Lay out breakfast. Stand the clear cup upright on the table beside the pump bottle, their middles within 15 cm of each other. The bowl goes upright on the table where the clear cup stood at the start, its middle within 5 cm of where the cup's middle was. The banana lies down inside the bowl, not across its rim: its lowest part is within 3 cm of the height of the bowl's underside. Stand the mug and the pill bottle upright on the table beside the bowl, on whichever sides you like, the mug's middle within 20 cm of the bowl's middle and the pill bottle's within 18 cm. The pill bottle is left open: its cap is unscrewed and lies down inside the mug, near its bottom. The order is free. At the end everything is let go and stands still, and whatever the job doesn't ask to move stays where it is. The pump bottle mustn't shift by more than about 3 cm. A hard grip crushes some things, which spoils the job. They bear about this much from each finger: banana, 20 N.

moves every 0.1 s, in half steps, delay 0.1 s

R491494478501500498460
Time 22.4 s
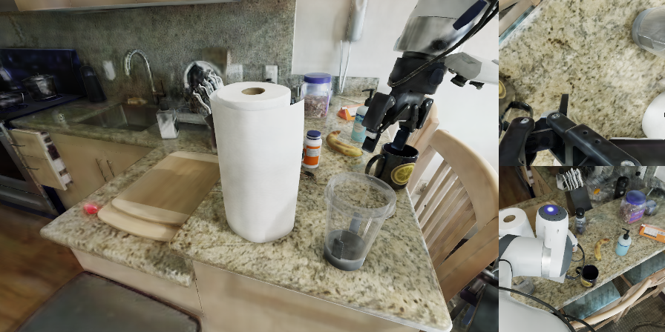C532 R556563351482598492413481455089e655478275

R480488455502500494460
R472482435503500491460
R469476424505502487465
R474470428508502482474
R483468439508502482483
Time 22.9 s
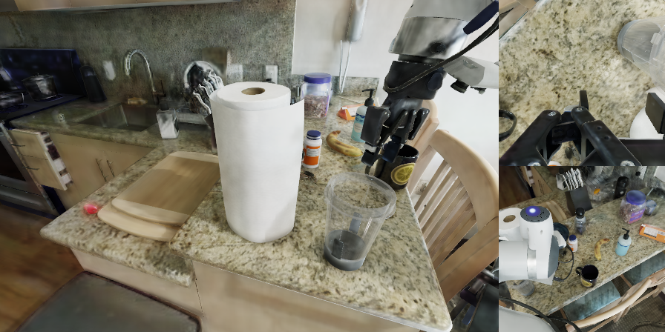C532 R550562341487599494413485453049e654478274

R489470452508504482493
R497476472506504487500
R499478478505504487500
R501480484504504489500
R500480483504504489500
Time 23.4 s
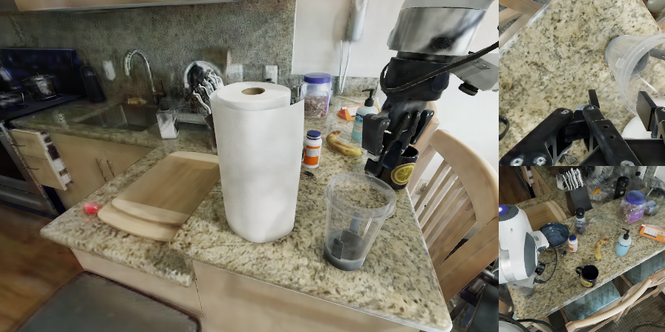C532 R548560334493600498412493453042e654478272

R498482482504502489500
R496484482503502491500
R495486484503502491500
R494486485503504491500
R498486489501504490500
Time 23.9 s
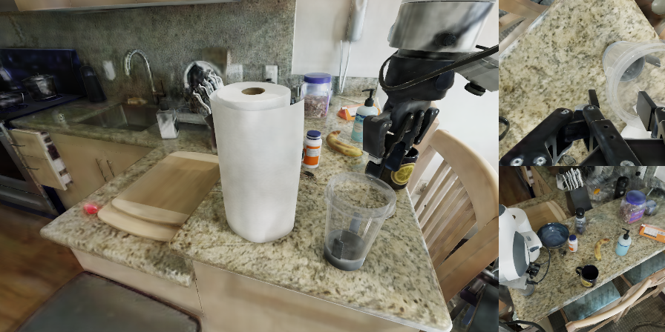C532 R546558330496600500412497453042e653478271

R498488493501504492500
R500490500501502492500
R501490503500502494500
R501490503500502494500
R501490503500502494500
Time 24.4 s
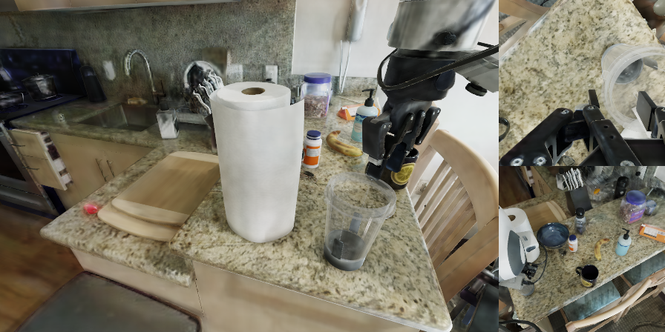C532 R546558329498600500412498453042e653478272

R499492502
R500496500
R500498500
hold
hold
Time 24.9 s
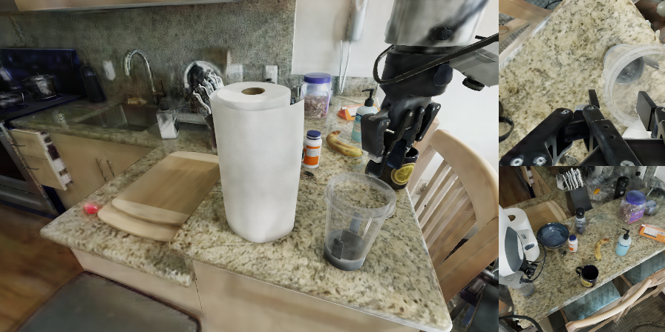C532 R546557329501600500411500454042e652478273

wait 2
R504522501
R508544503
R508554503
R502556505
R501544504
R499532504504500506500
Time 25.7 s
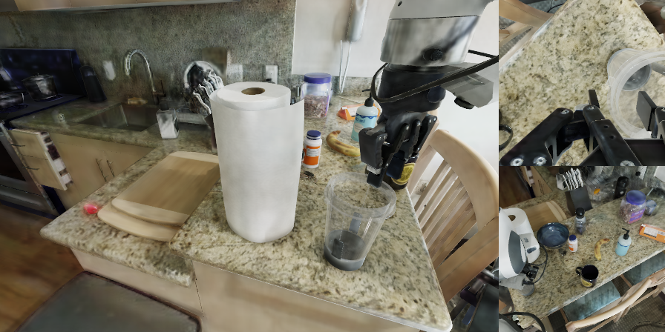C532 R547563329503600498411502454042e651478273

R499520504504500506500
R499512504504500506500
R499510504504500506460
R499508504504500506460
R501508504504500506461
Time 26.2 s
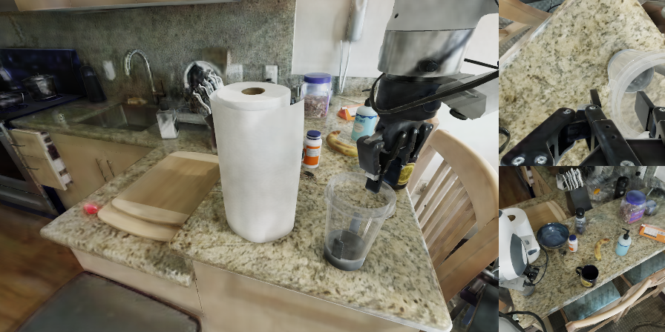C532 R547565329502600499411501454029e650478274

R503508503503500503470
R504504501501500503480
R504500499501500503488
R503498499501500503488
R503498499499500502488
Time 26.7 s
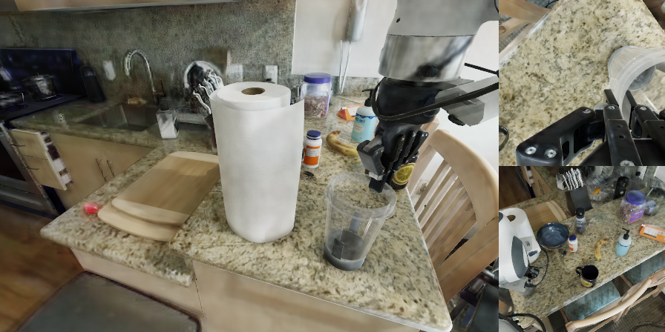C532 R547566330501600501411501454012e651478273

hold
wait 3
R500476500
R498454499
R498432499
R499414497
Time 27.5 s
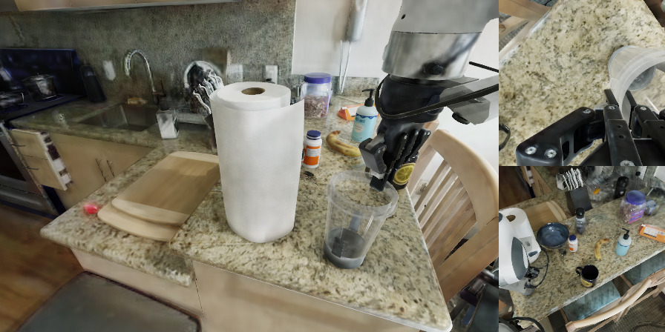C532 R547563330500600501411500454012e652478272

R499430497
R499452497
R500474500
R500486500
R497490501
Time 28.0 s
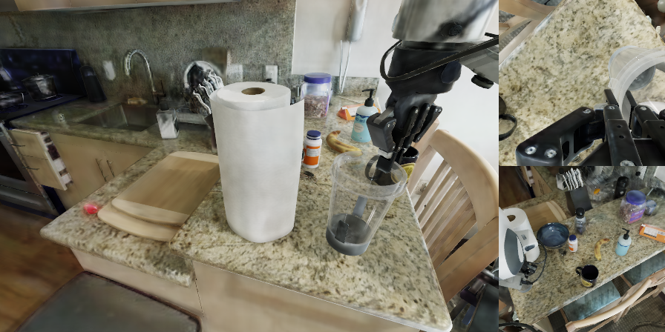C532 R547555330499600502411500454012e653478271

R496494501
R494498500
R493502502
R496502501
hold
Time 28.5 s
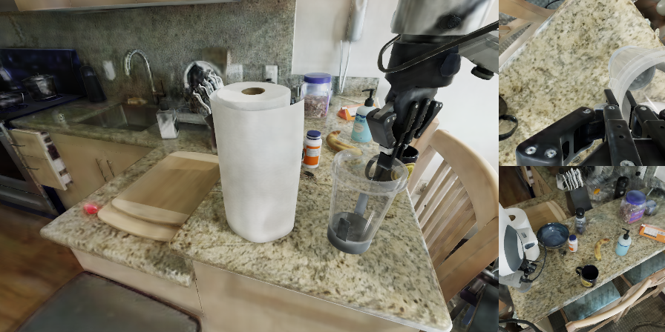C532 R547554330500600500411500454012e653478272

hold
hold
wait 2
R515486524500508500490
R525474549500514500490
R525474549502514501490
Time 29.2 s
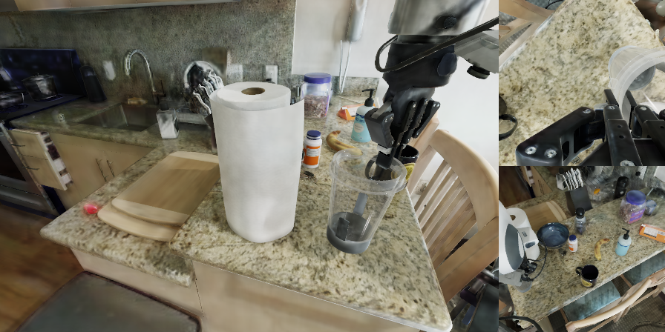C532 R548553332500600499410500456012e652478272

R528468558503518499490
R534466562503522499490
R527472550503518497490
R530470559505524498490
R533468564505528498490
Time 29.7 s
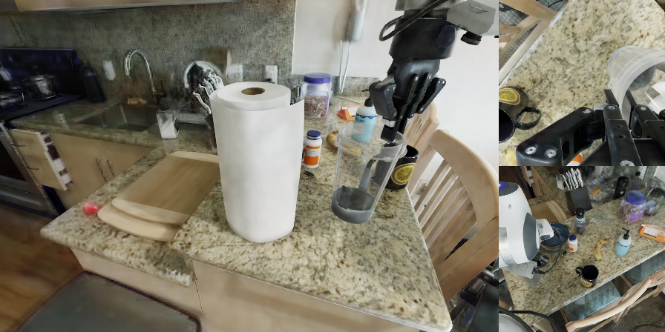C532 R553547342499600498406498465012e652478273

R526476553506524496490
R528472560506528496490
R530470567506532496490
R523476557504528495490
R527474562504530495490
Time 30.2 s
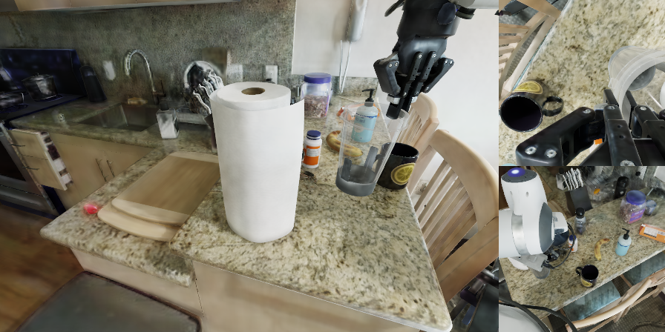C532 R559541352498600499402498480012e651478274

R531472570506534494490
R525478557506528494490
R527474562506532494490
R530472567506534496490
R523478557506528496490
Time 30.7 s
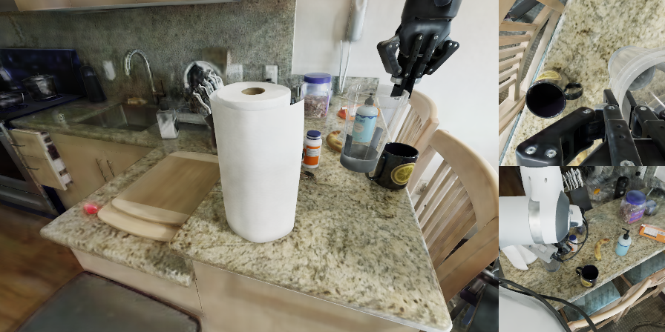C532 R565536363498600500400498496012e650478277

R527474564506530496490
R531472570508534494490
R525478557508528494490
R527476562508530494490
R532472568508532494490
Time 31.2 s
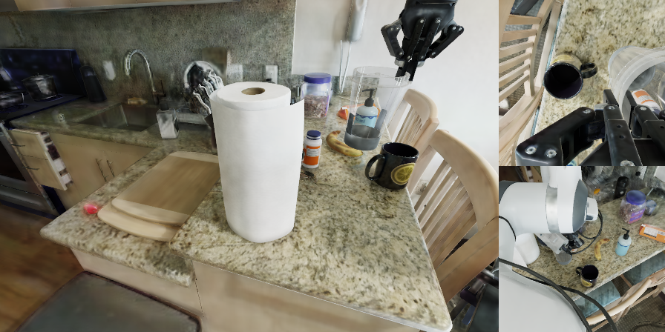C532 R570531373498600503401498511012e648477280

R523478557508528496490
R527474564510528497490
R531472570512530496490
R525478557510526495490
R527476564511526498490
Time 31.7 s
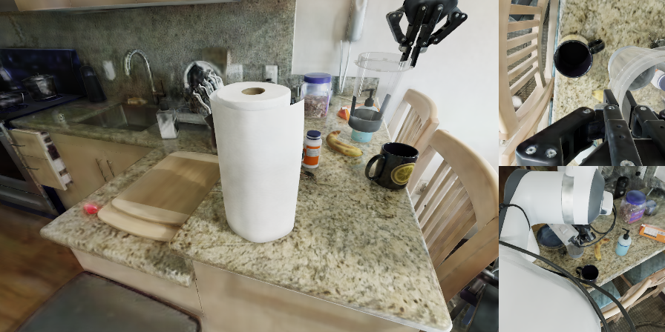C532 R576526384499600507403497526012e647477282

R531474570511530498490
R522480558511524498490
R526478566514524496490
R528476573516526497490
R519482562513522498490
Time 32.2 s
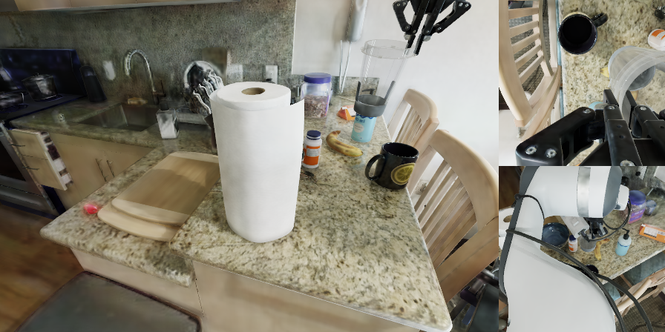C532 R583522393500599512408496538012e646477285

R522480571517522500490
R525478581519524500490
R532474591523526502490
R536472599525526502490
R537474602525526502490
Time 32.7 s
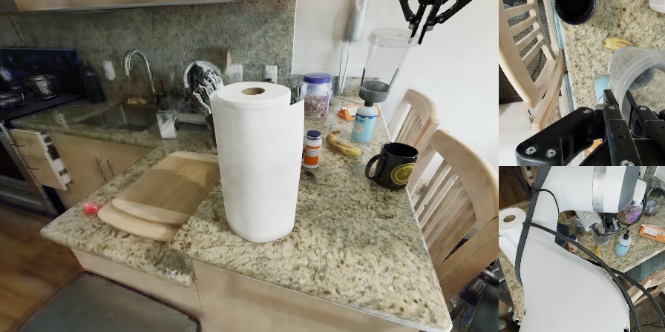C532 R590517405501598520413491548012e645477288

R535476601525524502490
R535480601523522502490
R533482600523522502490
R533486600521520501490
R533490600520518503490
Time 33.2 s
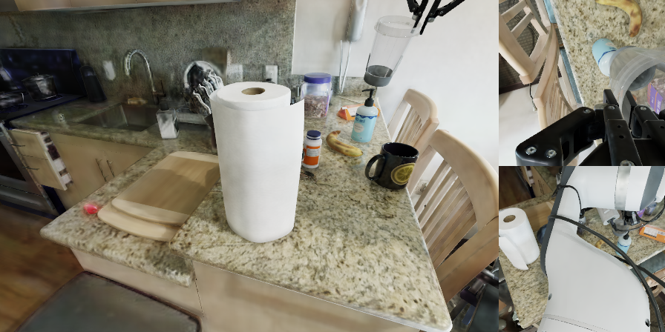C532 R599514421502595530419484557012e644478293

R533494600516516501490
R535498601514516503490
R532506602510514501490
R530512603508514503490
R527522600503512503490
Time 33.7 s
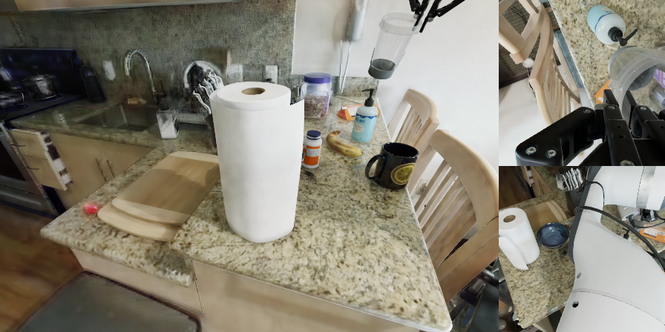C532 R609515436503594533425480563012e643479302

R523530599501510504490
R518542595496508505490
R516550590492506504490
R511560580486504504490
R509566571480504504490
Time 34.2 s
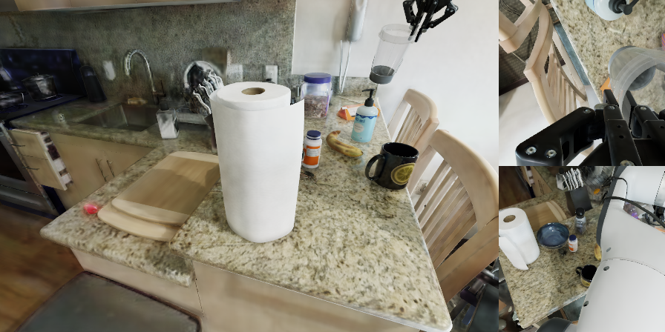C532 R616524449503596528430482569012e640484315

R504572561478502503490
R502574556478502503490
R499578551476502502490
R498582544476502502490
R495584539478502503490
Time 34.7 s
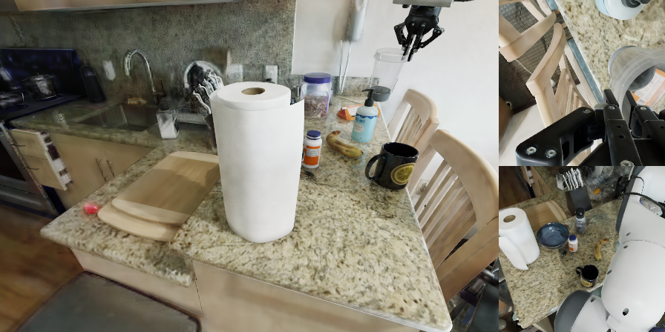C532 R619539456501599511432493573012e638493331

R494586536480502502490
R492584529487502502490
R492576525491500501490
R490558516
R489544513
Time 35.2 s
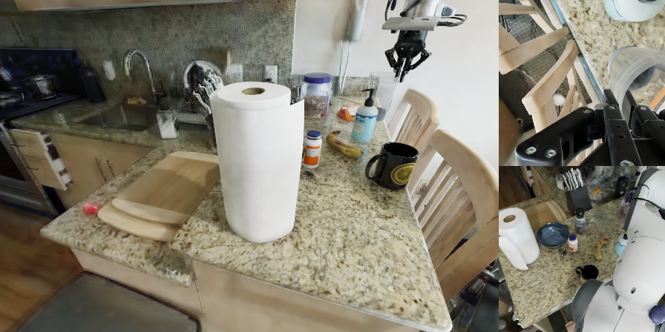C532 R620556459500600499432501574012e637502341

R490536511
R490532511
R490532509504502501490
R489528507
R489526507
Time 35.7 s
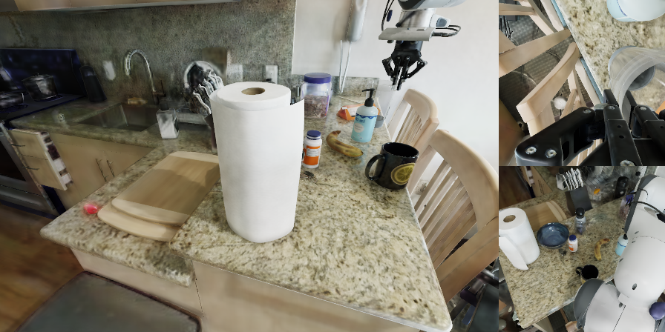C532 R620561460500600498432502574012e637503342

R491526507
R491526507
R491524507
R490522505
R490518505
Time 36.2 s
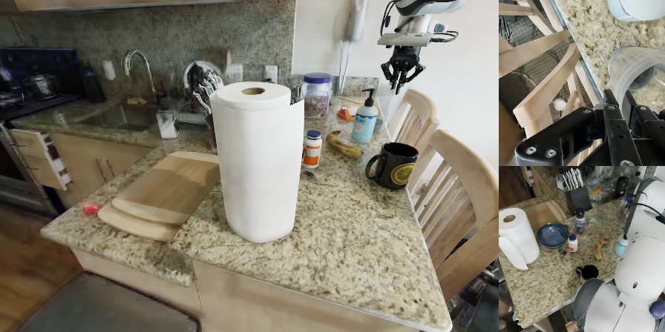C532 R620564460500600498432502574012e637503343

R490514505
R490510505
R490508505504500499523
R490506505504500499523
R489506502504500499523
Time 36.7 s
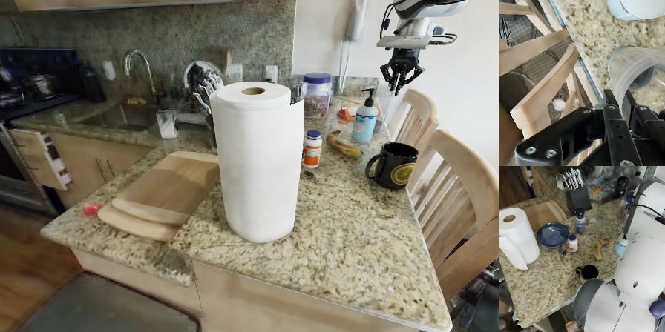C532 R620565461500600499432501574020e637503342

R492504497503500499514
R496504494500502500505
R501500492
R504498495
R503498497
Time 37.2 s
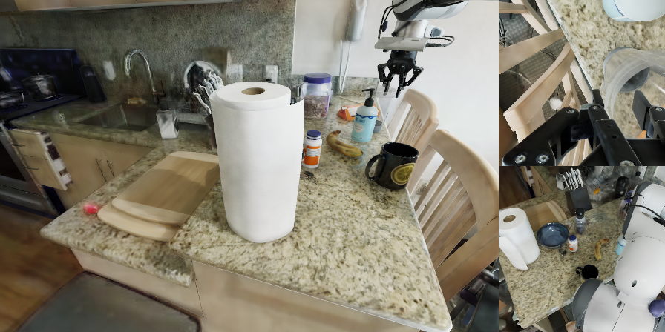C532 R618566461500600500432500573034e637502342

hold
hold
hold
hold
hold
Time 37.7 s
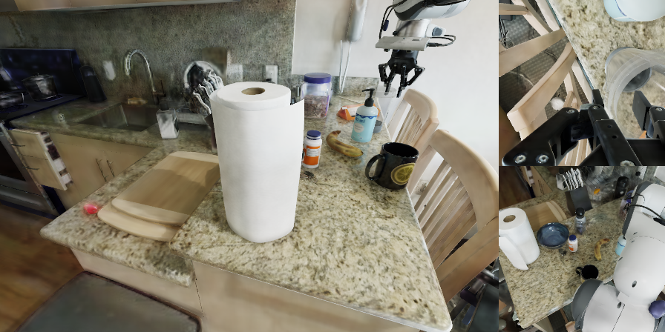C532 R619566460500600500433500574034e637502341

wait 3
R496454499500498500500
R491408495502496501500
R472376476501492503507
R454364457501488503507
R439386443499486502505
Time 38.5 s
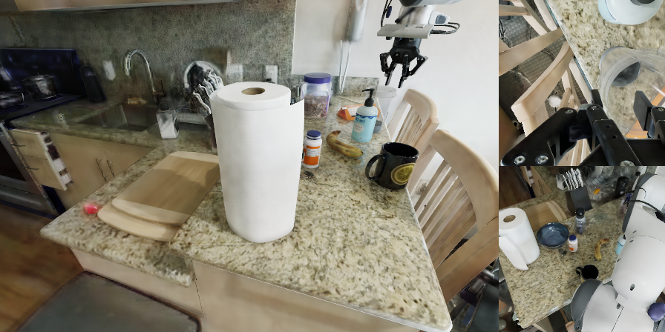C532 R615552459499600502432498573042e636500340

R431412436499484502500
R430442433497484503500
R433462430497484503500
R458482445495488502500
R459492441496490501500
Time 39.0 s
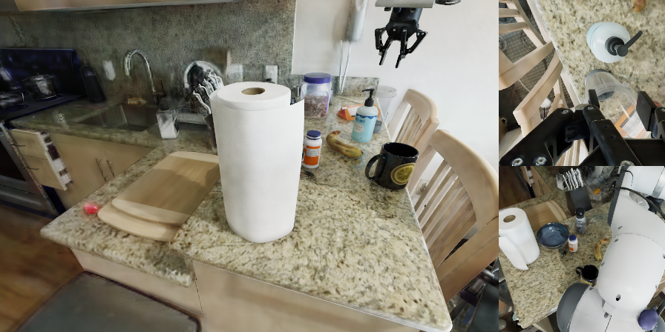C532 R602539449496600504425495566041e634495333

R453496439497488501500
R443500434499486502500
R433502430501486504500
R432508428501486503500
R434514427501486503500
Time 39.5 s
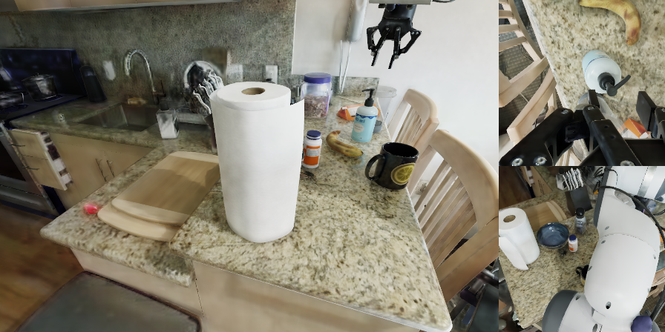C532 R590538439494600503421494560041e633490325

R436520429501486503500
R436524429503486503500
R437528432502486505500
R439532432502486505500
R439534432502486505500
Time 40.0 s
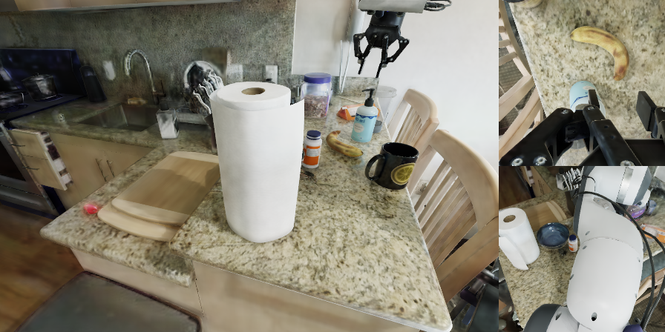C532 R577543428491600503416491553041e633486316

R440536435503486503500
R439538437503486503500
R439538439505486504500
R438540441504488506500
R440542441504488506500
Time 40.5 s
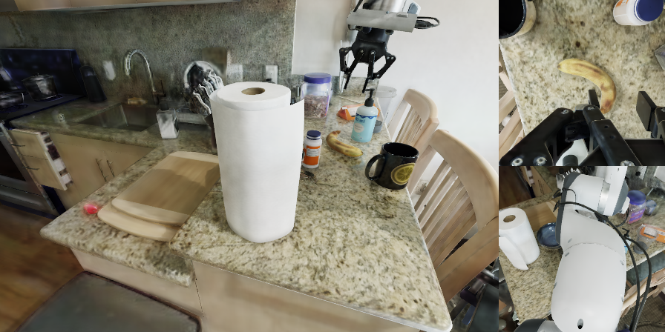C532 R564551417488599504412487545041e633483310

R440542441504488506500
R441544444505488504500
R440544446503488503500
R440544448503490503500
R439544449504490506500
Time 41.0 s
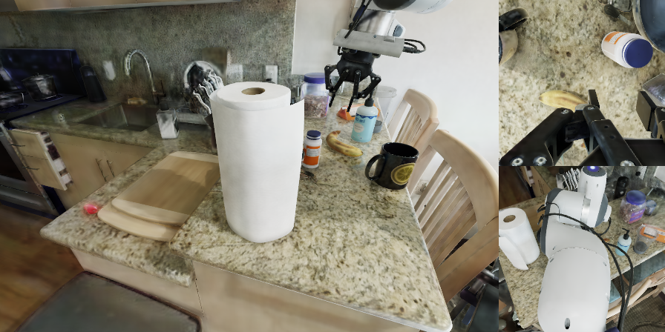C532 R552560407485599505409484539041e633482307

R439546451504490506500
R439546451504490506500
R439546451503490503500
R439544456503492503500
R445538464503494503500
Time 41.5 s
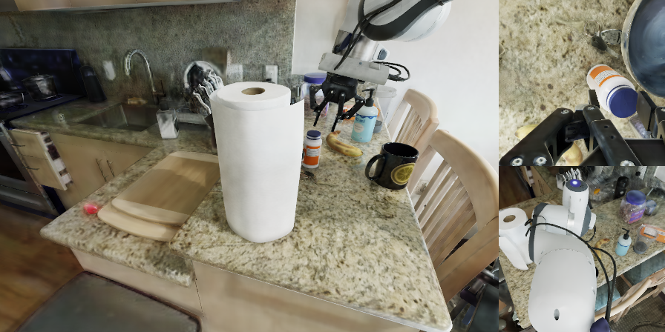C532 R541570398481598506408480533041e631482305

R450534472501494503500
R465524486
R467520491
R468516495
R468516495502496501500
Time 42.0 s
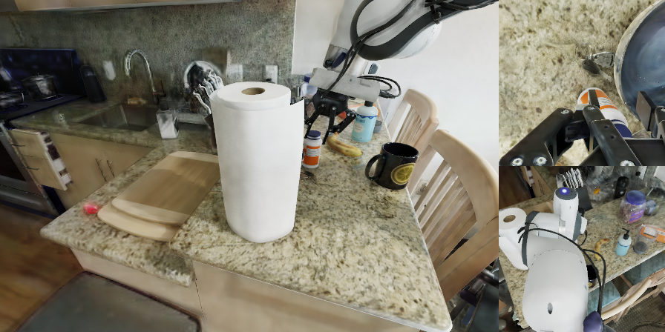C532 R535575394480598506407479532041e629482305

R468516495
R470516494
R472514495
R473514497
R473512497
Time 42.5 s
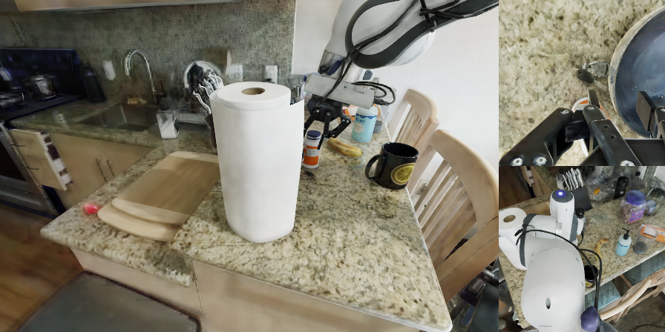C532 R532577392479598506407479531041e628483306

R478510501
R482506502
R485504506
R487502506
R487502506
R487502506
R489502507
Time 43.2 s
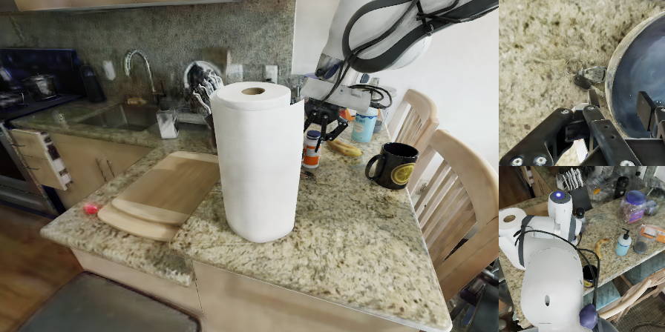C532 R530579391479598506407478531041e627483306

R493500508
R494498511
R497498509
R500498506
hold
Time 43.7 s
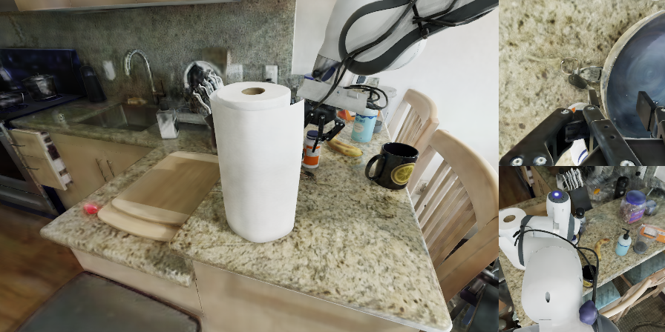C532 R529579392480598507407478530041e627484307

hold
R501498496
R501500496
R503500497
R503500497
R503500497
R503500497
R503500497
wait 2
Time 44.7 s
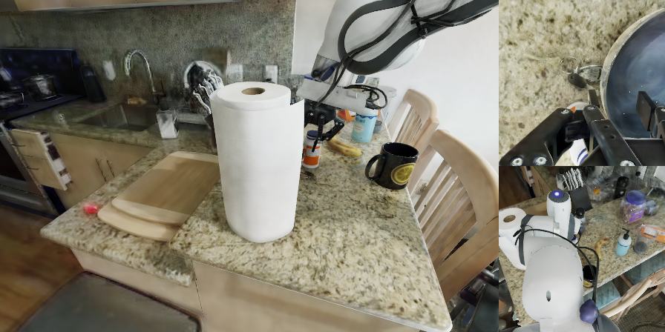C532 R529579392480598506407479530041e626484308

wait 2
R501516503
R499534504
R499548504
R496556505
R496550507
R494542506
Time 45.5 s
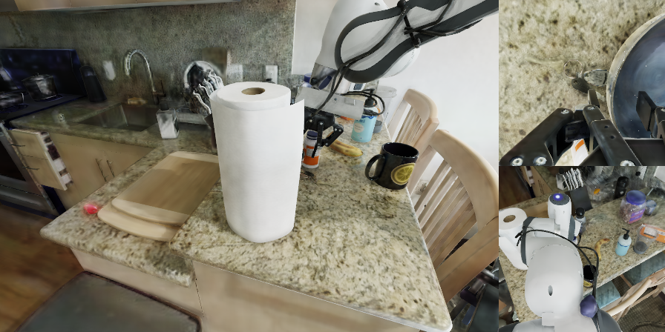C532 R529585392481598505407481530041e625485309

R494530506505498504500
R494522504505498504500
R495514502505498504500
R495510502505498504500
R496508501505498504460
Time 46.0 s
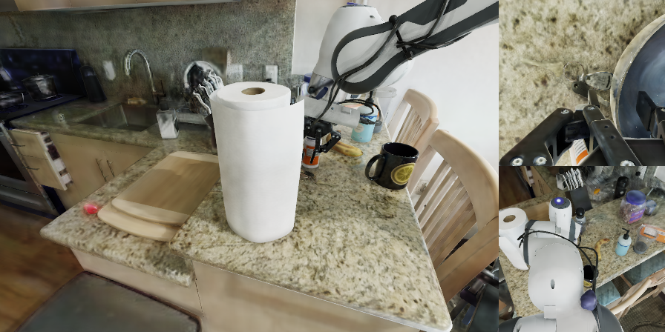C532 R529588392481598505407481531041e624486311

R496508501505498504460
R498508499503498503461
R501506498501498503471
R501502498502498501480
R501498498500498500489
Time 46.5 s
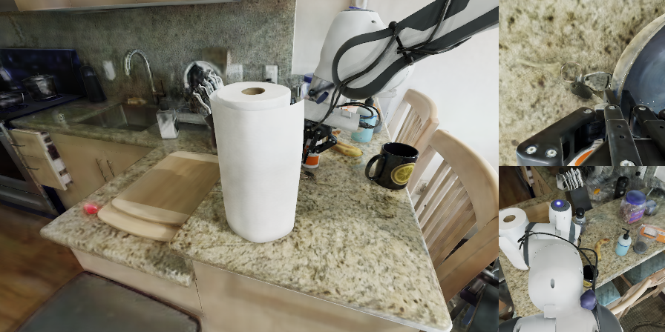C532 R528590392480598506407479530006e624486311

R498494499500498500494
R498494499500498500494
R498494499500500500494
R498494499
R500494500
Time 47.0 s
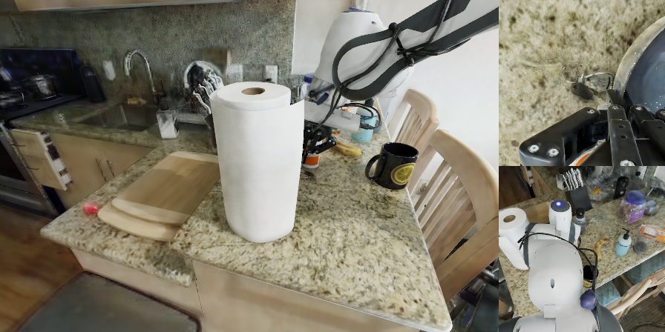C532 R528590392480598506407479529006e624486311

R499494502
R501494503
R490472509
R482450515
R472428520
R466416526
R473434522
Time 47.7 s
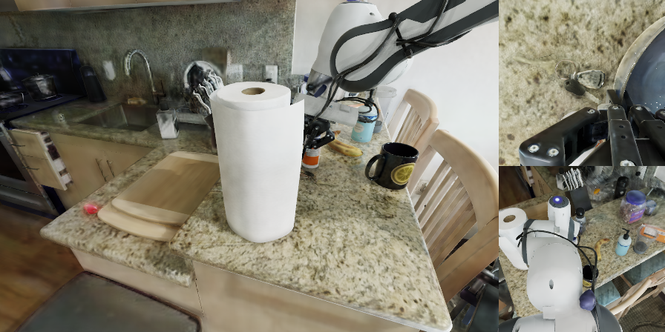C532 R526583393480598506407479528006e624486311

R483458518
R491482514
R494492511
R495496509
R494494511
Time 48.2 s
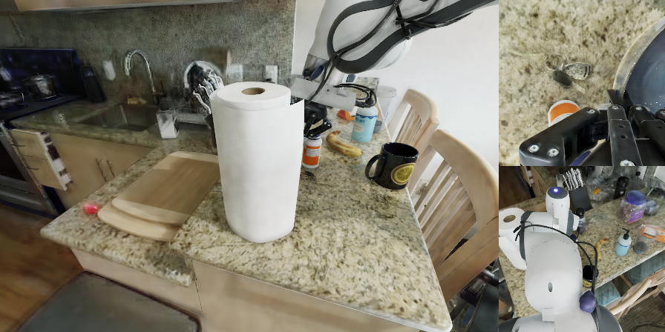C532 R524579394479598506406478528006e623486311

R494494511
R493496508
R496498505
hold
hold
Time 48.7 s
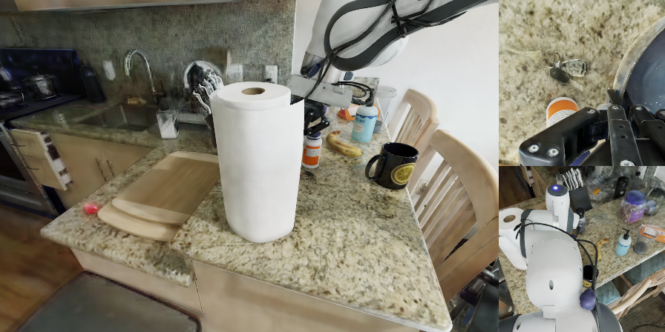C532 R523578396480598506407479530006e623486311

hold
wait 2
R525460496502498501494
R550422496
R577398486503494499494
R594388478504490499494
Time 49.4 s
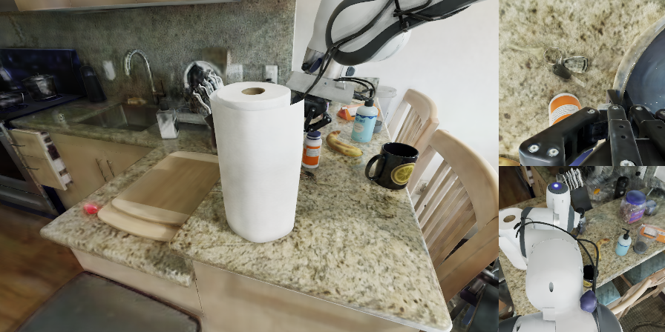C532 R527572397481598507407480530006e625485309

R603400464504484499494
R606422450504482499494
R602448438503480499494
R598464430502480501494
R571482440501484503494
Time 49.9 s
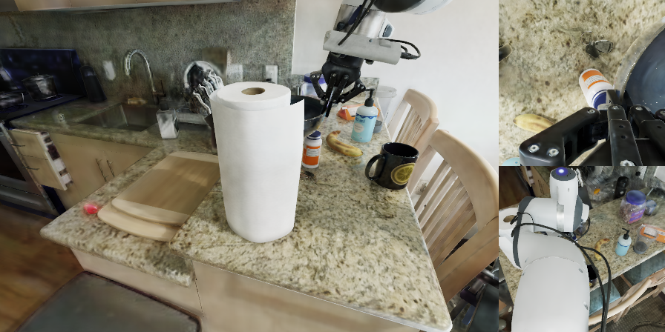C532 R543555392484598509404482523006e635480298

R570488437501482503494
R570490431501478503494
R576496420499472502494
R577498412501470503494
R573506405501466503494
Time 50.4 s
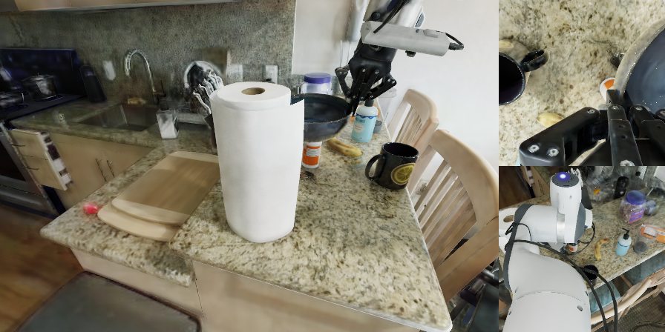C532 R554553383485599508402484511006e644478287

R566512400499464504494
R556524394499462504494
R545532393496458505494
R530542394496456505494
R521548395494452506494
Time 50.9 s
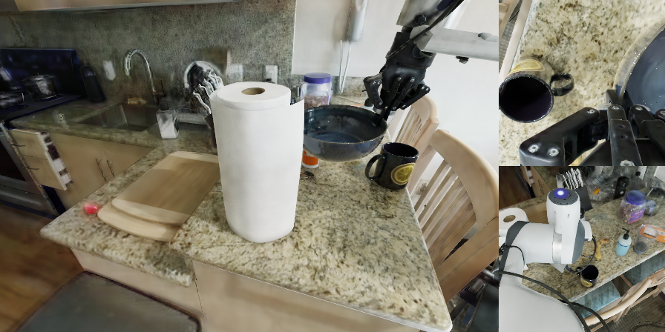C532 R562556367486599503402486490006e652478276

R509554401493450508494
R501556405493448508494
R490560414492448510494
R478562423494448511494
R466564433494450513494
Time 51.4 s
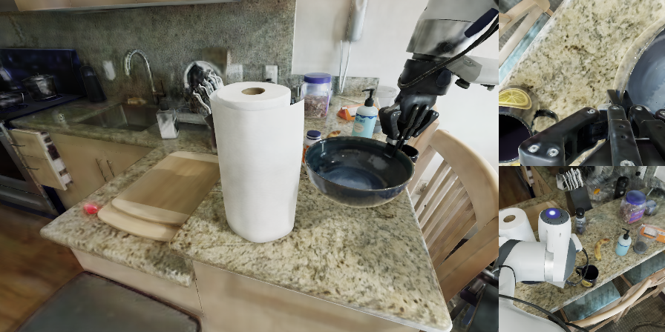C532 R562566350486599493409485461006e656478273

R459568441495450513494
R454572455496454511494
R454572467496462511494
R461562478497470509494
R474556489497480508494
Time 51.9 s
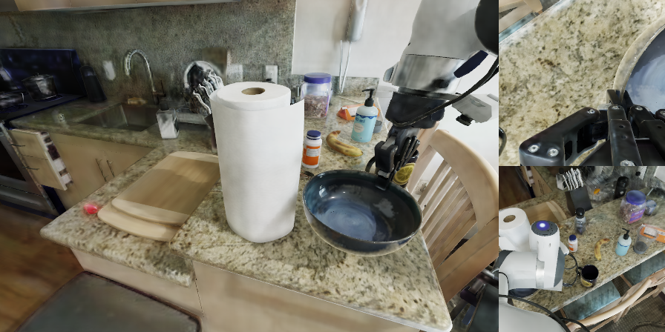C532 R554577341486598488423482439006e654478277

R485550495497486508494
R491544497497490508494
R494540498497492508494
R497530497499494508494
R497526497499496508494
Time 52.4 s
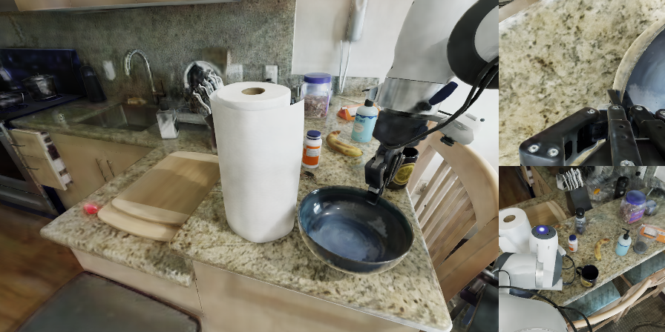C532 R552584341488598486426481435006e650477281

R498526495499498508494
R500526494499498508494
R500528494499498508494
R500524494497496508494
R499522496497496508494
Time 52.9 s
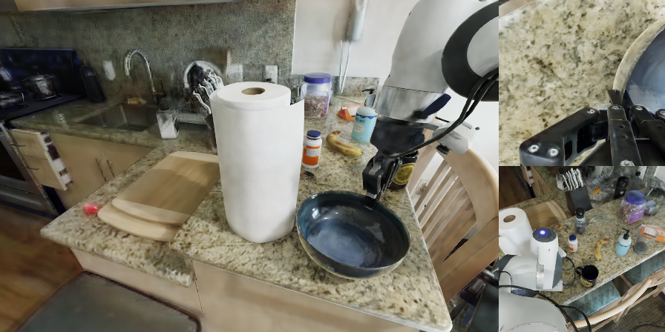C532 R552587341487598486426481435006e649477282

R499516496499498508494
R499514497499498508494
R501510496499498508525
R502510494499498508525
R502510494499498508523
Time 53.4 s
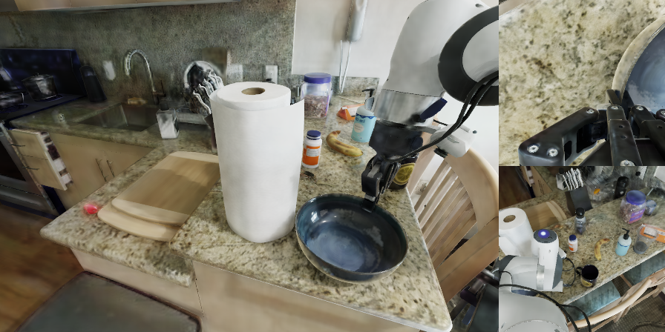C532 R552587341486598486426480435016e649477282

R504512493498496506514
R510514495499496504506
R512514496
R510510497
R508504496
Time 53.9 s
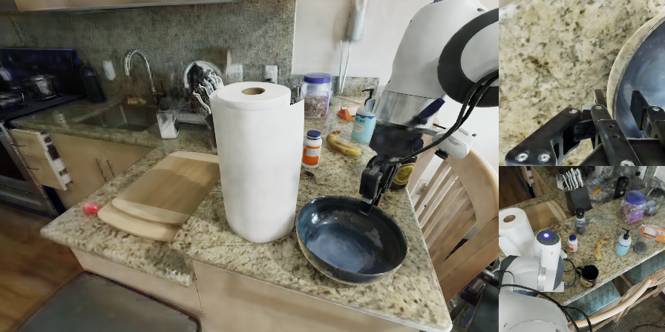C532 R552589340484598485428478434030e649477282

R503500499
hold
hold
hold
hold
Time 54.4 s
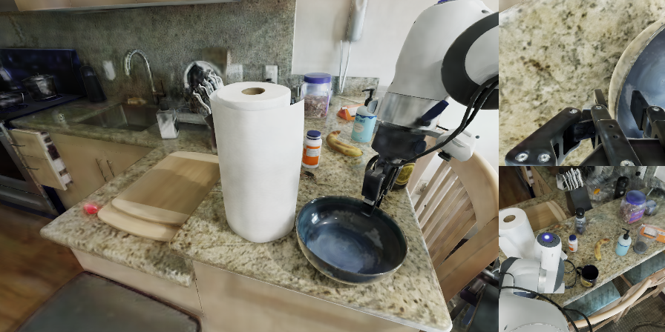C532 R552589340484598485428478434030e650477281

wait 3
R504456508501502498500
R507412515499504497500
R516380539498506495505
R523366561496510492505
R529386582496514488500
R527412592494514485500
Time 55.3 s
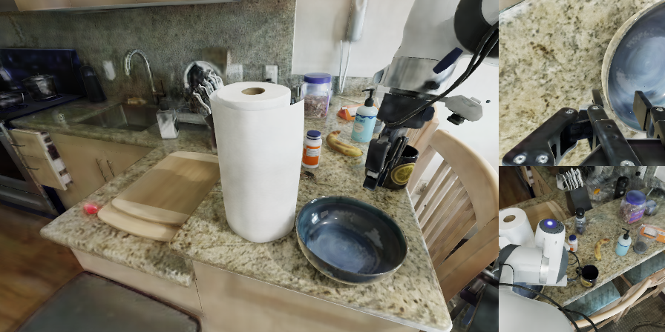C532 R554571347482597485427476436035e652477280

R524444597493514485500
R517466599493514483500
R511488603491514482505
R508498604491514482505
R508508606491514482500
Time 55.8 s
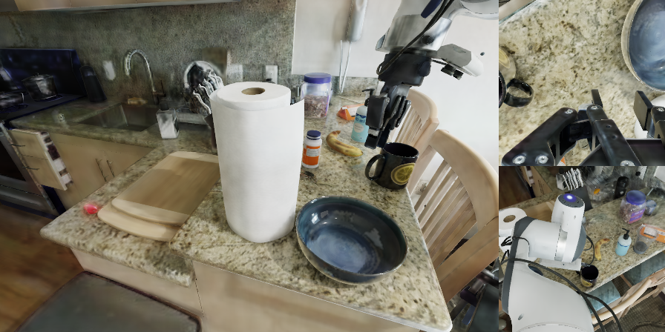C532 R557562363483597483422476442040e648477286

R510514607492514480500
R510520605492512480500
R509524603491512482500
R509528603491512482505
R509530603491512482505
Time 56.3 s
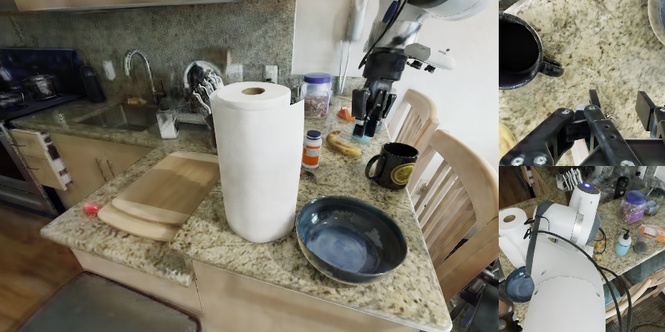C532 R559565380486597481417478449041e639479297

R510534601491512482500
R510536601493512483500
R510538601493512485500
R508538598493510485500
R508538598491510484500
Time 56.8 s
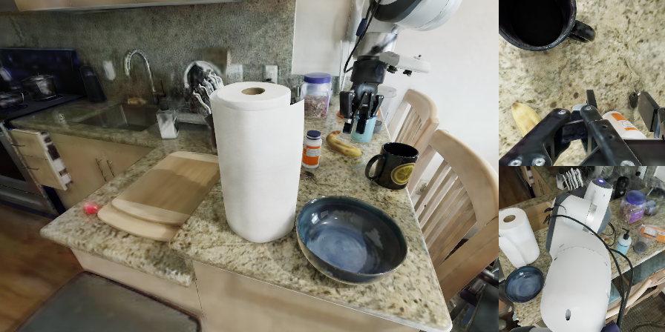C532 R561571396489597479413480456045e631484310

R507540597490510486500
R506540599492510487500
R506542599492510487500
R505540597491510489500
R503540596491510489500
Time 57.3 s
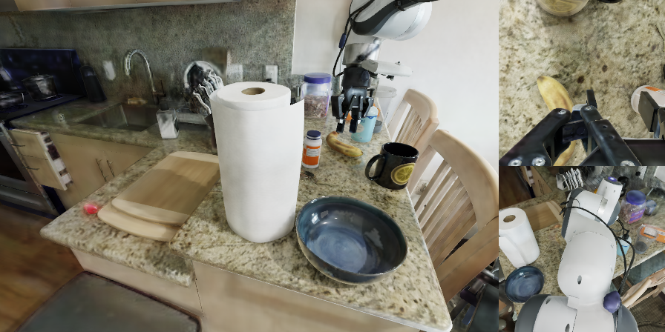C532 R563578412492597477409483461045e624492323

R499528570493506491500
R499526565492506493500
R498524561492506493500
R499522559494506494500
R499518546494504494500
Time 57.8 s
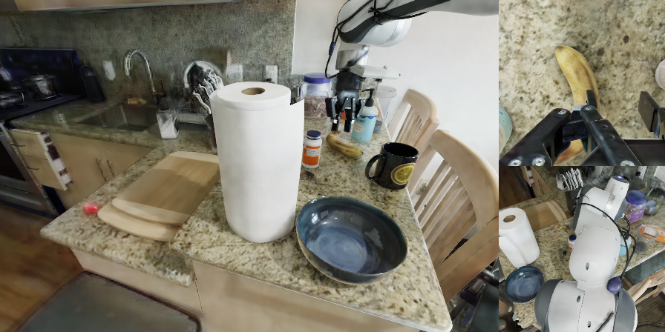C532 R564582424493597475408484464045e620500333

R499518540494504494500
R498516535494504494500
R499514534496504494500
R500514530496504494500
R501514528496504494500
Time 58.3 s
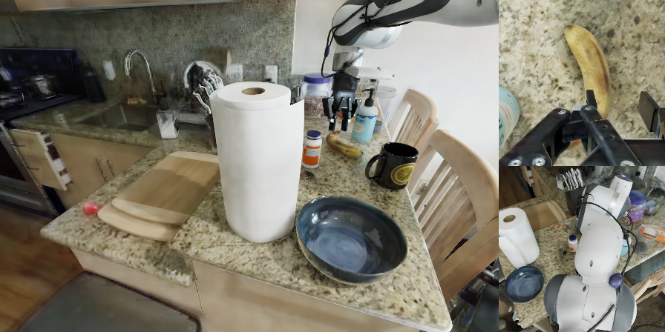C532 R564584430494596474408484465045e618507339

R500514523496504494500
R500514523496504494500
R501514522496504494500
R500512517496504494500
R501510511496504494500
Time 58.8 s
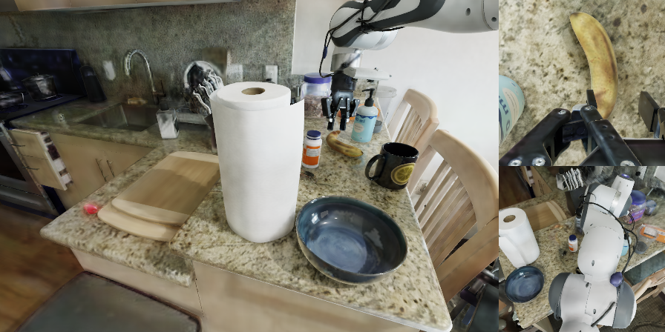C532 R564585433494596474408485465045e617510342

R500508506496504494500
R499508504496504494500
R501508503496504494500
R501508503496504494500
R501508504497504497500
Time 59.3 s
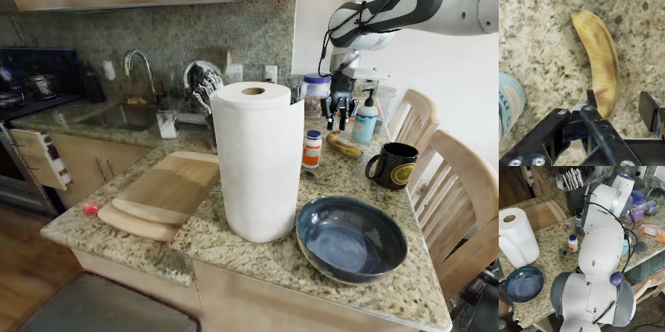C532 R564586434495596473407485465045e617513343

R501504504
hold
hold
R498494499
R499496497
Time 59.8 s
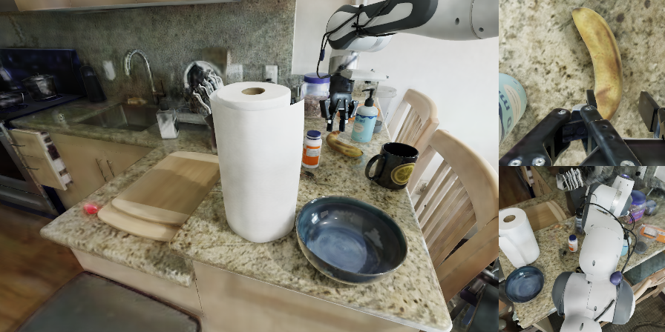C532 R564586434496596472407486467045e616515345

hold
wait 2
R499524489500494500500
R498548480500488500500
R498564476500486500500
R496572475502486501500
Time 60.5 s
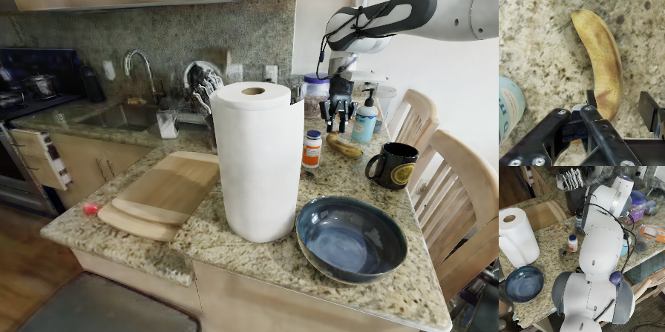C532 R564590433496596471407486466045e616515345

R496560480504488501500
R500548483504490501500
R503530486504492501493
R503518491504492501493
R503508492506492502495
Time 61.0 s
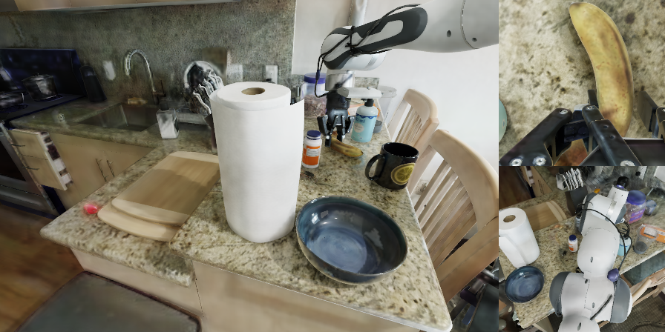C532 R564599431497595470408486464038e615515344

R500504494506492502500
R500502494506492502500
R501502492506492502500
R501502492506492502500
R501502492506492502500
R503502491503494499500
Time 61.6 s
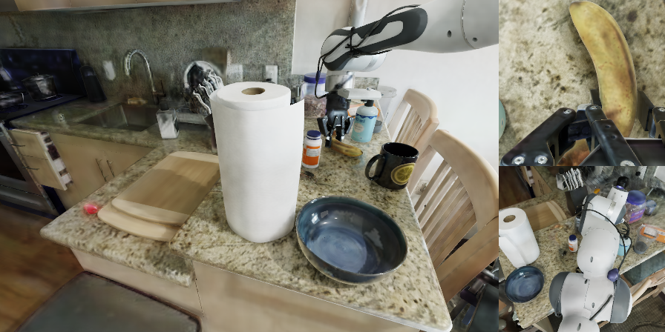C532 R563599431496596471408485463038e615514343

R506502489
R508504490501498498494
R506504494500498500494
R505504498
R505504498
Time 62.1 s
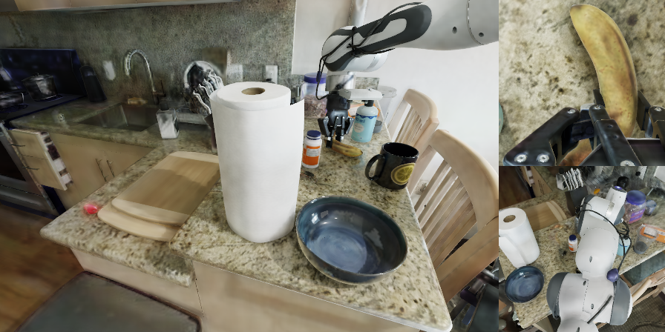C532 R563599429497596472409486460033e615512342

R504504501
R501504503
R501504503
R501504503
R501504503
R501504503
R501486498
R502470494
R501454492
R498438487
R498424482
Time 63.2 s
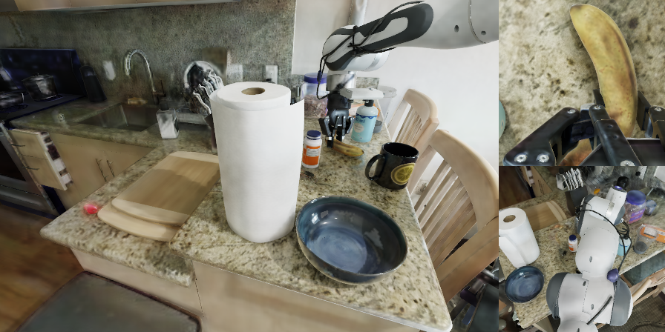C532 R564598429498596473409486460033e616510341

R496418480
R497434484
R496454488
R496472492
R496482492
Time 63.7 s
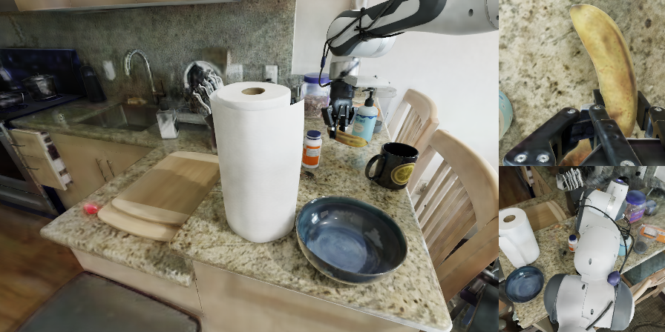C532 R564589428497596473410486459033e617507339

R496482492
R496482494
R495482496
R494484498
R496488501
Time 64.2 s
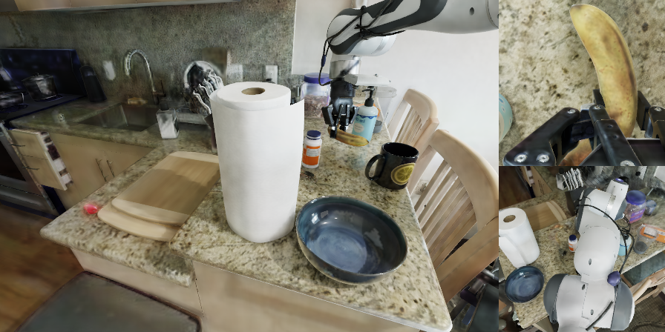C532 R564588427497596472410486460033e617507339

R496494501
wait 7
R499504502
R501504503
R501504503
R491492476498506499500
R483478450498510499500
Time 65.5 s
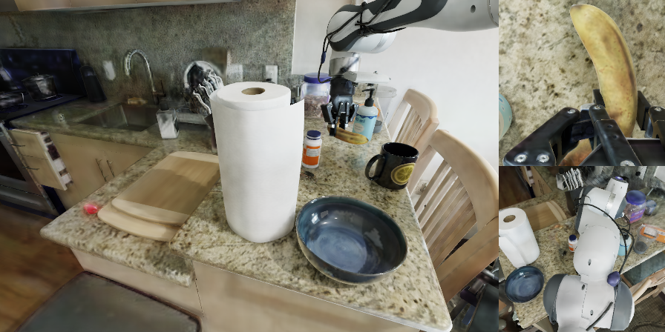C532 R563587426497596472409486461033e617506338

R483478450500508500500
R482468430499512502500
R482462418499516502500
R491468433501514503500
R487468426501516504500
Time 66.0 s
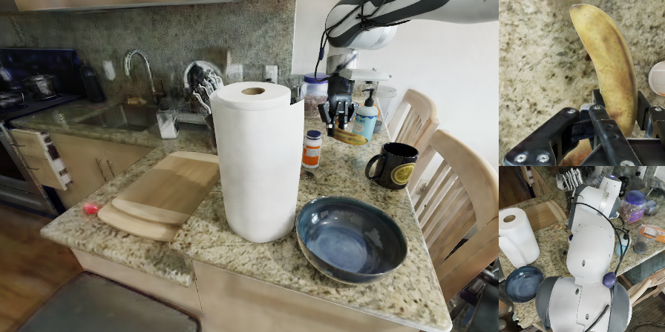C532 R559583417498596471406488467033e617502333

R483468420501520504500
R479468408498526506500
R475466400498528506500
R475466396500530506500
R476466397501532504500
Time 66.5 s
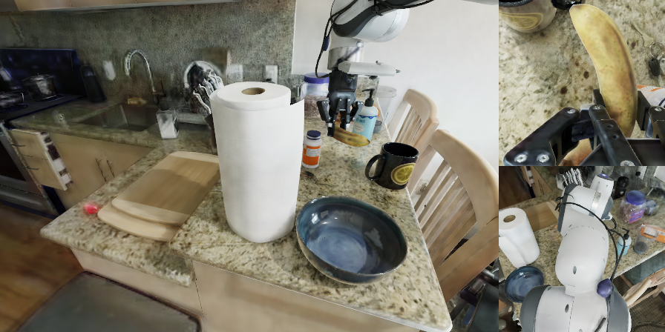C532 R554577404495595470403488480033e620493323

R477468395501534504500
R477470395501534504500
R477472395502536505500
R476476397502538505500
R479478395502538505500
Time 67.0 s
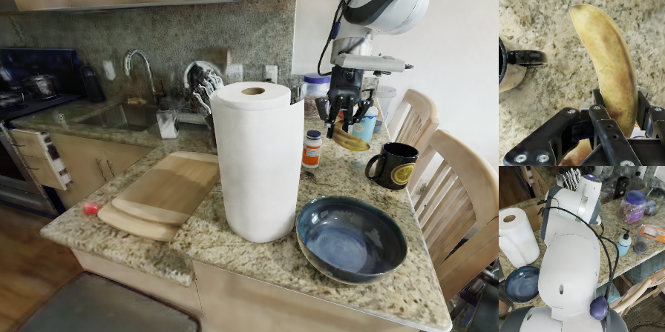C532 R548571387490595471401490501033e626486311

R479480395502538505500
R478484397502538505500
R480486398504540506500
R480490400504540506500
R480494400504540506500
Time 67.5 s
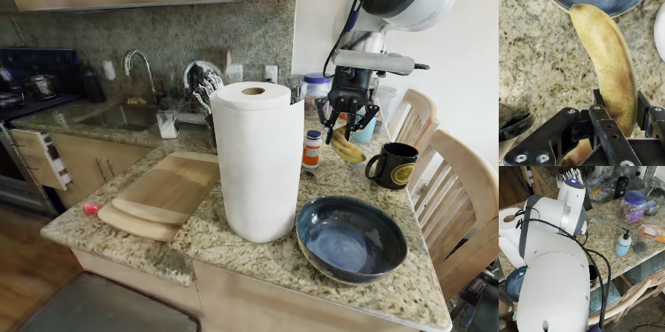C532 R541567370485596475403491524033e633481300

R481498401504538506500
R481502401504538506500
R481508402504538506500
R483514403504538506500
R483522407504536506500
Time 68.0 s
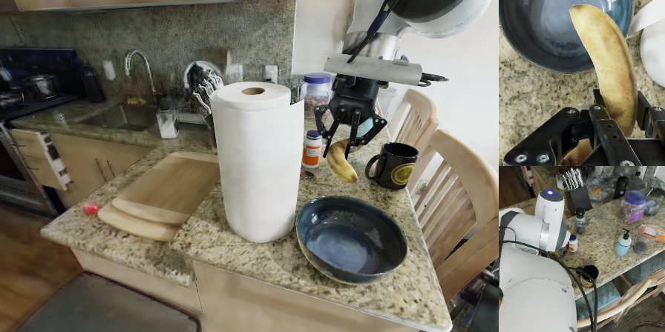C532 R535568353480596482411490544033e639478291

R484528410504534506500
R487536415504532508500
R488544420504530508500
R491554429504528508500
R494562437504526506500
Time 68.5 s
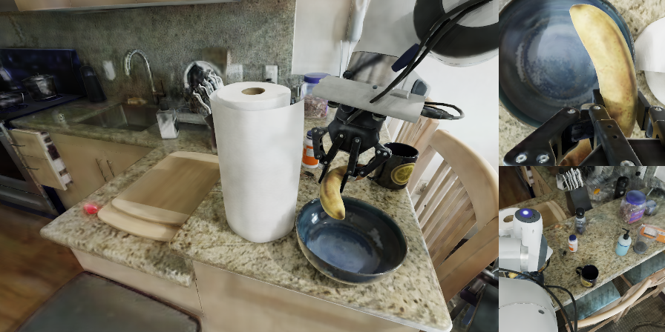C532 R530575338477596487421489560033e643477285

R500570458502520505500
R506568477502512505500
R509560493501508504500
R506554500501506504500
R502546501501504504500
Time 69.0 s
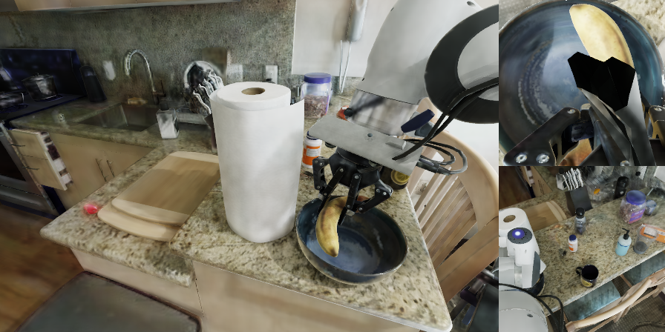C532 R530586333476597490425489566033e642478284

R500540500501502504500
R498534499502502507500
R499528497502500507500
R499524497
R501524498
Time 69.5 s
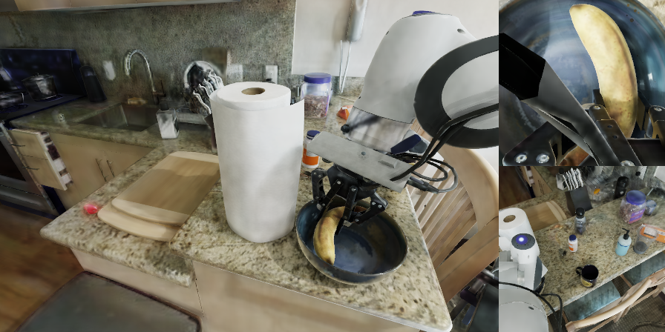C532 R530592333476596490427489567033e639478286

R501524498
R501524498
R501518498
R501514498
R501510498501498504513
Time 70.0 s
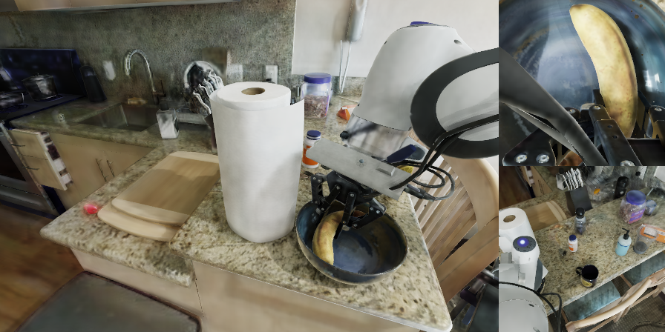C532 R530594333475596490427488567033e638478287

R501508496502498505513
R501508496502498505511
R503508497
R505506498
R504502499
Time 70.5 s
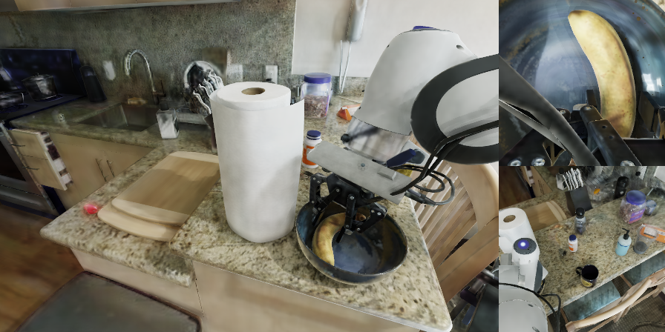C532 R529596333474596491427486567046e638478287

hold
hold
hold
hold
hold
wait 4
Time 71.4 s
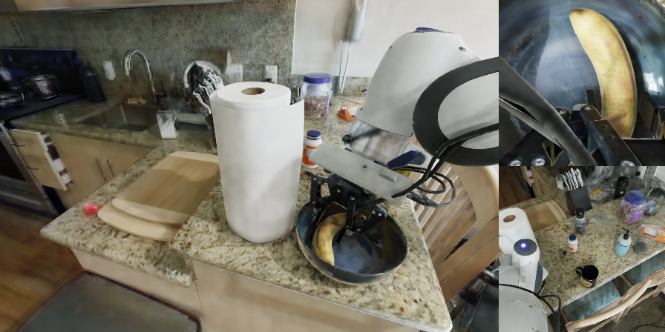C532 R530595333473596491427486566046e639478286

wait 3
R508454503
R513408505
R530374519499500496490
R543354534500500494490
R557368556501502490493
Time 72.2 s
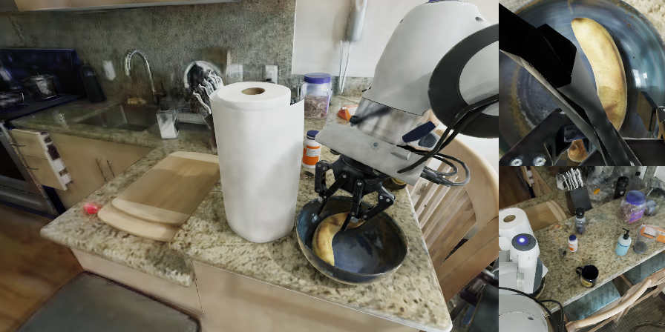C532 R533579334473596490426486565035e646478281

R567390570502504488500
R569420575503504486500
R566442578503502486500
R547466561502502488500
R546474562502500488500
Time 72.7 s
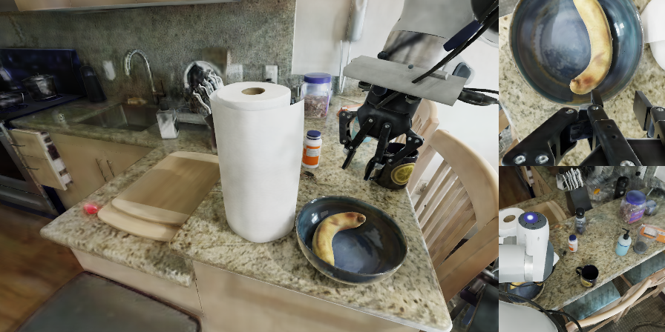C532 R543565344476597492427487567035e653478277

R551478566503498486500
R560482578503498484500
R564486585503500484500
R565494588503500484500
R565502588504500482500
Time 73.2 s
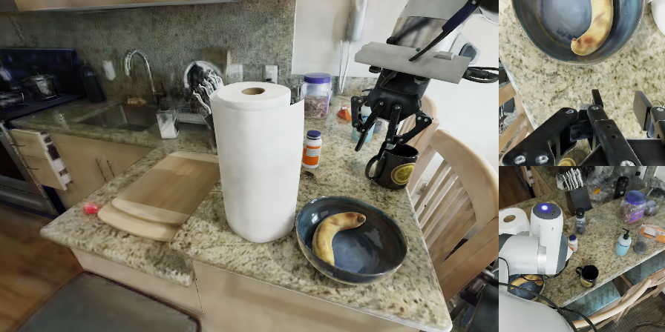C532 R553562355481598495427489567035e653478278

R560512589502498482500
R558518590502498482500
R557524592502498482500
R557526594502500482500
R559526592502500482500
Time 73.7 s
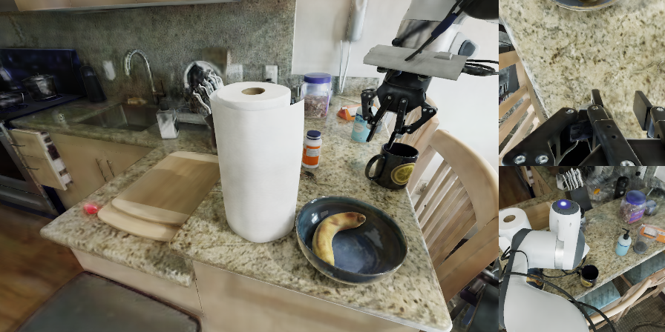C532 R564565368488599498426493567035e651477280

R558526594502500482500
R541518571501498485500
R538516568501498485500
R535514565501498485500
R537514566500498487500
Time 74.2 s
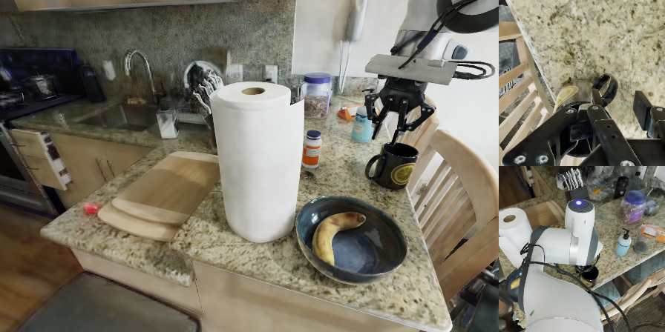C532 R573568378494600499426496567035e649477284

R528510554499500489500
R527510552499500489500
R524508546499498489500
R524508546499498489500
R523508544499498489500
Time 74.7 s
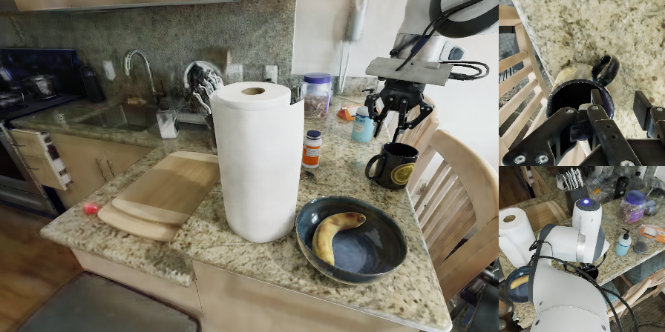C532 R576570384496600500426497567035e647477287

R524508542499498489500
R522508541499498491500
R522506539501500492500
R522506539501500492500
R517506536501498492500
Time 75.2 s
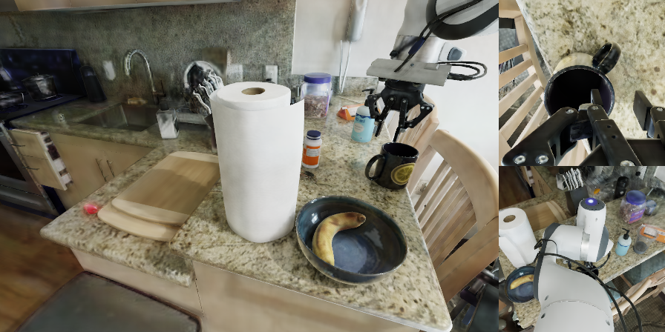C532 R579571387497600500426498568035e646477288

R512504532501498492500
R509504529501498492500
R509504529501498492500
R510504527501498492500
R508504526501498492500
R507504522498500493500
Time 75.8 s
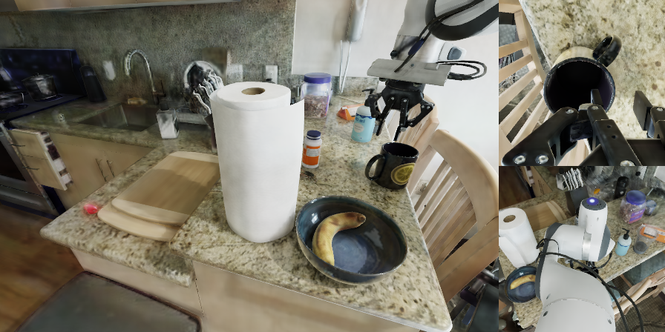C532 R580571389498600501426498567035e646477290

R504504514
R502502507
hold
hold
R499496496
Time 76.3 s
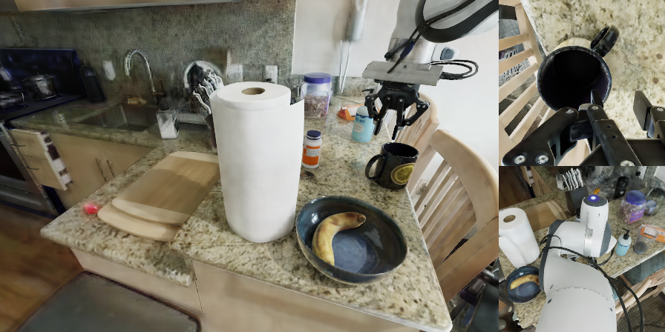C532 R580572391501600499426501567035e644478292

R499498496
R499498496
R499498496
R499498496
R499498496
R501498496
R501498496
R501498496
R501500496
R501500496
R503502497
R503502497
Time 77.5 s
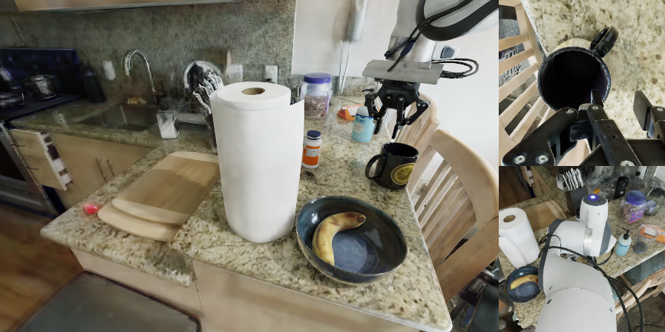C532 R580571391501600500426501567035e644478292

R503502497
R501502496
hold
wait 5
R496520499
R494538494
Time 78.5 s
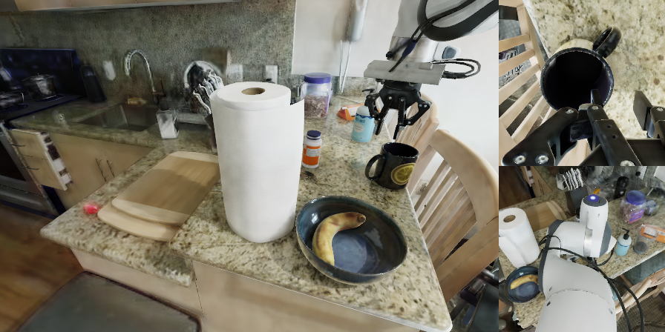C532 R581571390501600499426501567035e644478292

R491548495
R490552499
R490544505
R490538509
R490530511
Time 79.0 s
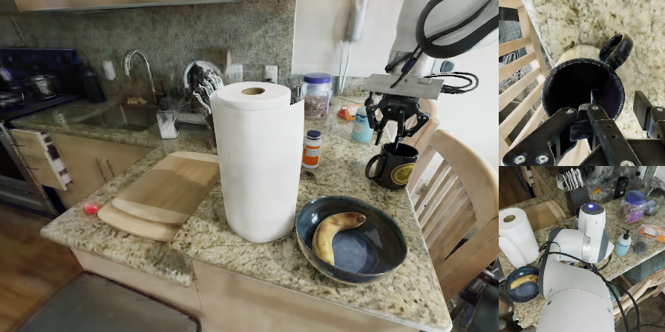C532 R581578388501600499425502566035e644478292

R489524513
R489518513
R489514513
R489510513501502503464
R489510513501502503464
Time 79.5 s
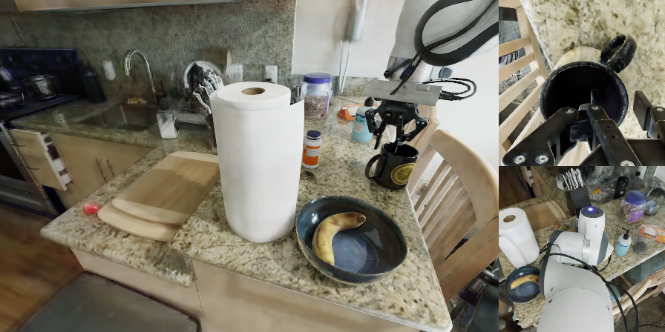C532 R581580388501600499425501566032e644478292

R490510511502502501467
R493506508502502501477
R494502504500502500486
R497500501500500500493
R497500501500500500493
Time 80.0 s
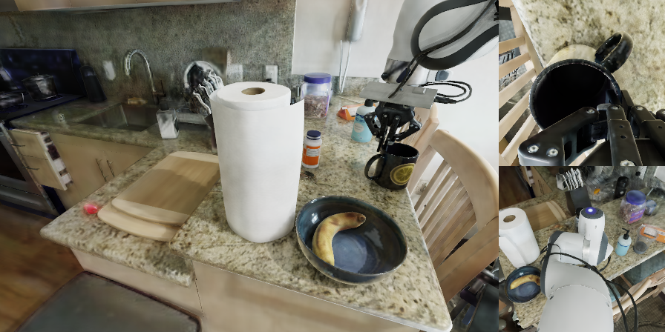C532 R580582389500600500426500567007e643478293

R497500501500500500493
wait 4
R497480501
R500460500
R500440500
R505422498
R508432494
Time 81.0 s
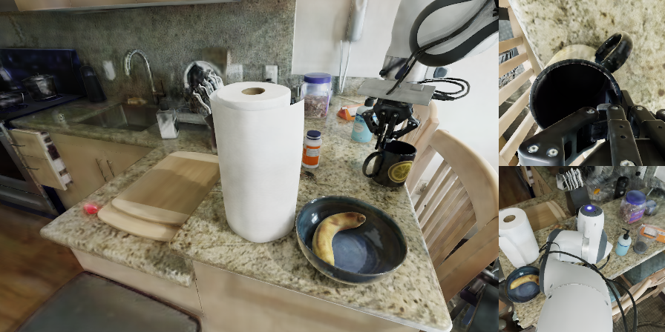C532 R578578390500600501426500567007e643478293

R511446491
R513462487
R513472486
R513474486
R513474486
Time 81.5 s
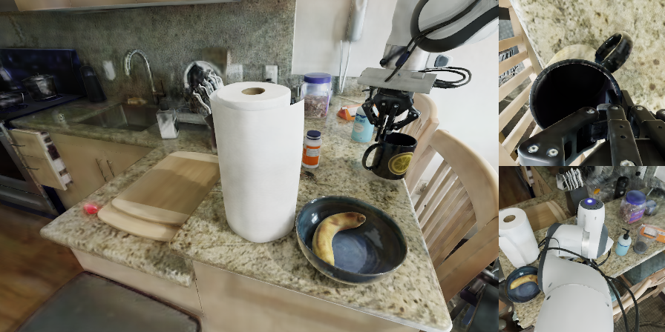C532 R578575391500600500426500567007e643478293

R512476489
R509480493
R506490496
hold
R500504500
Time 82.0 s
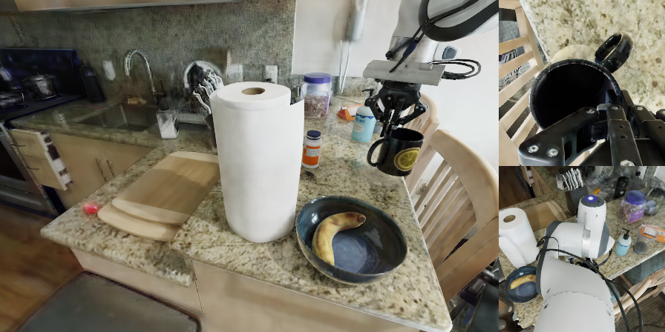C532 R580571389500600500426500567007e645478291

R500508500
R500508500
R502508501
R501506503
R499506502
R499504504
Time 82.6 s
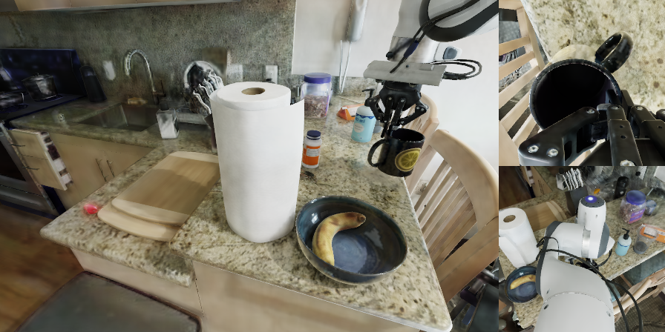C532 R580571389501600500426501567007e645478291

R499502504
R499502504
R499500504
R499500504
R499500504
R483488481
R466478457500502500493
R469478460
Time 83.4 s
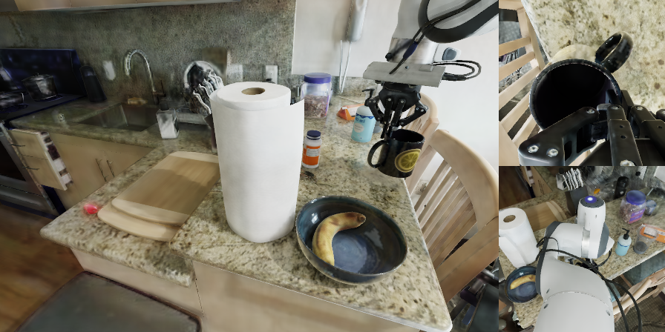C532 R578571388501600500425501567007e645478290

R463470441499508502493
R463466428497512501493
R460468414497518501493
R457474405497522501493
R458488401497526501493
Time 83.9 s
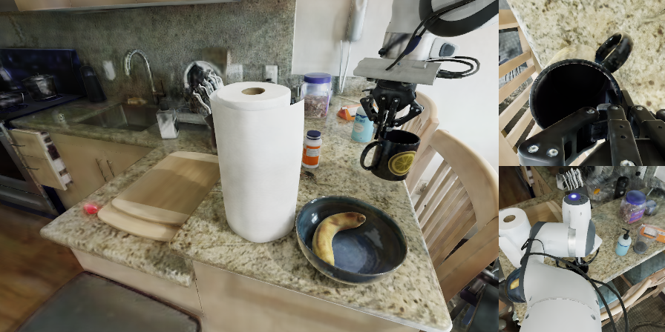C532 R569568378500600501429500570007e645477287

R460502402498530499493
R469522411498532499493
R475534426497530501493
R484534444499524502493
R491534465501518504493
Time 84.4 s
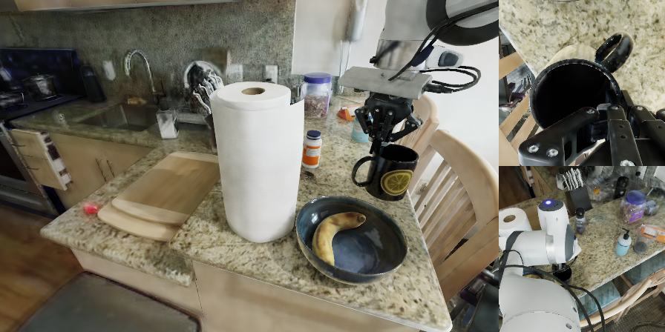C532 R562572365502600499440502580007e646477283

R497532478501514504493
R499528485501510504493
R498524487501508504493
R496516488501508504493
R496514488501506504493
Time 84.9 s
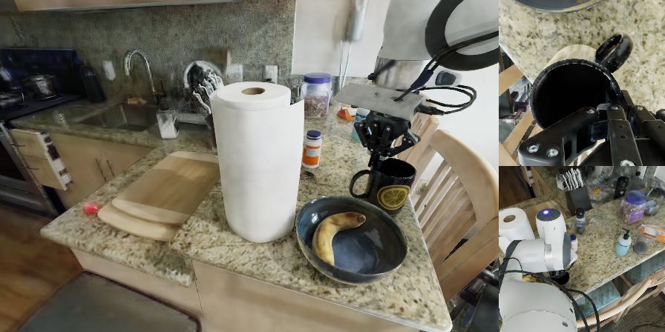C532 R562577363502600500444501583007e646477283

R493514489499506504493
R493516489499506504493
R493516491
R493514491
R493512491
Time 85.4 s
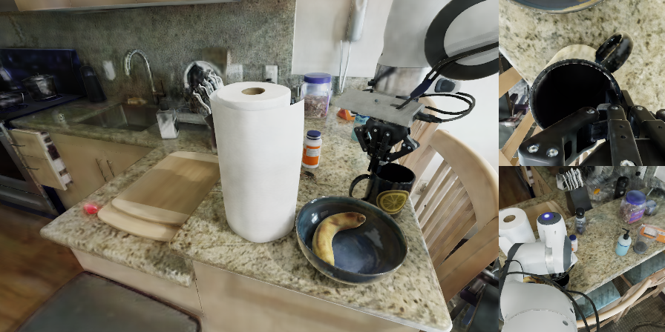C532 R563580363501600500444501583007e645477283

R493508491
R493506491
R492502493499504502523
R492502493499504502523
R492502493499504502522
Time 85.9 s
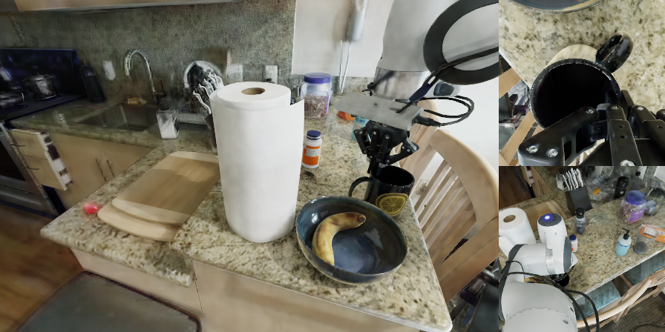C532 R563581363501600500444501583016e645477284

R493502491499504502513
R493502491499504502505
R496502494
R499502496
hold
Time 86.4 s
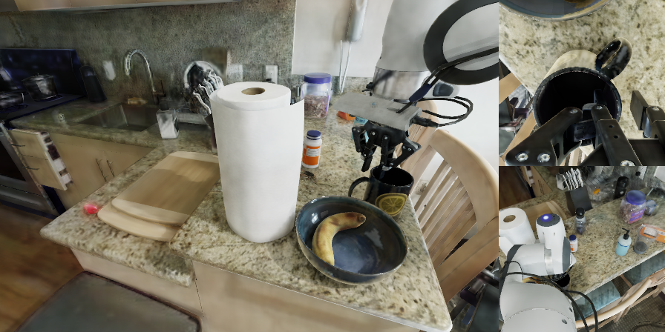C532 R561581362501600500446501584030e645477284

hold
hold
hold
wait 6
R499454502500492500500
R499408504500486500500
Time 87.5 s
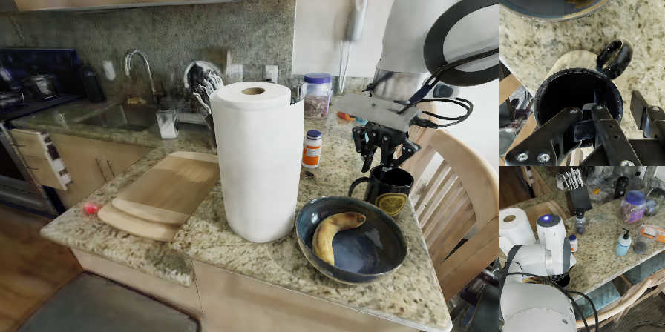C532 R561581362500600500446500584030e646477283

R492386518500470500532
R486378533498456499532
R479404550499448497529
R471432564498444495520
R466464575496442492512
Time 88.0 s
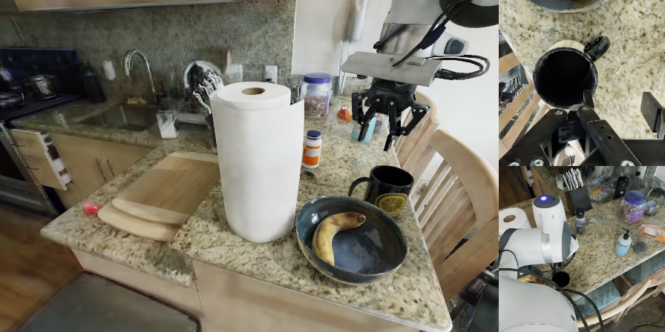C532 R559561367496600502428496570058e646477283

R461484584495440490500
R458500591495440490500
R457506595497440490500
R456512597497440490500
R456514597497440490500
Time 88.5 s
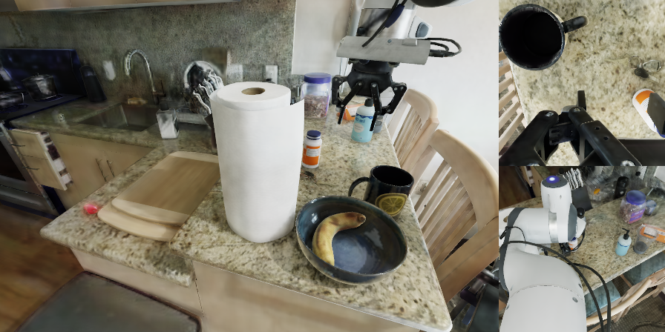C532 R551559380495600501409495541062e638479293

R456518597499442489500
R456522597499446489500
R459524594499452489500
R466524586497460490500
R473520578497466490500
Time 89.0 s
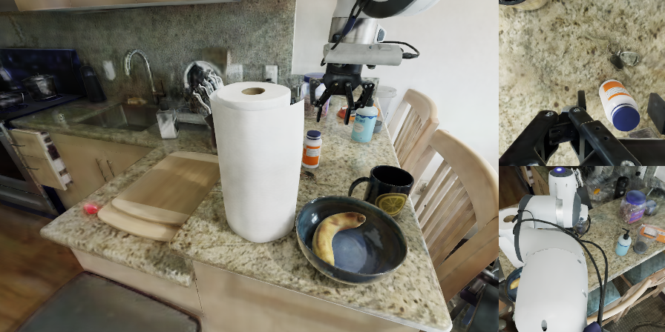C532 R543563394496600501401496512062e629483305

R484514558497476490500
R489510549499482491500
R491510544499484491500
R495508540499486491500
R497510539499486491500
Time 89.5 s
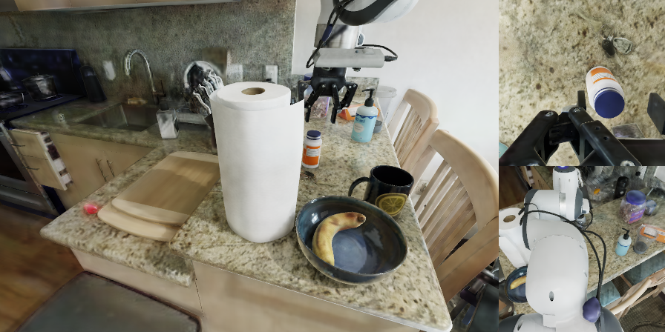C532 R539565400497600501400497502062e623486312

R500510538499488491500
R500512536499488491500
R500512536499488491500
R501510534498488493500
R505508529498490493500
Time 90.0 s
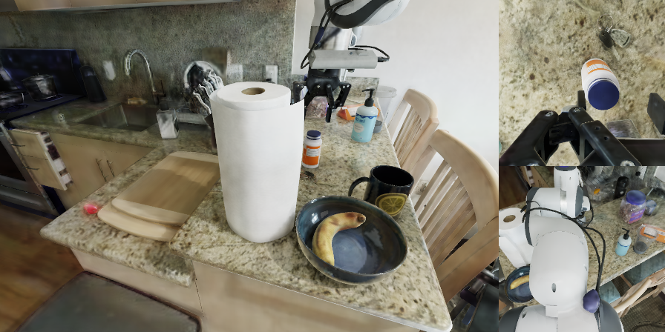C532 R537566404497600501400497498062e621488314

R507508523496492492500
R508506520496494492500
R509506518498494493500
R507504515498494493500
R509504516498494493500
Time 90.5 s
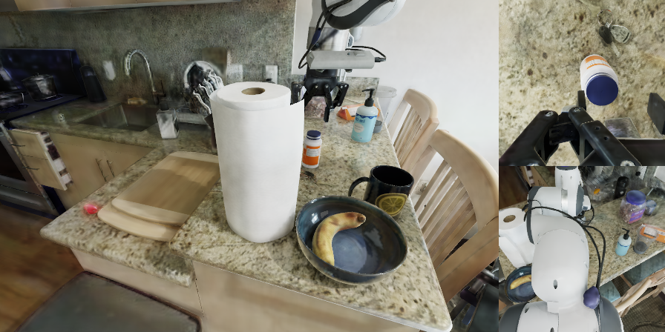C532 R537566405498600501400498497062e620490316

R506504515498496493500
R502504511
R498504506
hold
hold
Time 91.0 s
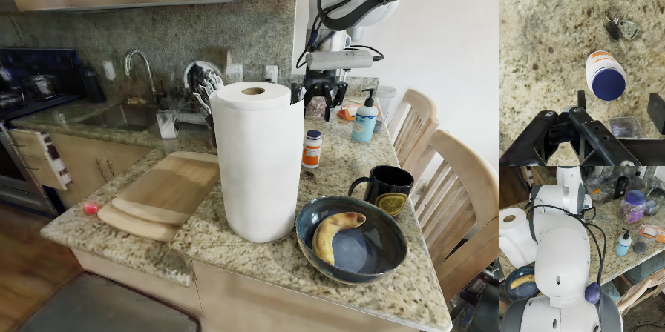C532 R538567408501600500400501495062e619491318

R501496496
R501496496
R503498497
R503498497
R503498497
R503498497
R503500497
R504518495
R506536496
R506548496
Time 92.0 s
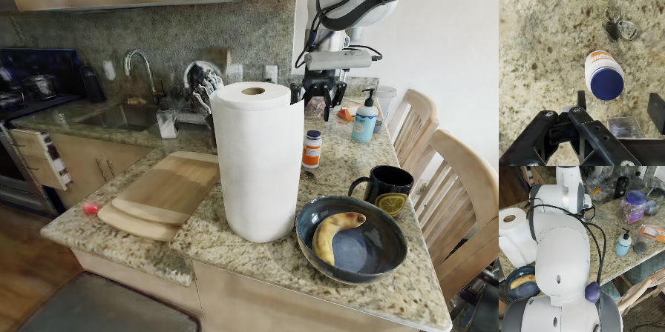C532 R538568407501600499400501495062e618491319

R503554499
R499548504
R498540506
R496532507
R496526507
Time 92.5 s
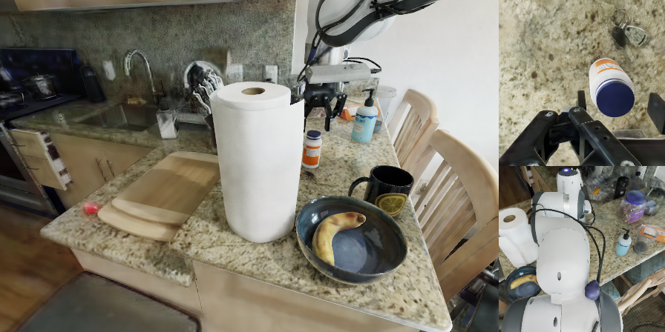C532 R539575406502600498400502495062e618491319

R496520507
R495516509
R495512509
R495510509
R493510508
R493510508
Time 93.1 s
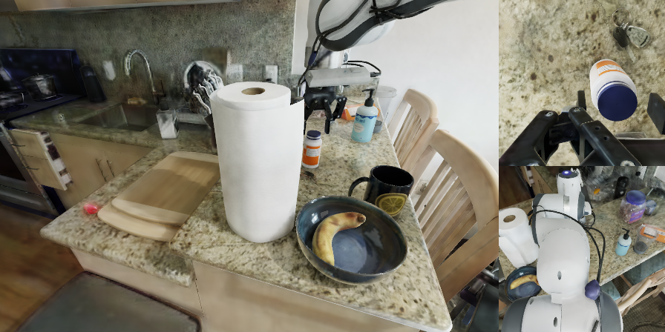C532 R539576406502600499400502495062e618491319

R496510505503500503460
R497508503501500503460
R499504502502500501460
R500500500500500500460
R500498500500500500460
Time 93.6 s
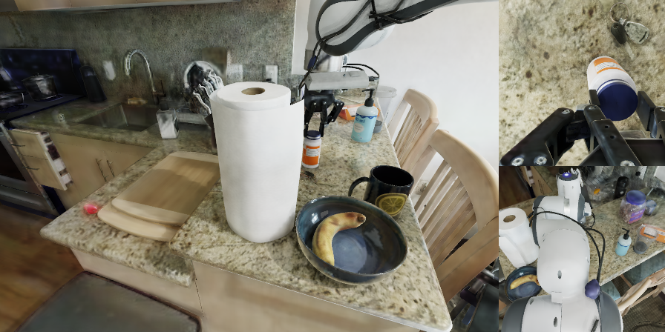C532 R538577407501600500400501495039e618491319

R500498500500500500461
R500498500500500500461
R500498500500500500461
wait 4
R503482503
R506464508
R507446511
R511434512
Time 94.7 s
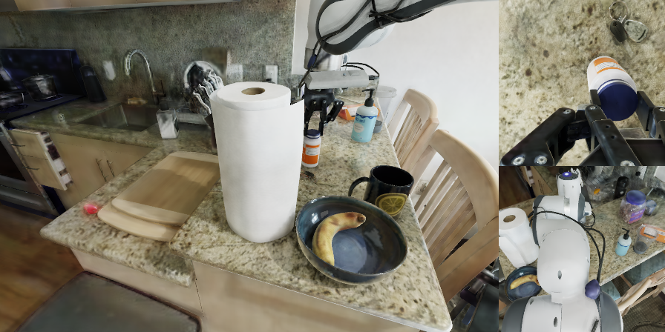C532 R538575408500600501400500495039e618491319

R511446506
R510464501
R507480498
R506490496
R506492496
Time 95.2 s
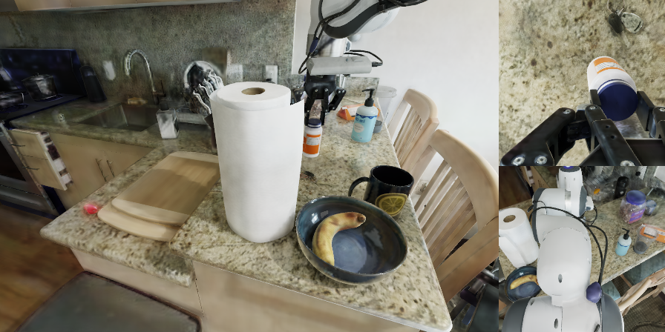C532 R539570410499600502400499496039e619491319

R506492496
R503492497
R502494501
hold
hold
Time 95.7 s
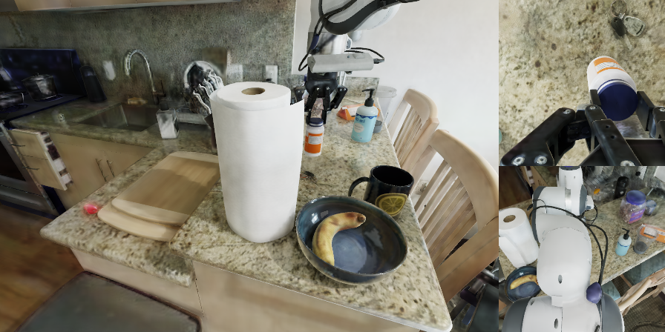C532 R540568409501600500400501495039e619491319

hold
R496504501
R496504501
R496502501
hold
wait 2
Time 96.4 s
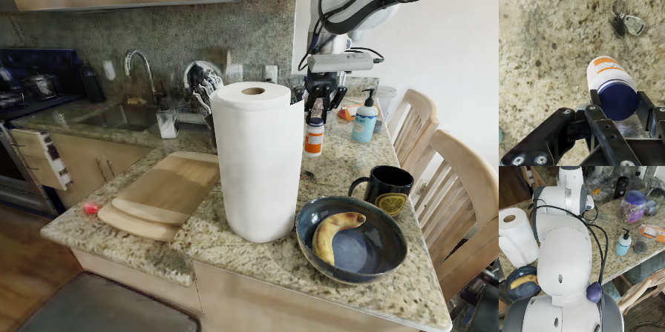C532 R540569409501600500400501495039e619491319

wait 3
R500490470
R499480442
R501470418500498500490
R505464398500498500490
R513464388500496500490
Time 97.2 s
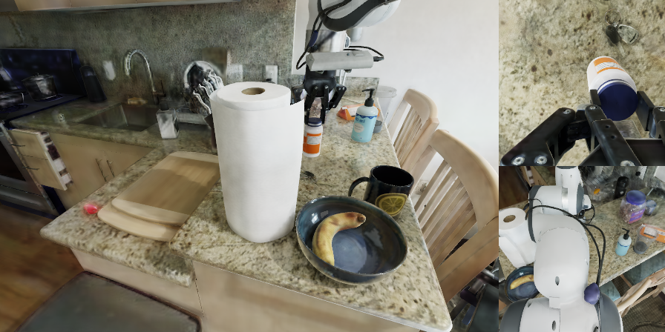C532 R537566403500600500400500492039e620489316

R519468384500496500490
R523480385502494501490
R525488386502494501490
R524502388502492501490
R521510391504488501490
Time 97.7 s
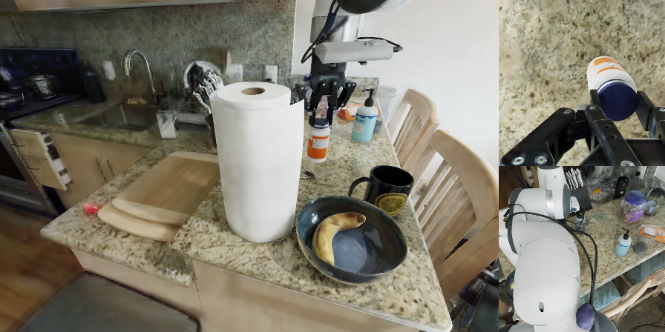C532 R537561385501600498401501484039e625484306

R518524398504486501490
R517534402505482504490
R518546417505480504490
R520552431505482504490
R520548448505486504490
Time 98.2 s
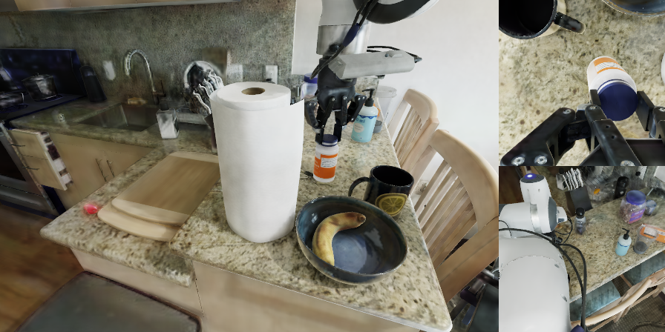C532 R537566369502600498404502473039e630481298

R518546466505490504490
R515540480504494506490
R513536487504496506490
R512532489504498506490
R511522491505498504490
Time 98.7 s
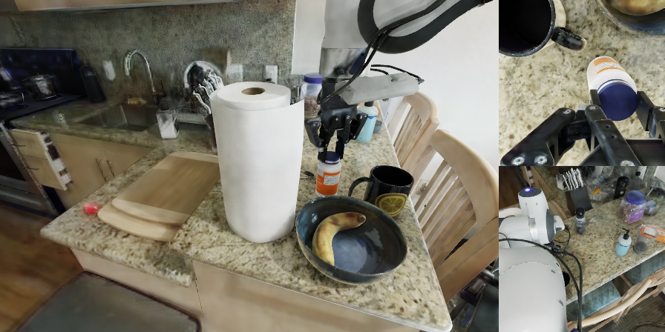C532 R538574366502600498405501469039e631480297

R510520491505500504490
R509520493505500504490
R509522493505500504490
R509520493
R506518494
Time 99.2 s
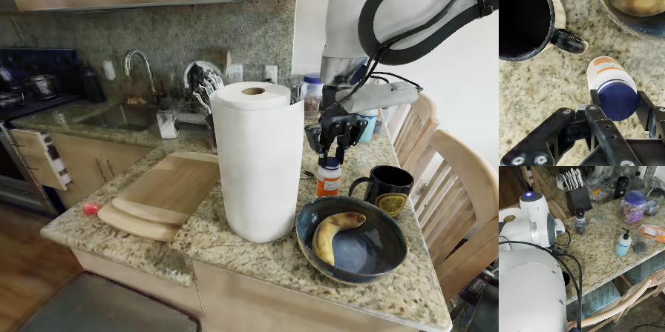C532 R538576365502600498405501469039e631480297

R506516494
R506512494
R506510496
R506508496
R504508495
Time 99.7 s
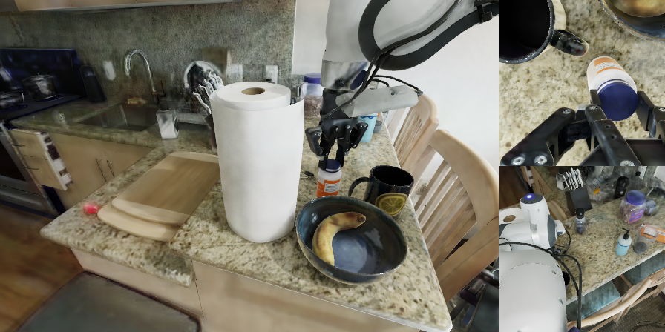C532 R539577365502600498405501469039e631480297

R504508495
R506508494
R509508493
R508506494
R508506494
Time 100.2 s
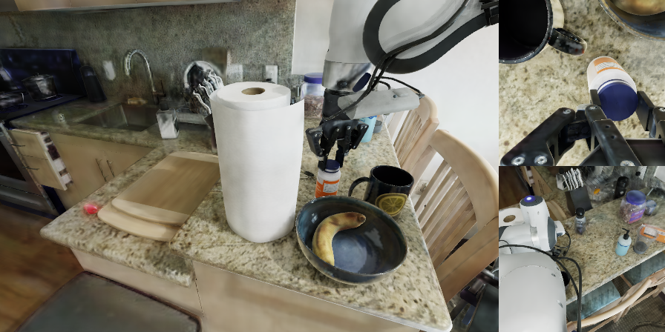C532 R538578365499600500405500469039e632480296

R506506496
R505506498
R504506499
R504506501
R504506501
R504506501
R504506501
R504506501
R504506501
R504506501
R504506501
R502506501499486497490
R500506500499470497490
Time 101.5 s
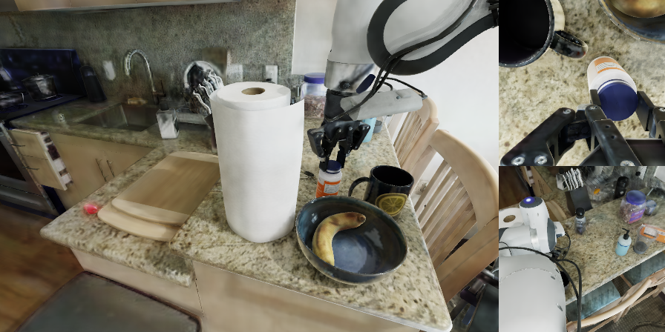C532 R539578364499600501405500469039e633479295

R500506500499428497490
R500506500499392497490
R499506502499368497490
R499506502499358497490
R499506502499354497490
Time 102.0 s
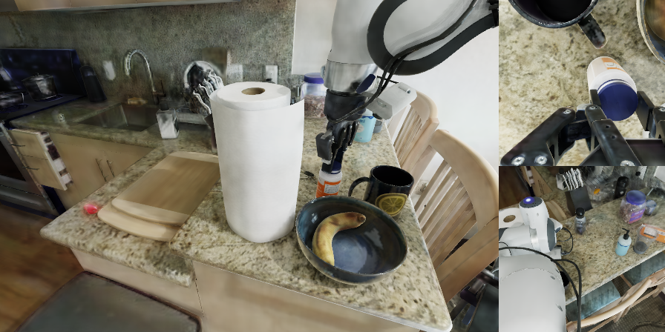C532 R539578364499600501442500419039e633479295

R499506504499352497490
R497506503499350497490
R497506503499350497490
R497506503499394497490
R497506503496438499490
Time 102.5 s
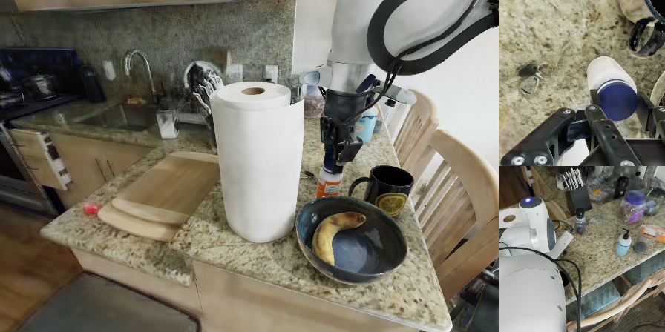C532 R539578364499600501528501404039e633479295

R497496503496470499490
R496484505496484499490
R496464505496490499490
R496442505498494499490
R493444508
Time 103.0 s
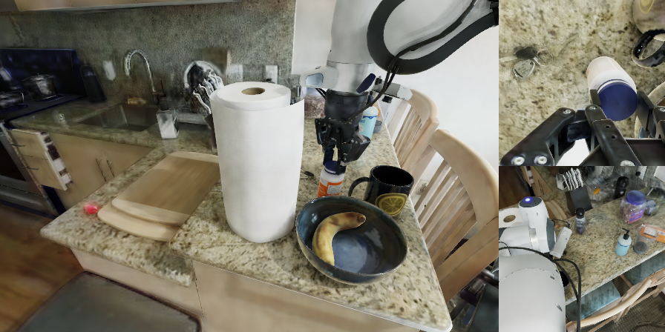C532 R540577363501600500538500408039e633479295

R490446511
R490456509
R490462509
R490466509
R490466509
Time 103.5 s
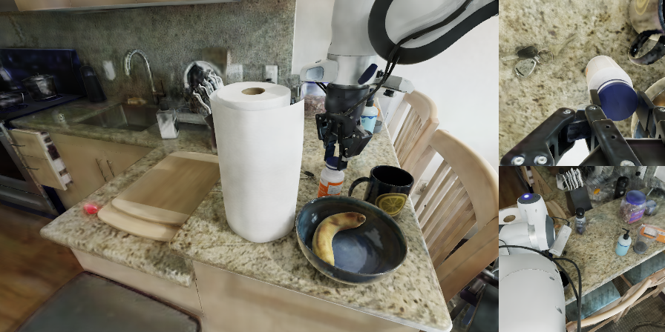C532 R540574363501600500538500408039e633479294

R490470509
R494480506
R499490504
hold
hold
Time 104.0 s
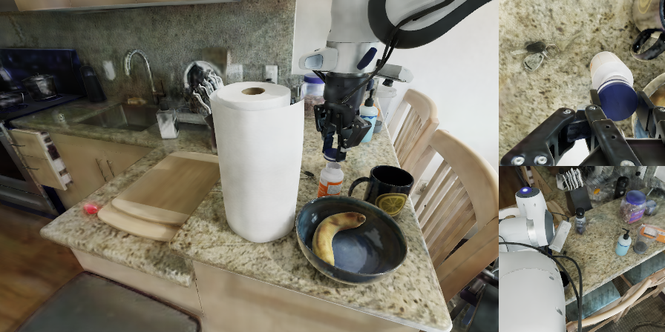C532 R539570365500600501540501408039e633479294

R499504497
R497504497
R497504497
R497504497
R499504497
R499504497
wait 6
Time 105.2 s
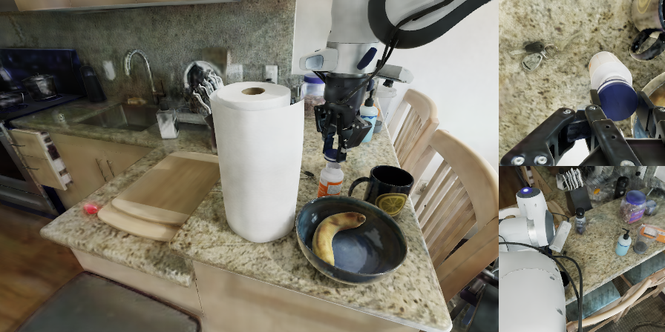C532 R539571364500600500540500408039e635479294

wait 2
R521496495
R544494488
R567490479502500505490
R579484472504498508490
R587484469504498508490
R590486467504500506490
R584494470
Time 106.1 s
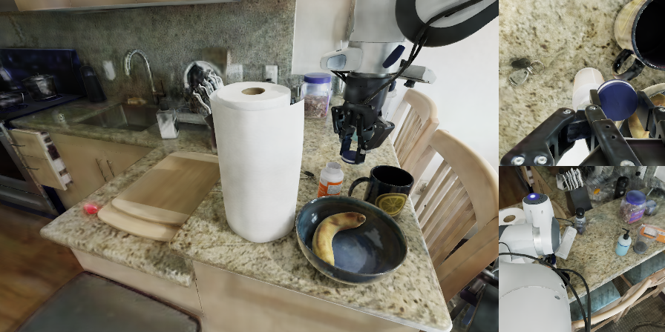C532 R551570361499600499540499408039e641478288

R574498475504500501490
R564502480
R544500488
R539500492
R534498495
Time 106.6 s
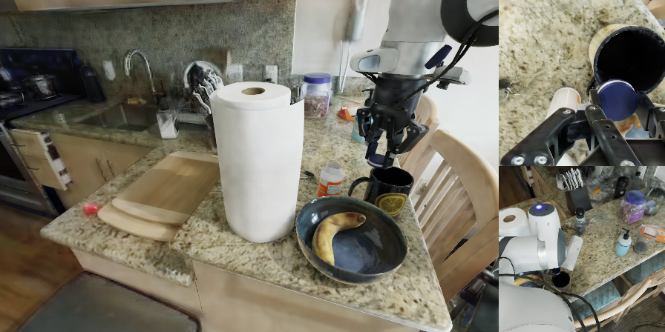C532 R561570357500600498540499408039e649477281

R531498496
R528498497504500501490
R528496499
R528496499
R528496499
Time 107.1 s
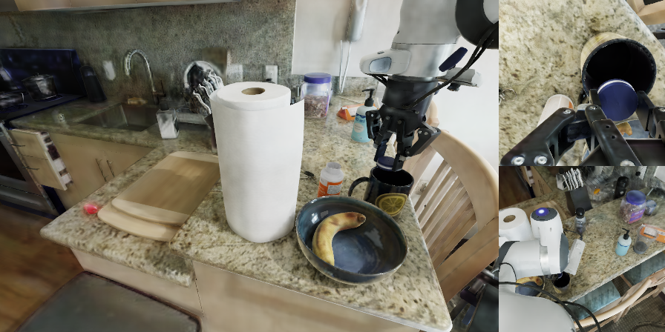C532 R564571355500600498540498409039e652477279

R525496500
R519496500
R514494503
R511494504
R511494506
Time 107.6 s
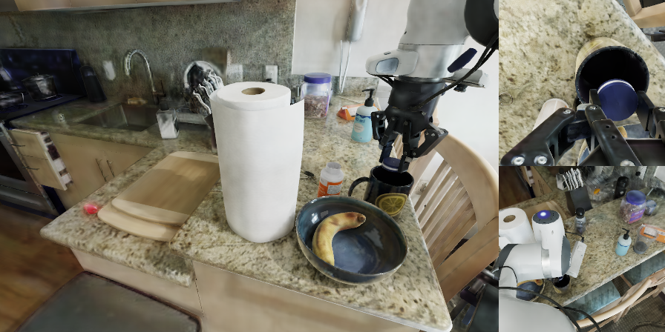C532 R566571354500600498540498409039e654478278

R511496506
R509496505
R505496504
hold
hold
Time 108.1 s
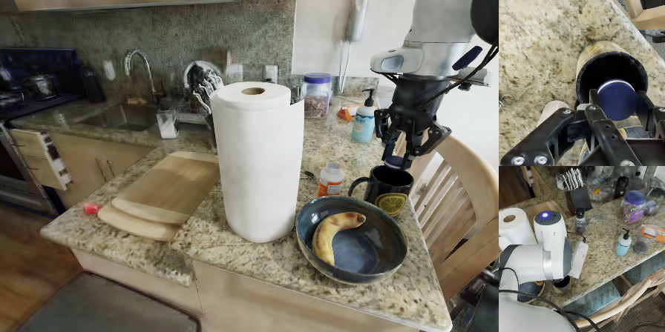C532 R568570355499600499540500408039e655478276

hold
hold
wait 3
R501514503
R504526501
R504542501
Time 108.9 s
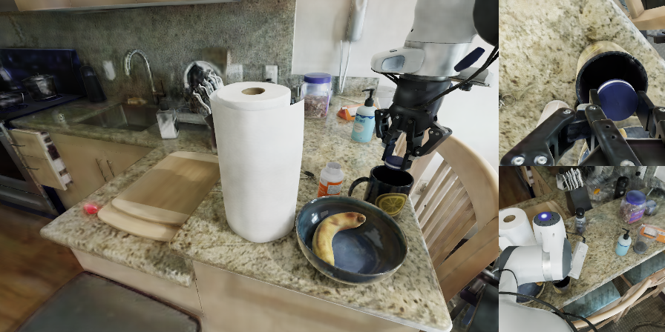C532 R568571355499600500540501408039e655478276

R502552501
R501544503
R499542502
R497536503
R497532503
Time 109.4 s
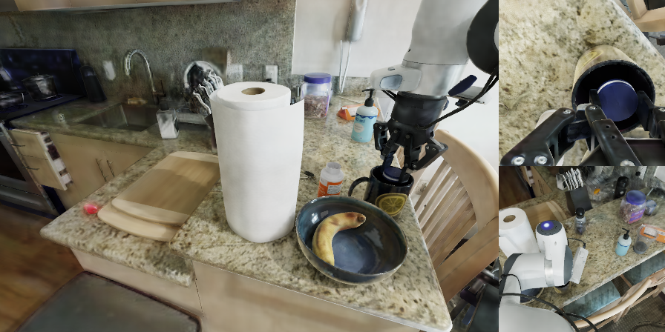C532 R569579355499600500540501408039e654478277

R497530503
R497524503
R495522502
R495522502
R495524502
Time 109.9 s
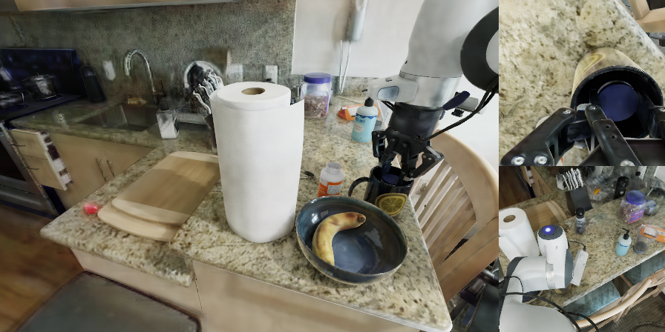C532 R569583355499600500540501408039e653478278

R495522502
R497516503
R495510502
R495506502
R495506502
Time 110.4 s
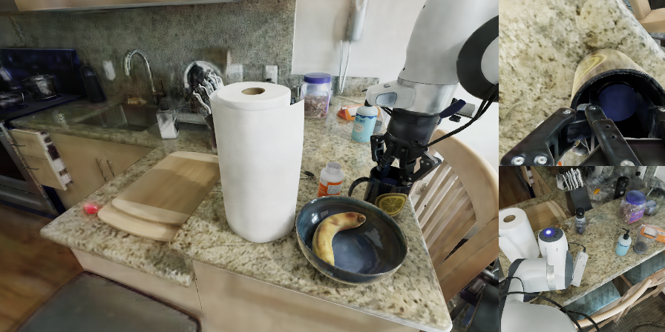C532 R569585355499600500540501408039e652478278

R495506502
R497504503
R497502503
hold
R497498501
R497496501
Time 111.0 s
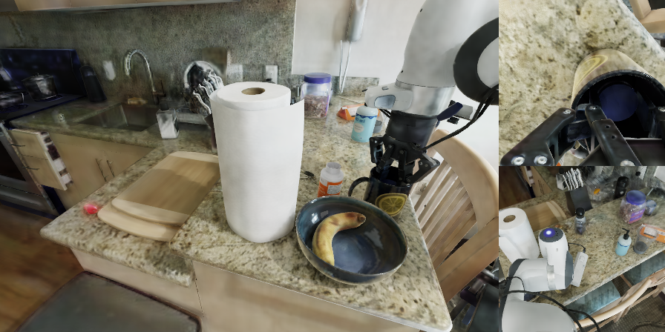C532 R569586355499600500540500408039e651477279

R497496501
R497498501
hold
hold
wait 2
R501498498499500497514
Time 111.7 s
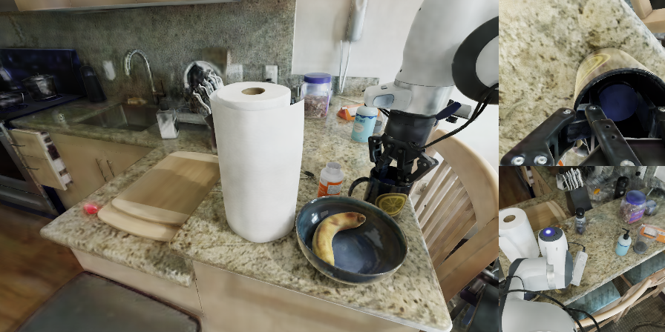C532 R568585355499600500540501409039e651477279

R501498498499500497505
R503478499
R503458497498502499494
R503442499498502499495
R505432498
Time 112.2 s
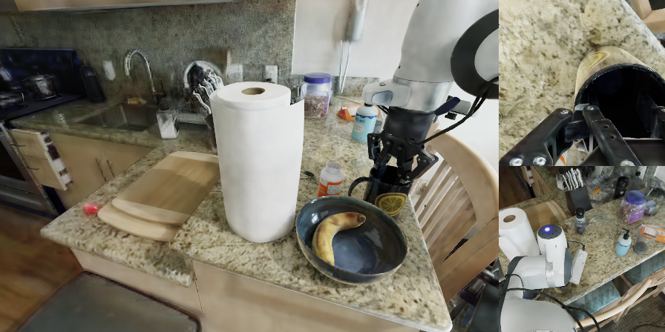C532 R567582356500600500541500409038e652477279

R508404494
R511380493
R511360493
R511350493
R511394493
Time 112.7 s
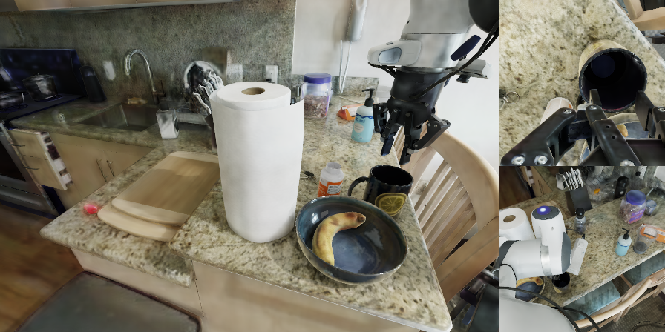C532 R567562356500600500541500409038e654478277

R511438493
R511480493501502498523
R508498494499502497523
R508502494499502497520
R506502494498502499512
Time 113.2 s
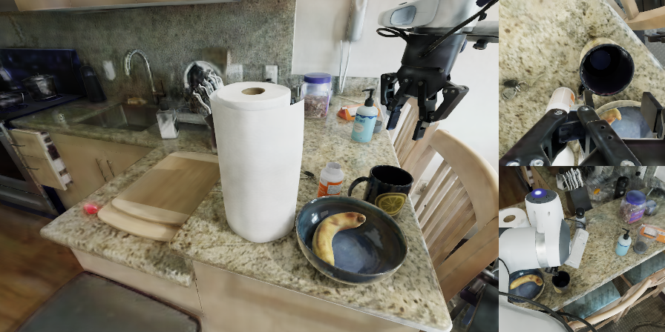C532 R567554356500600500541500409058e656478275

R506500496
R504500495
R504500495
R501500496
R501500496
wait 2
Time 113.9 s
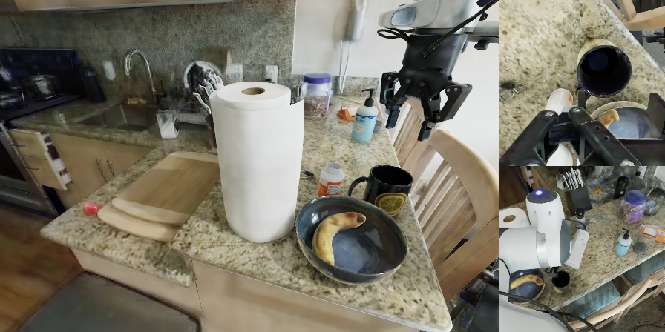C532 R568554356500600500540500409062e656478275

hold
hold
hold
hold
hold
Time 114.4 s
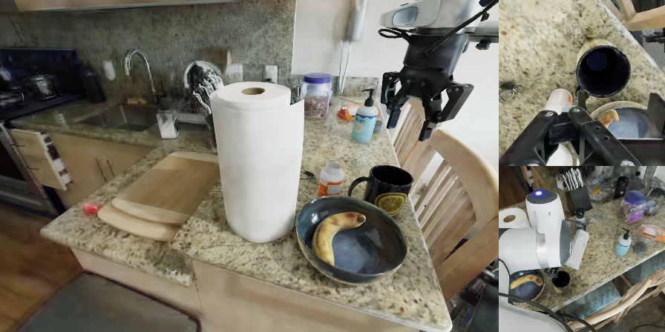C532 R568554355500600500540500408062e656478275

hold
hold
hold
hold
hold
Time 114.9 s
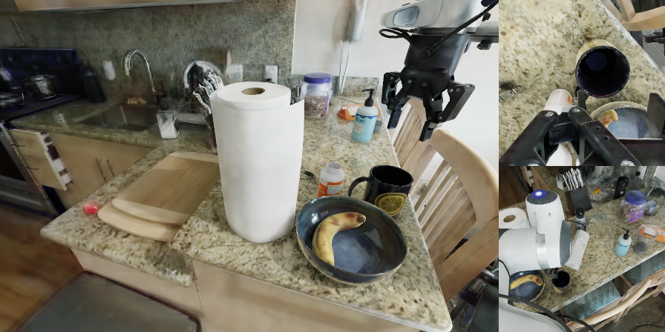C532 R568554355500600500540500408062e657478274

hold
hold
hold
hold
hold
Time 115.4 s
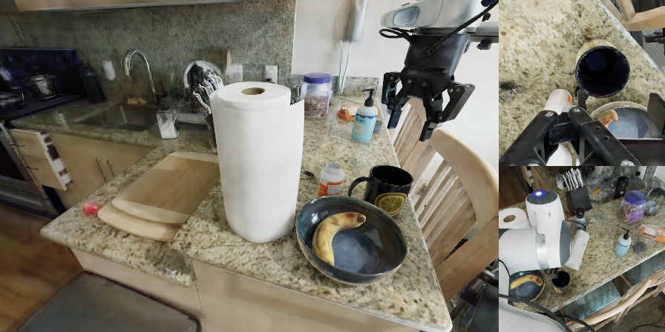C532 R568554355500600500540500408062e657478274

hold
hold
hold
hold
hold
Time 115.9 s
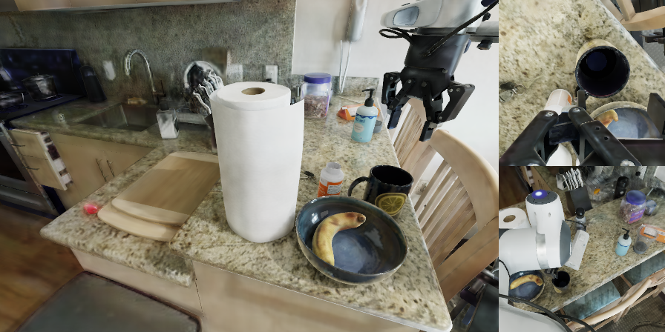C532 R568554355500600500540500408062e657478274

done
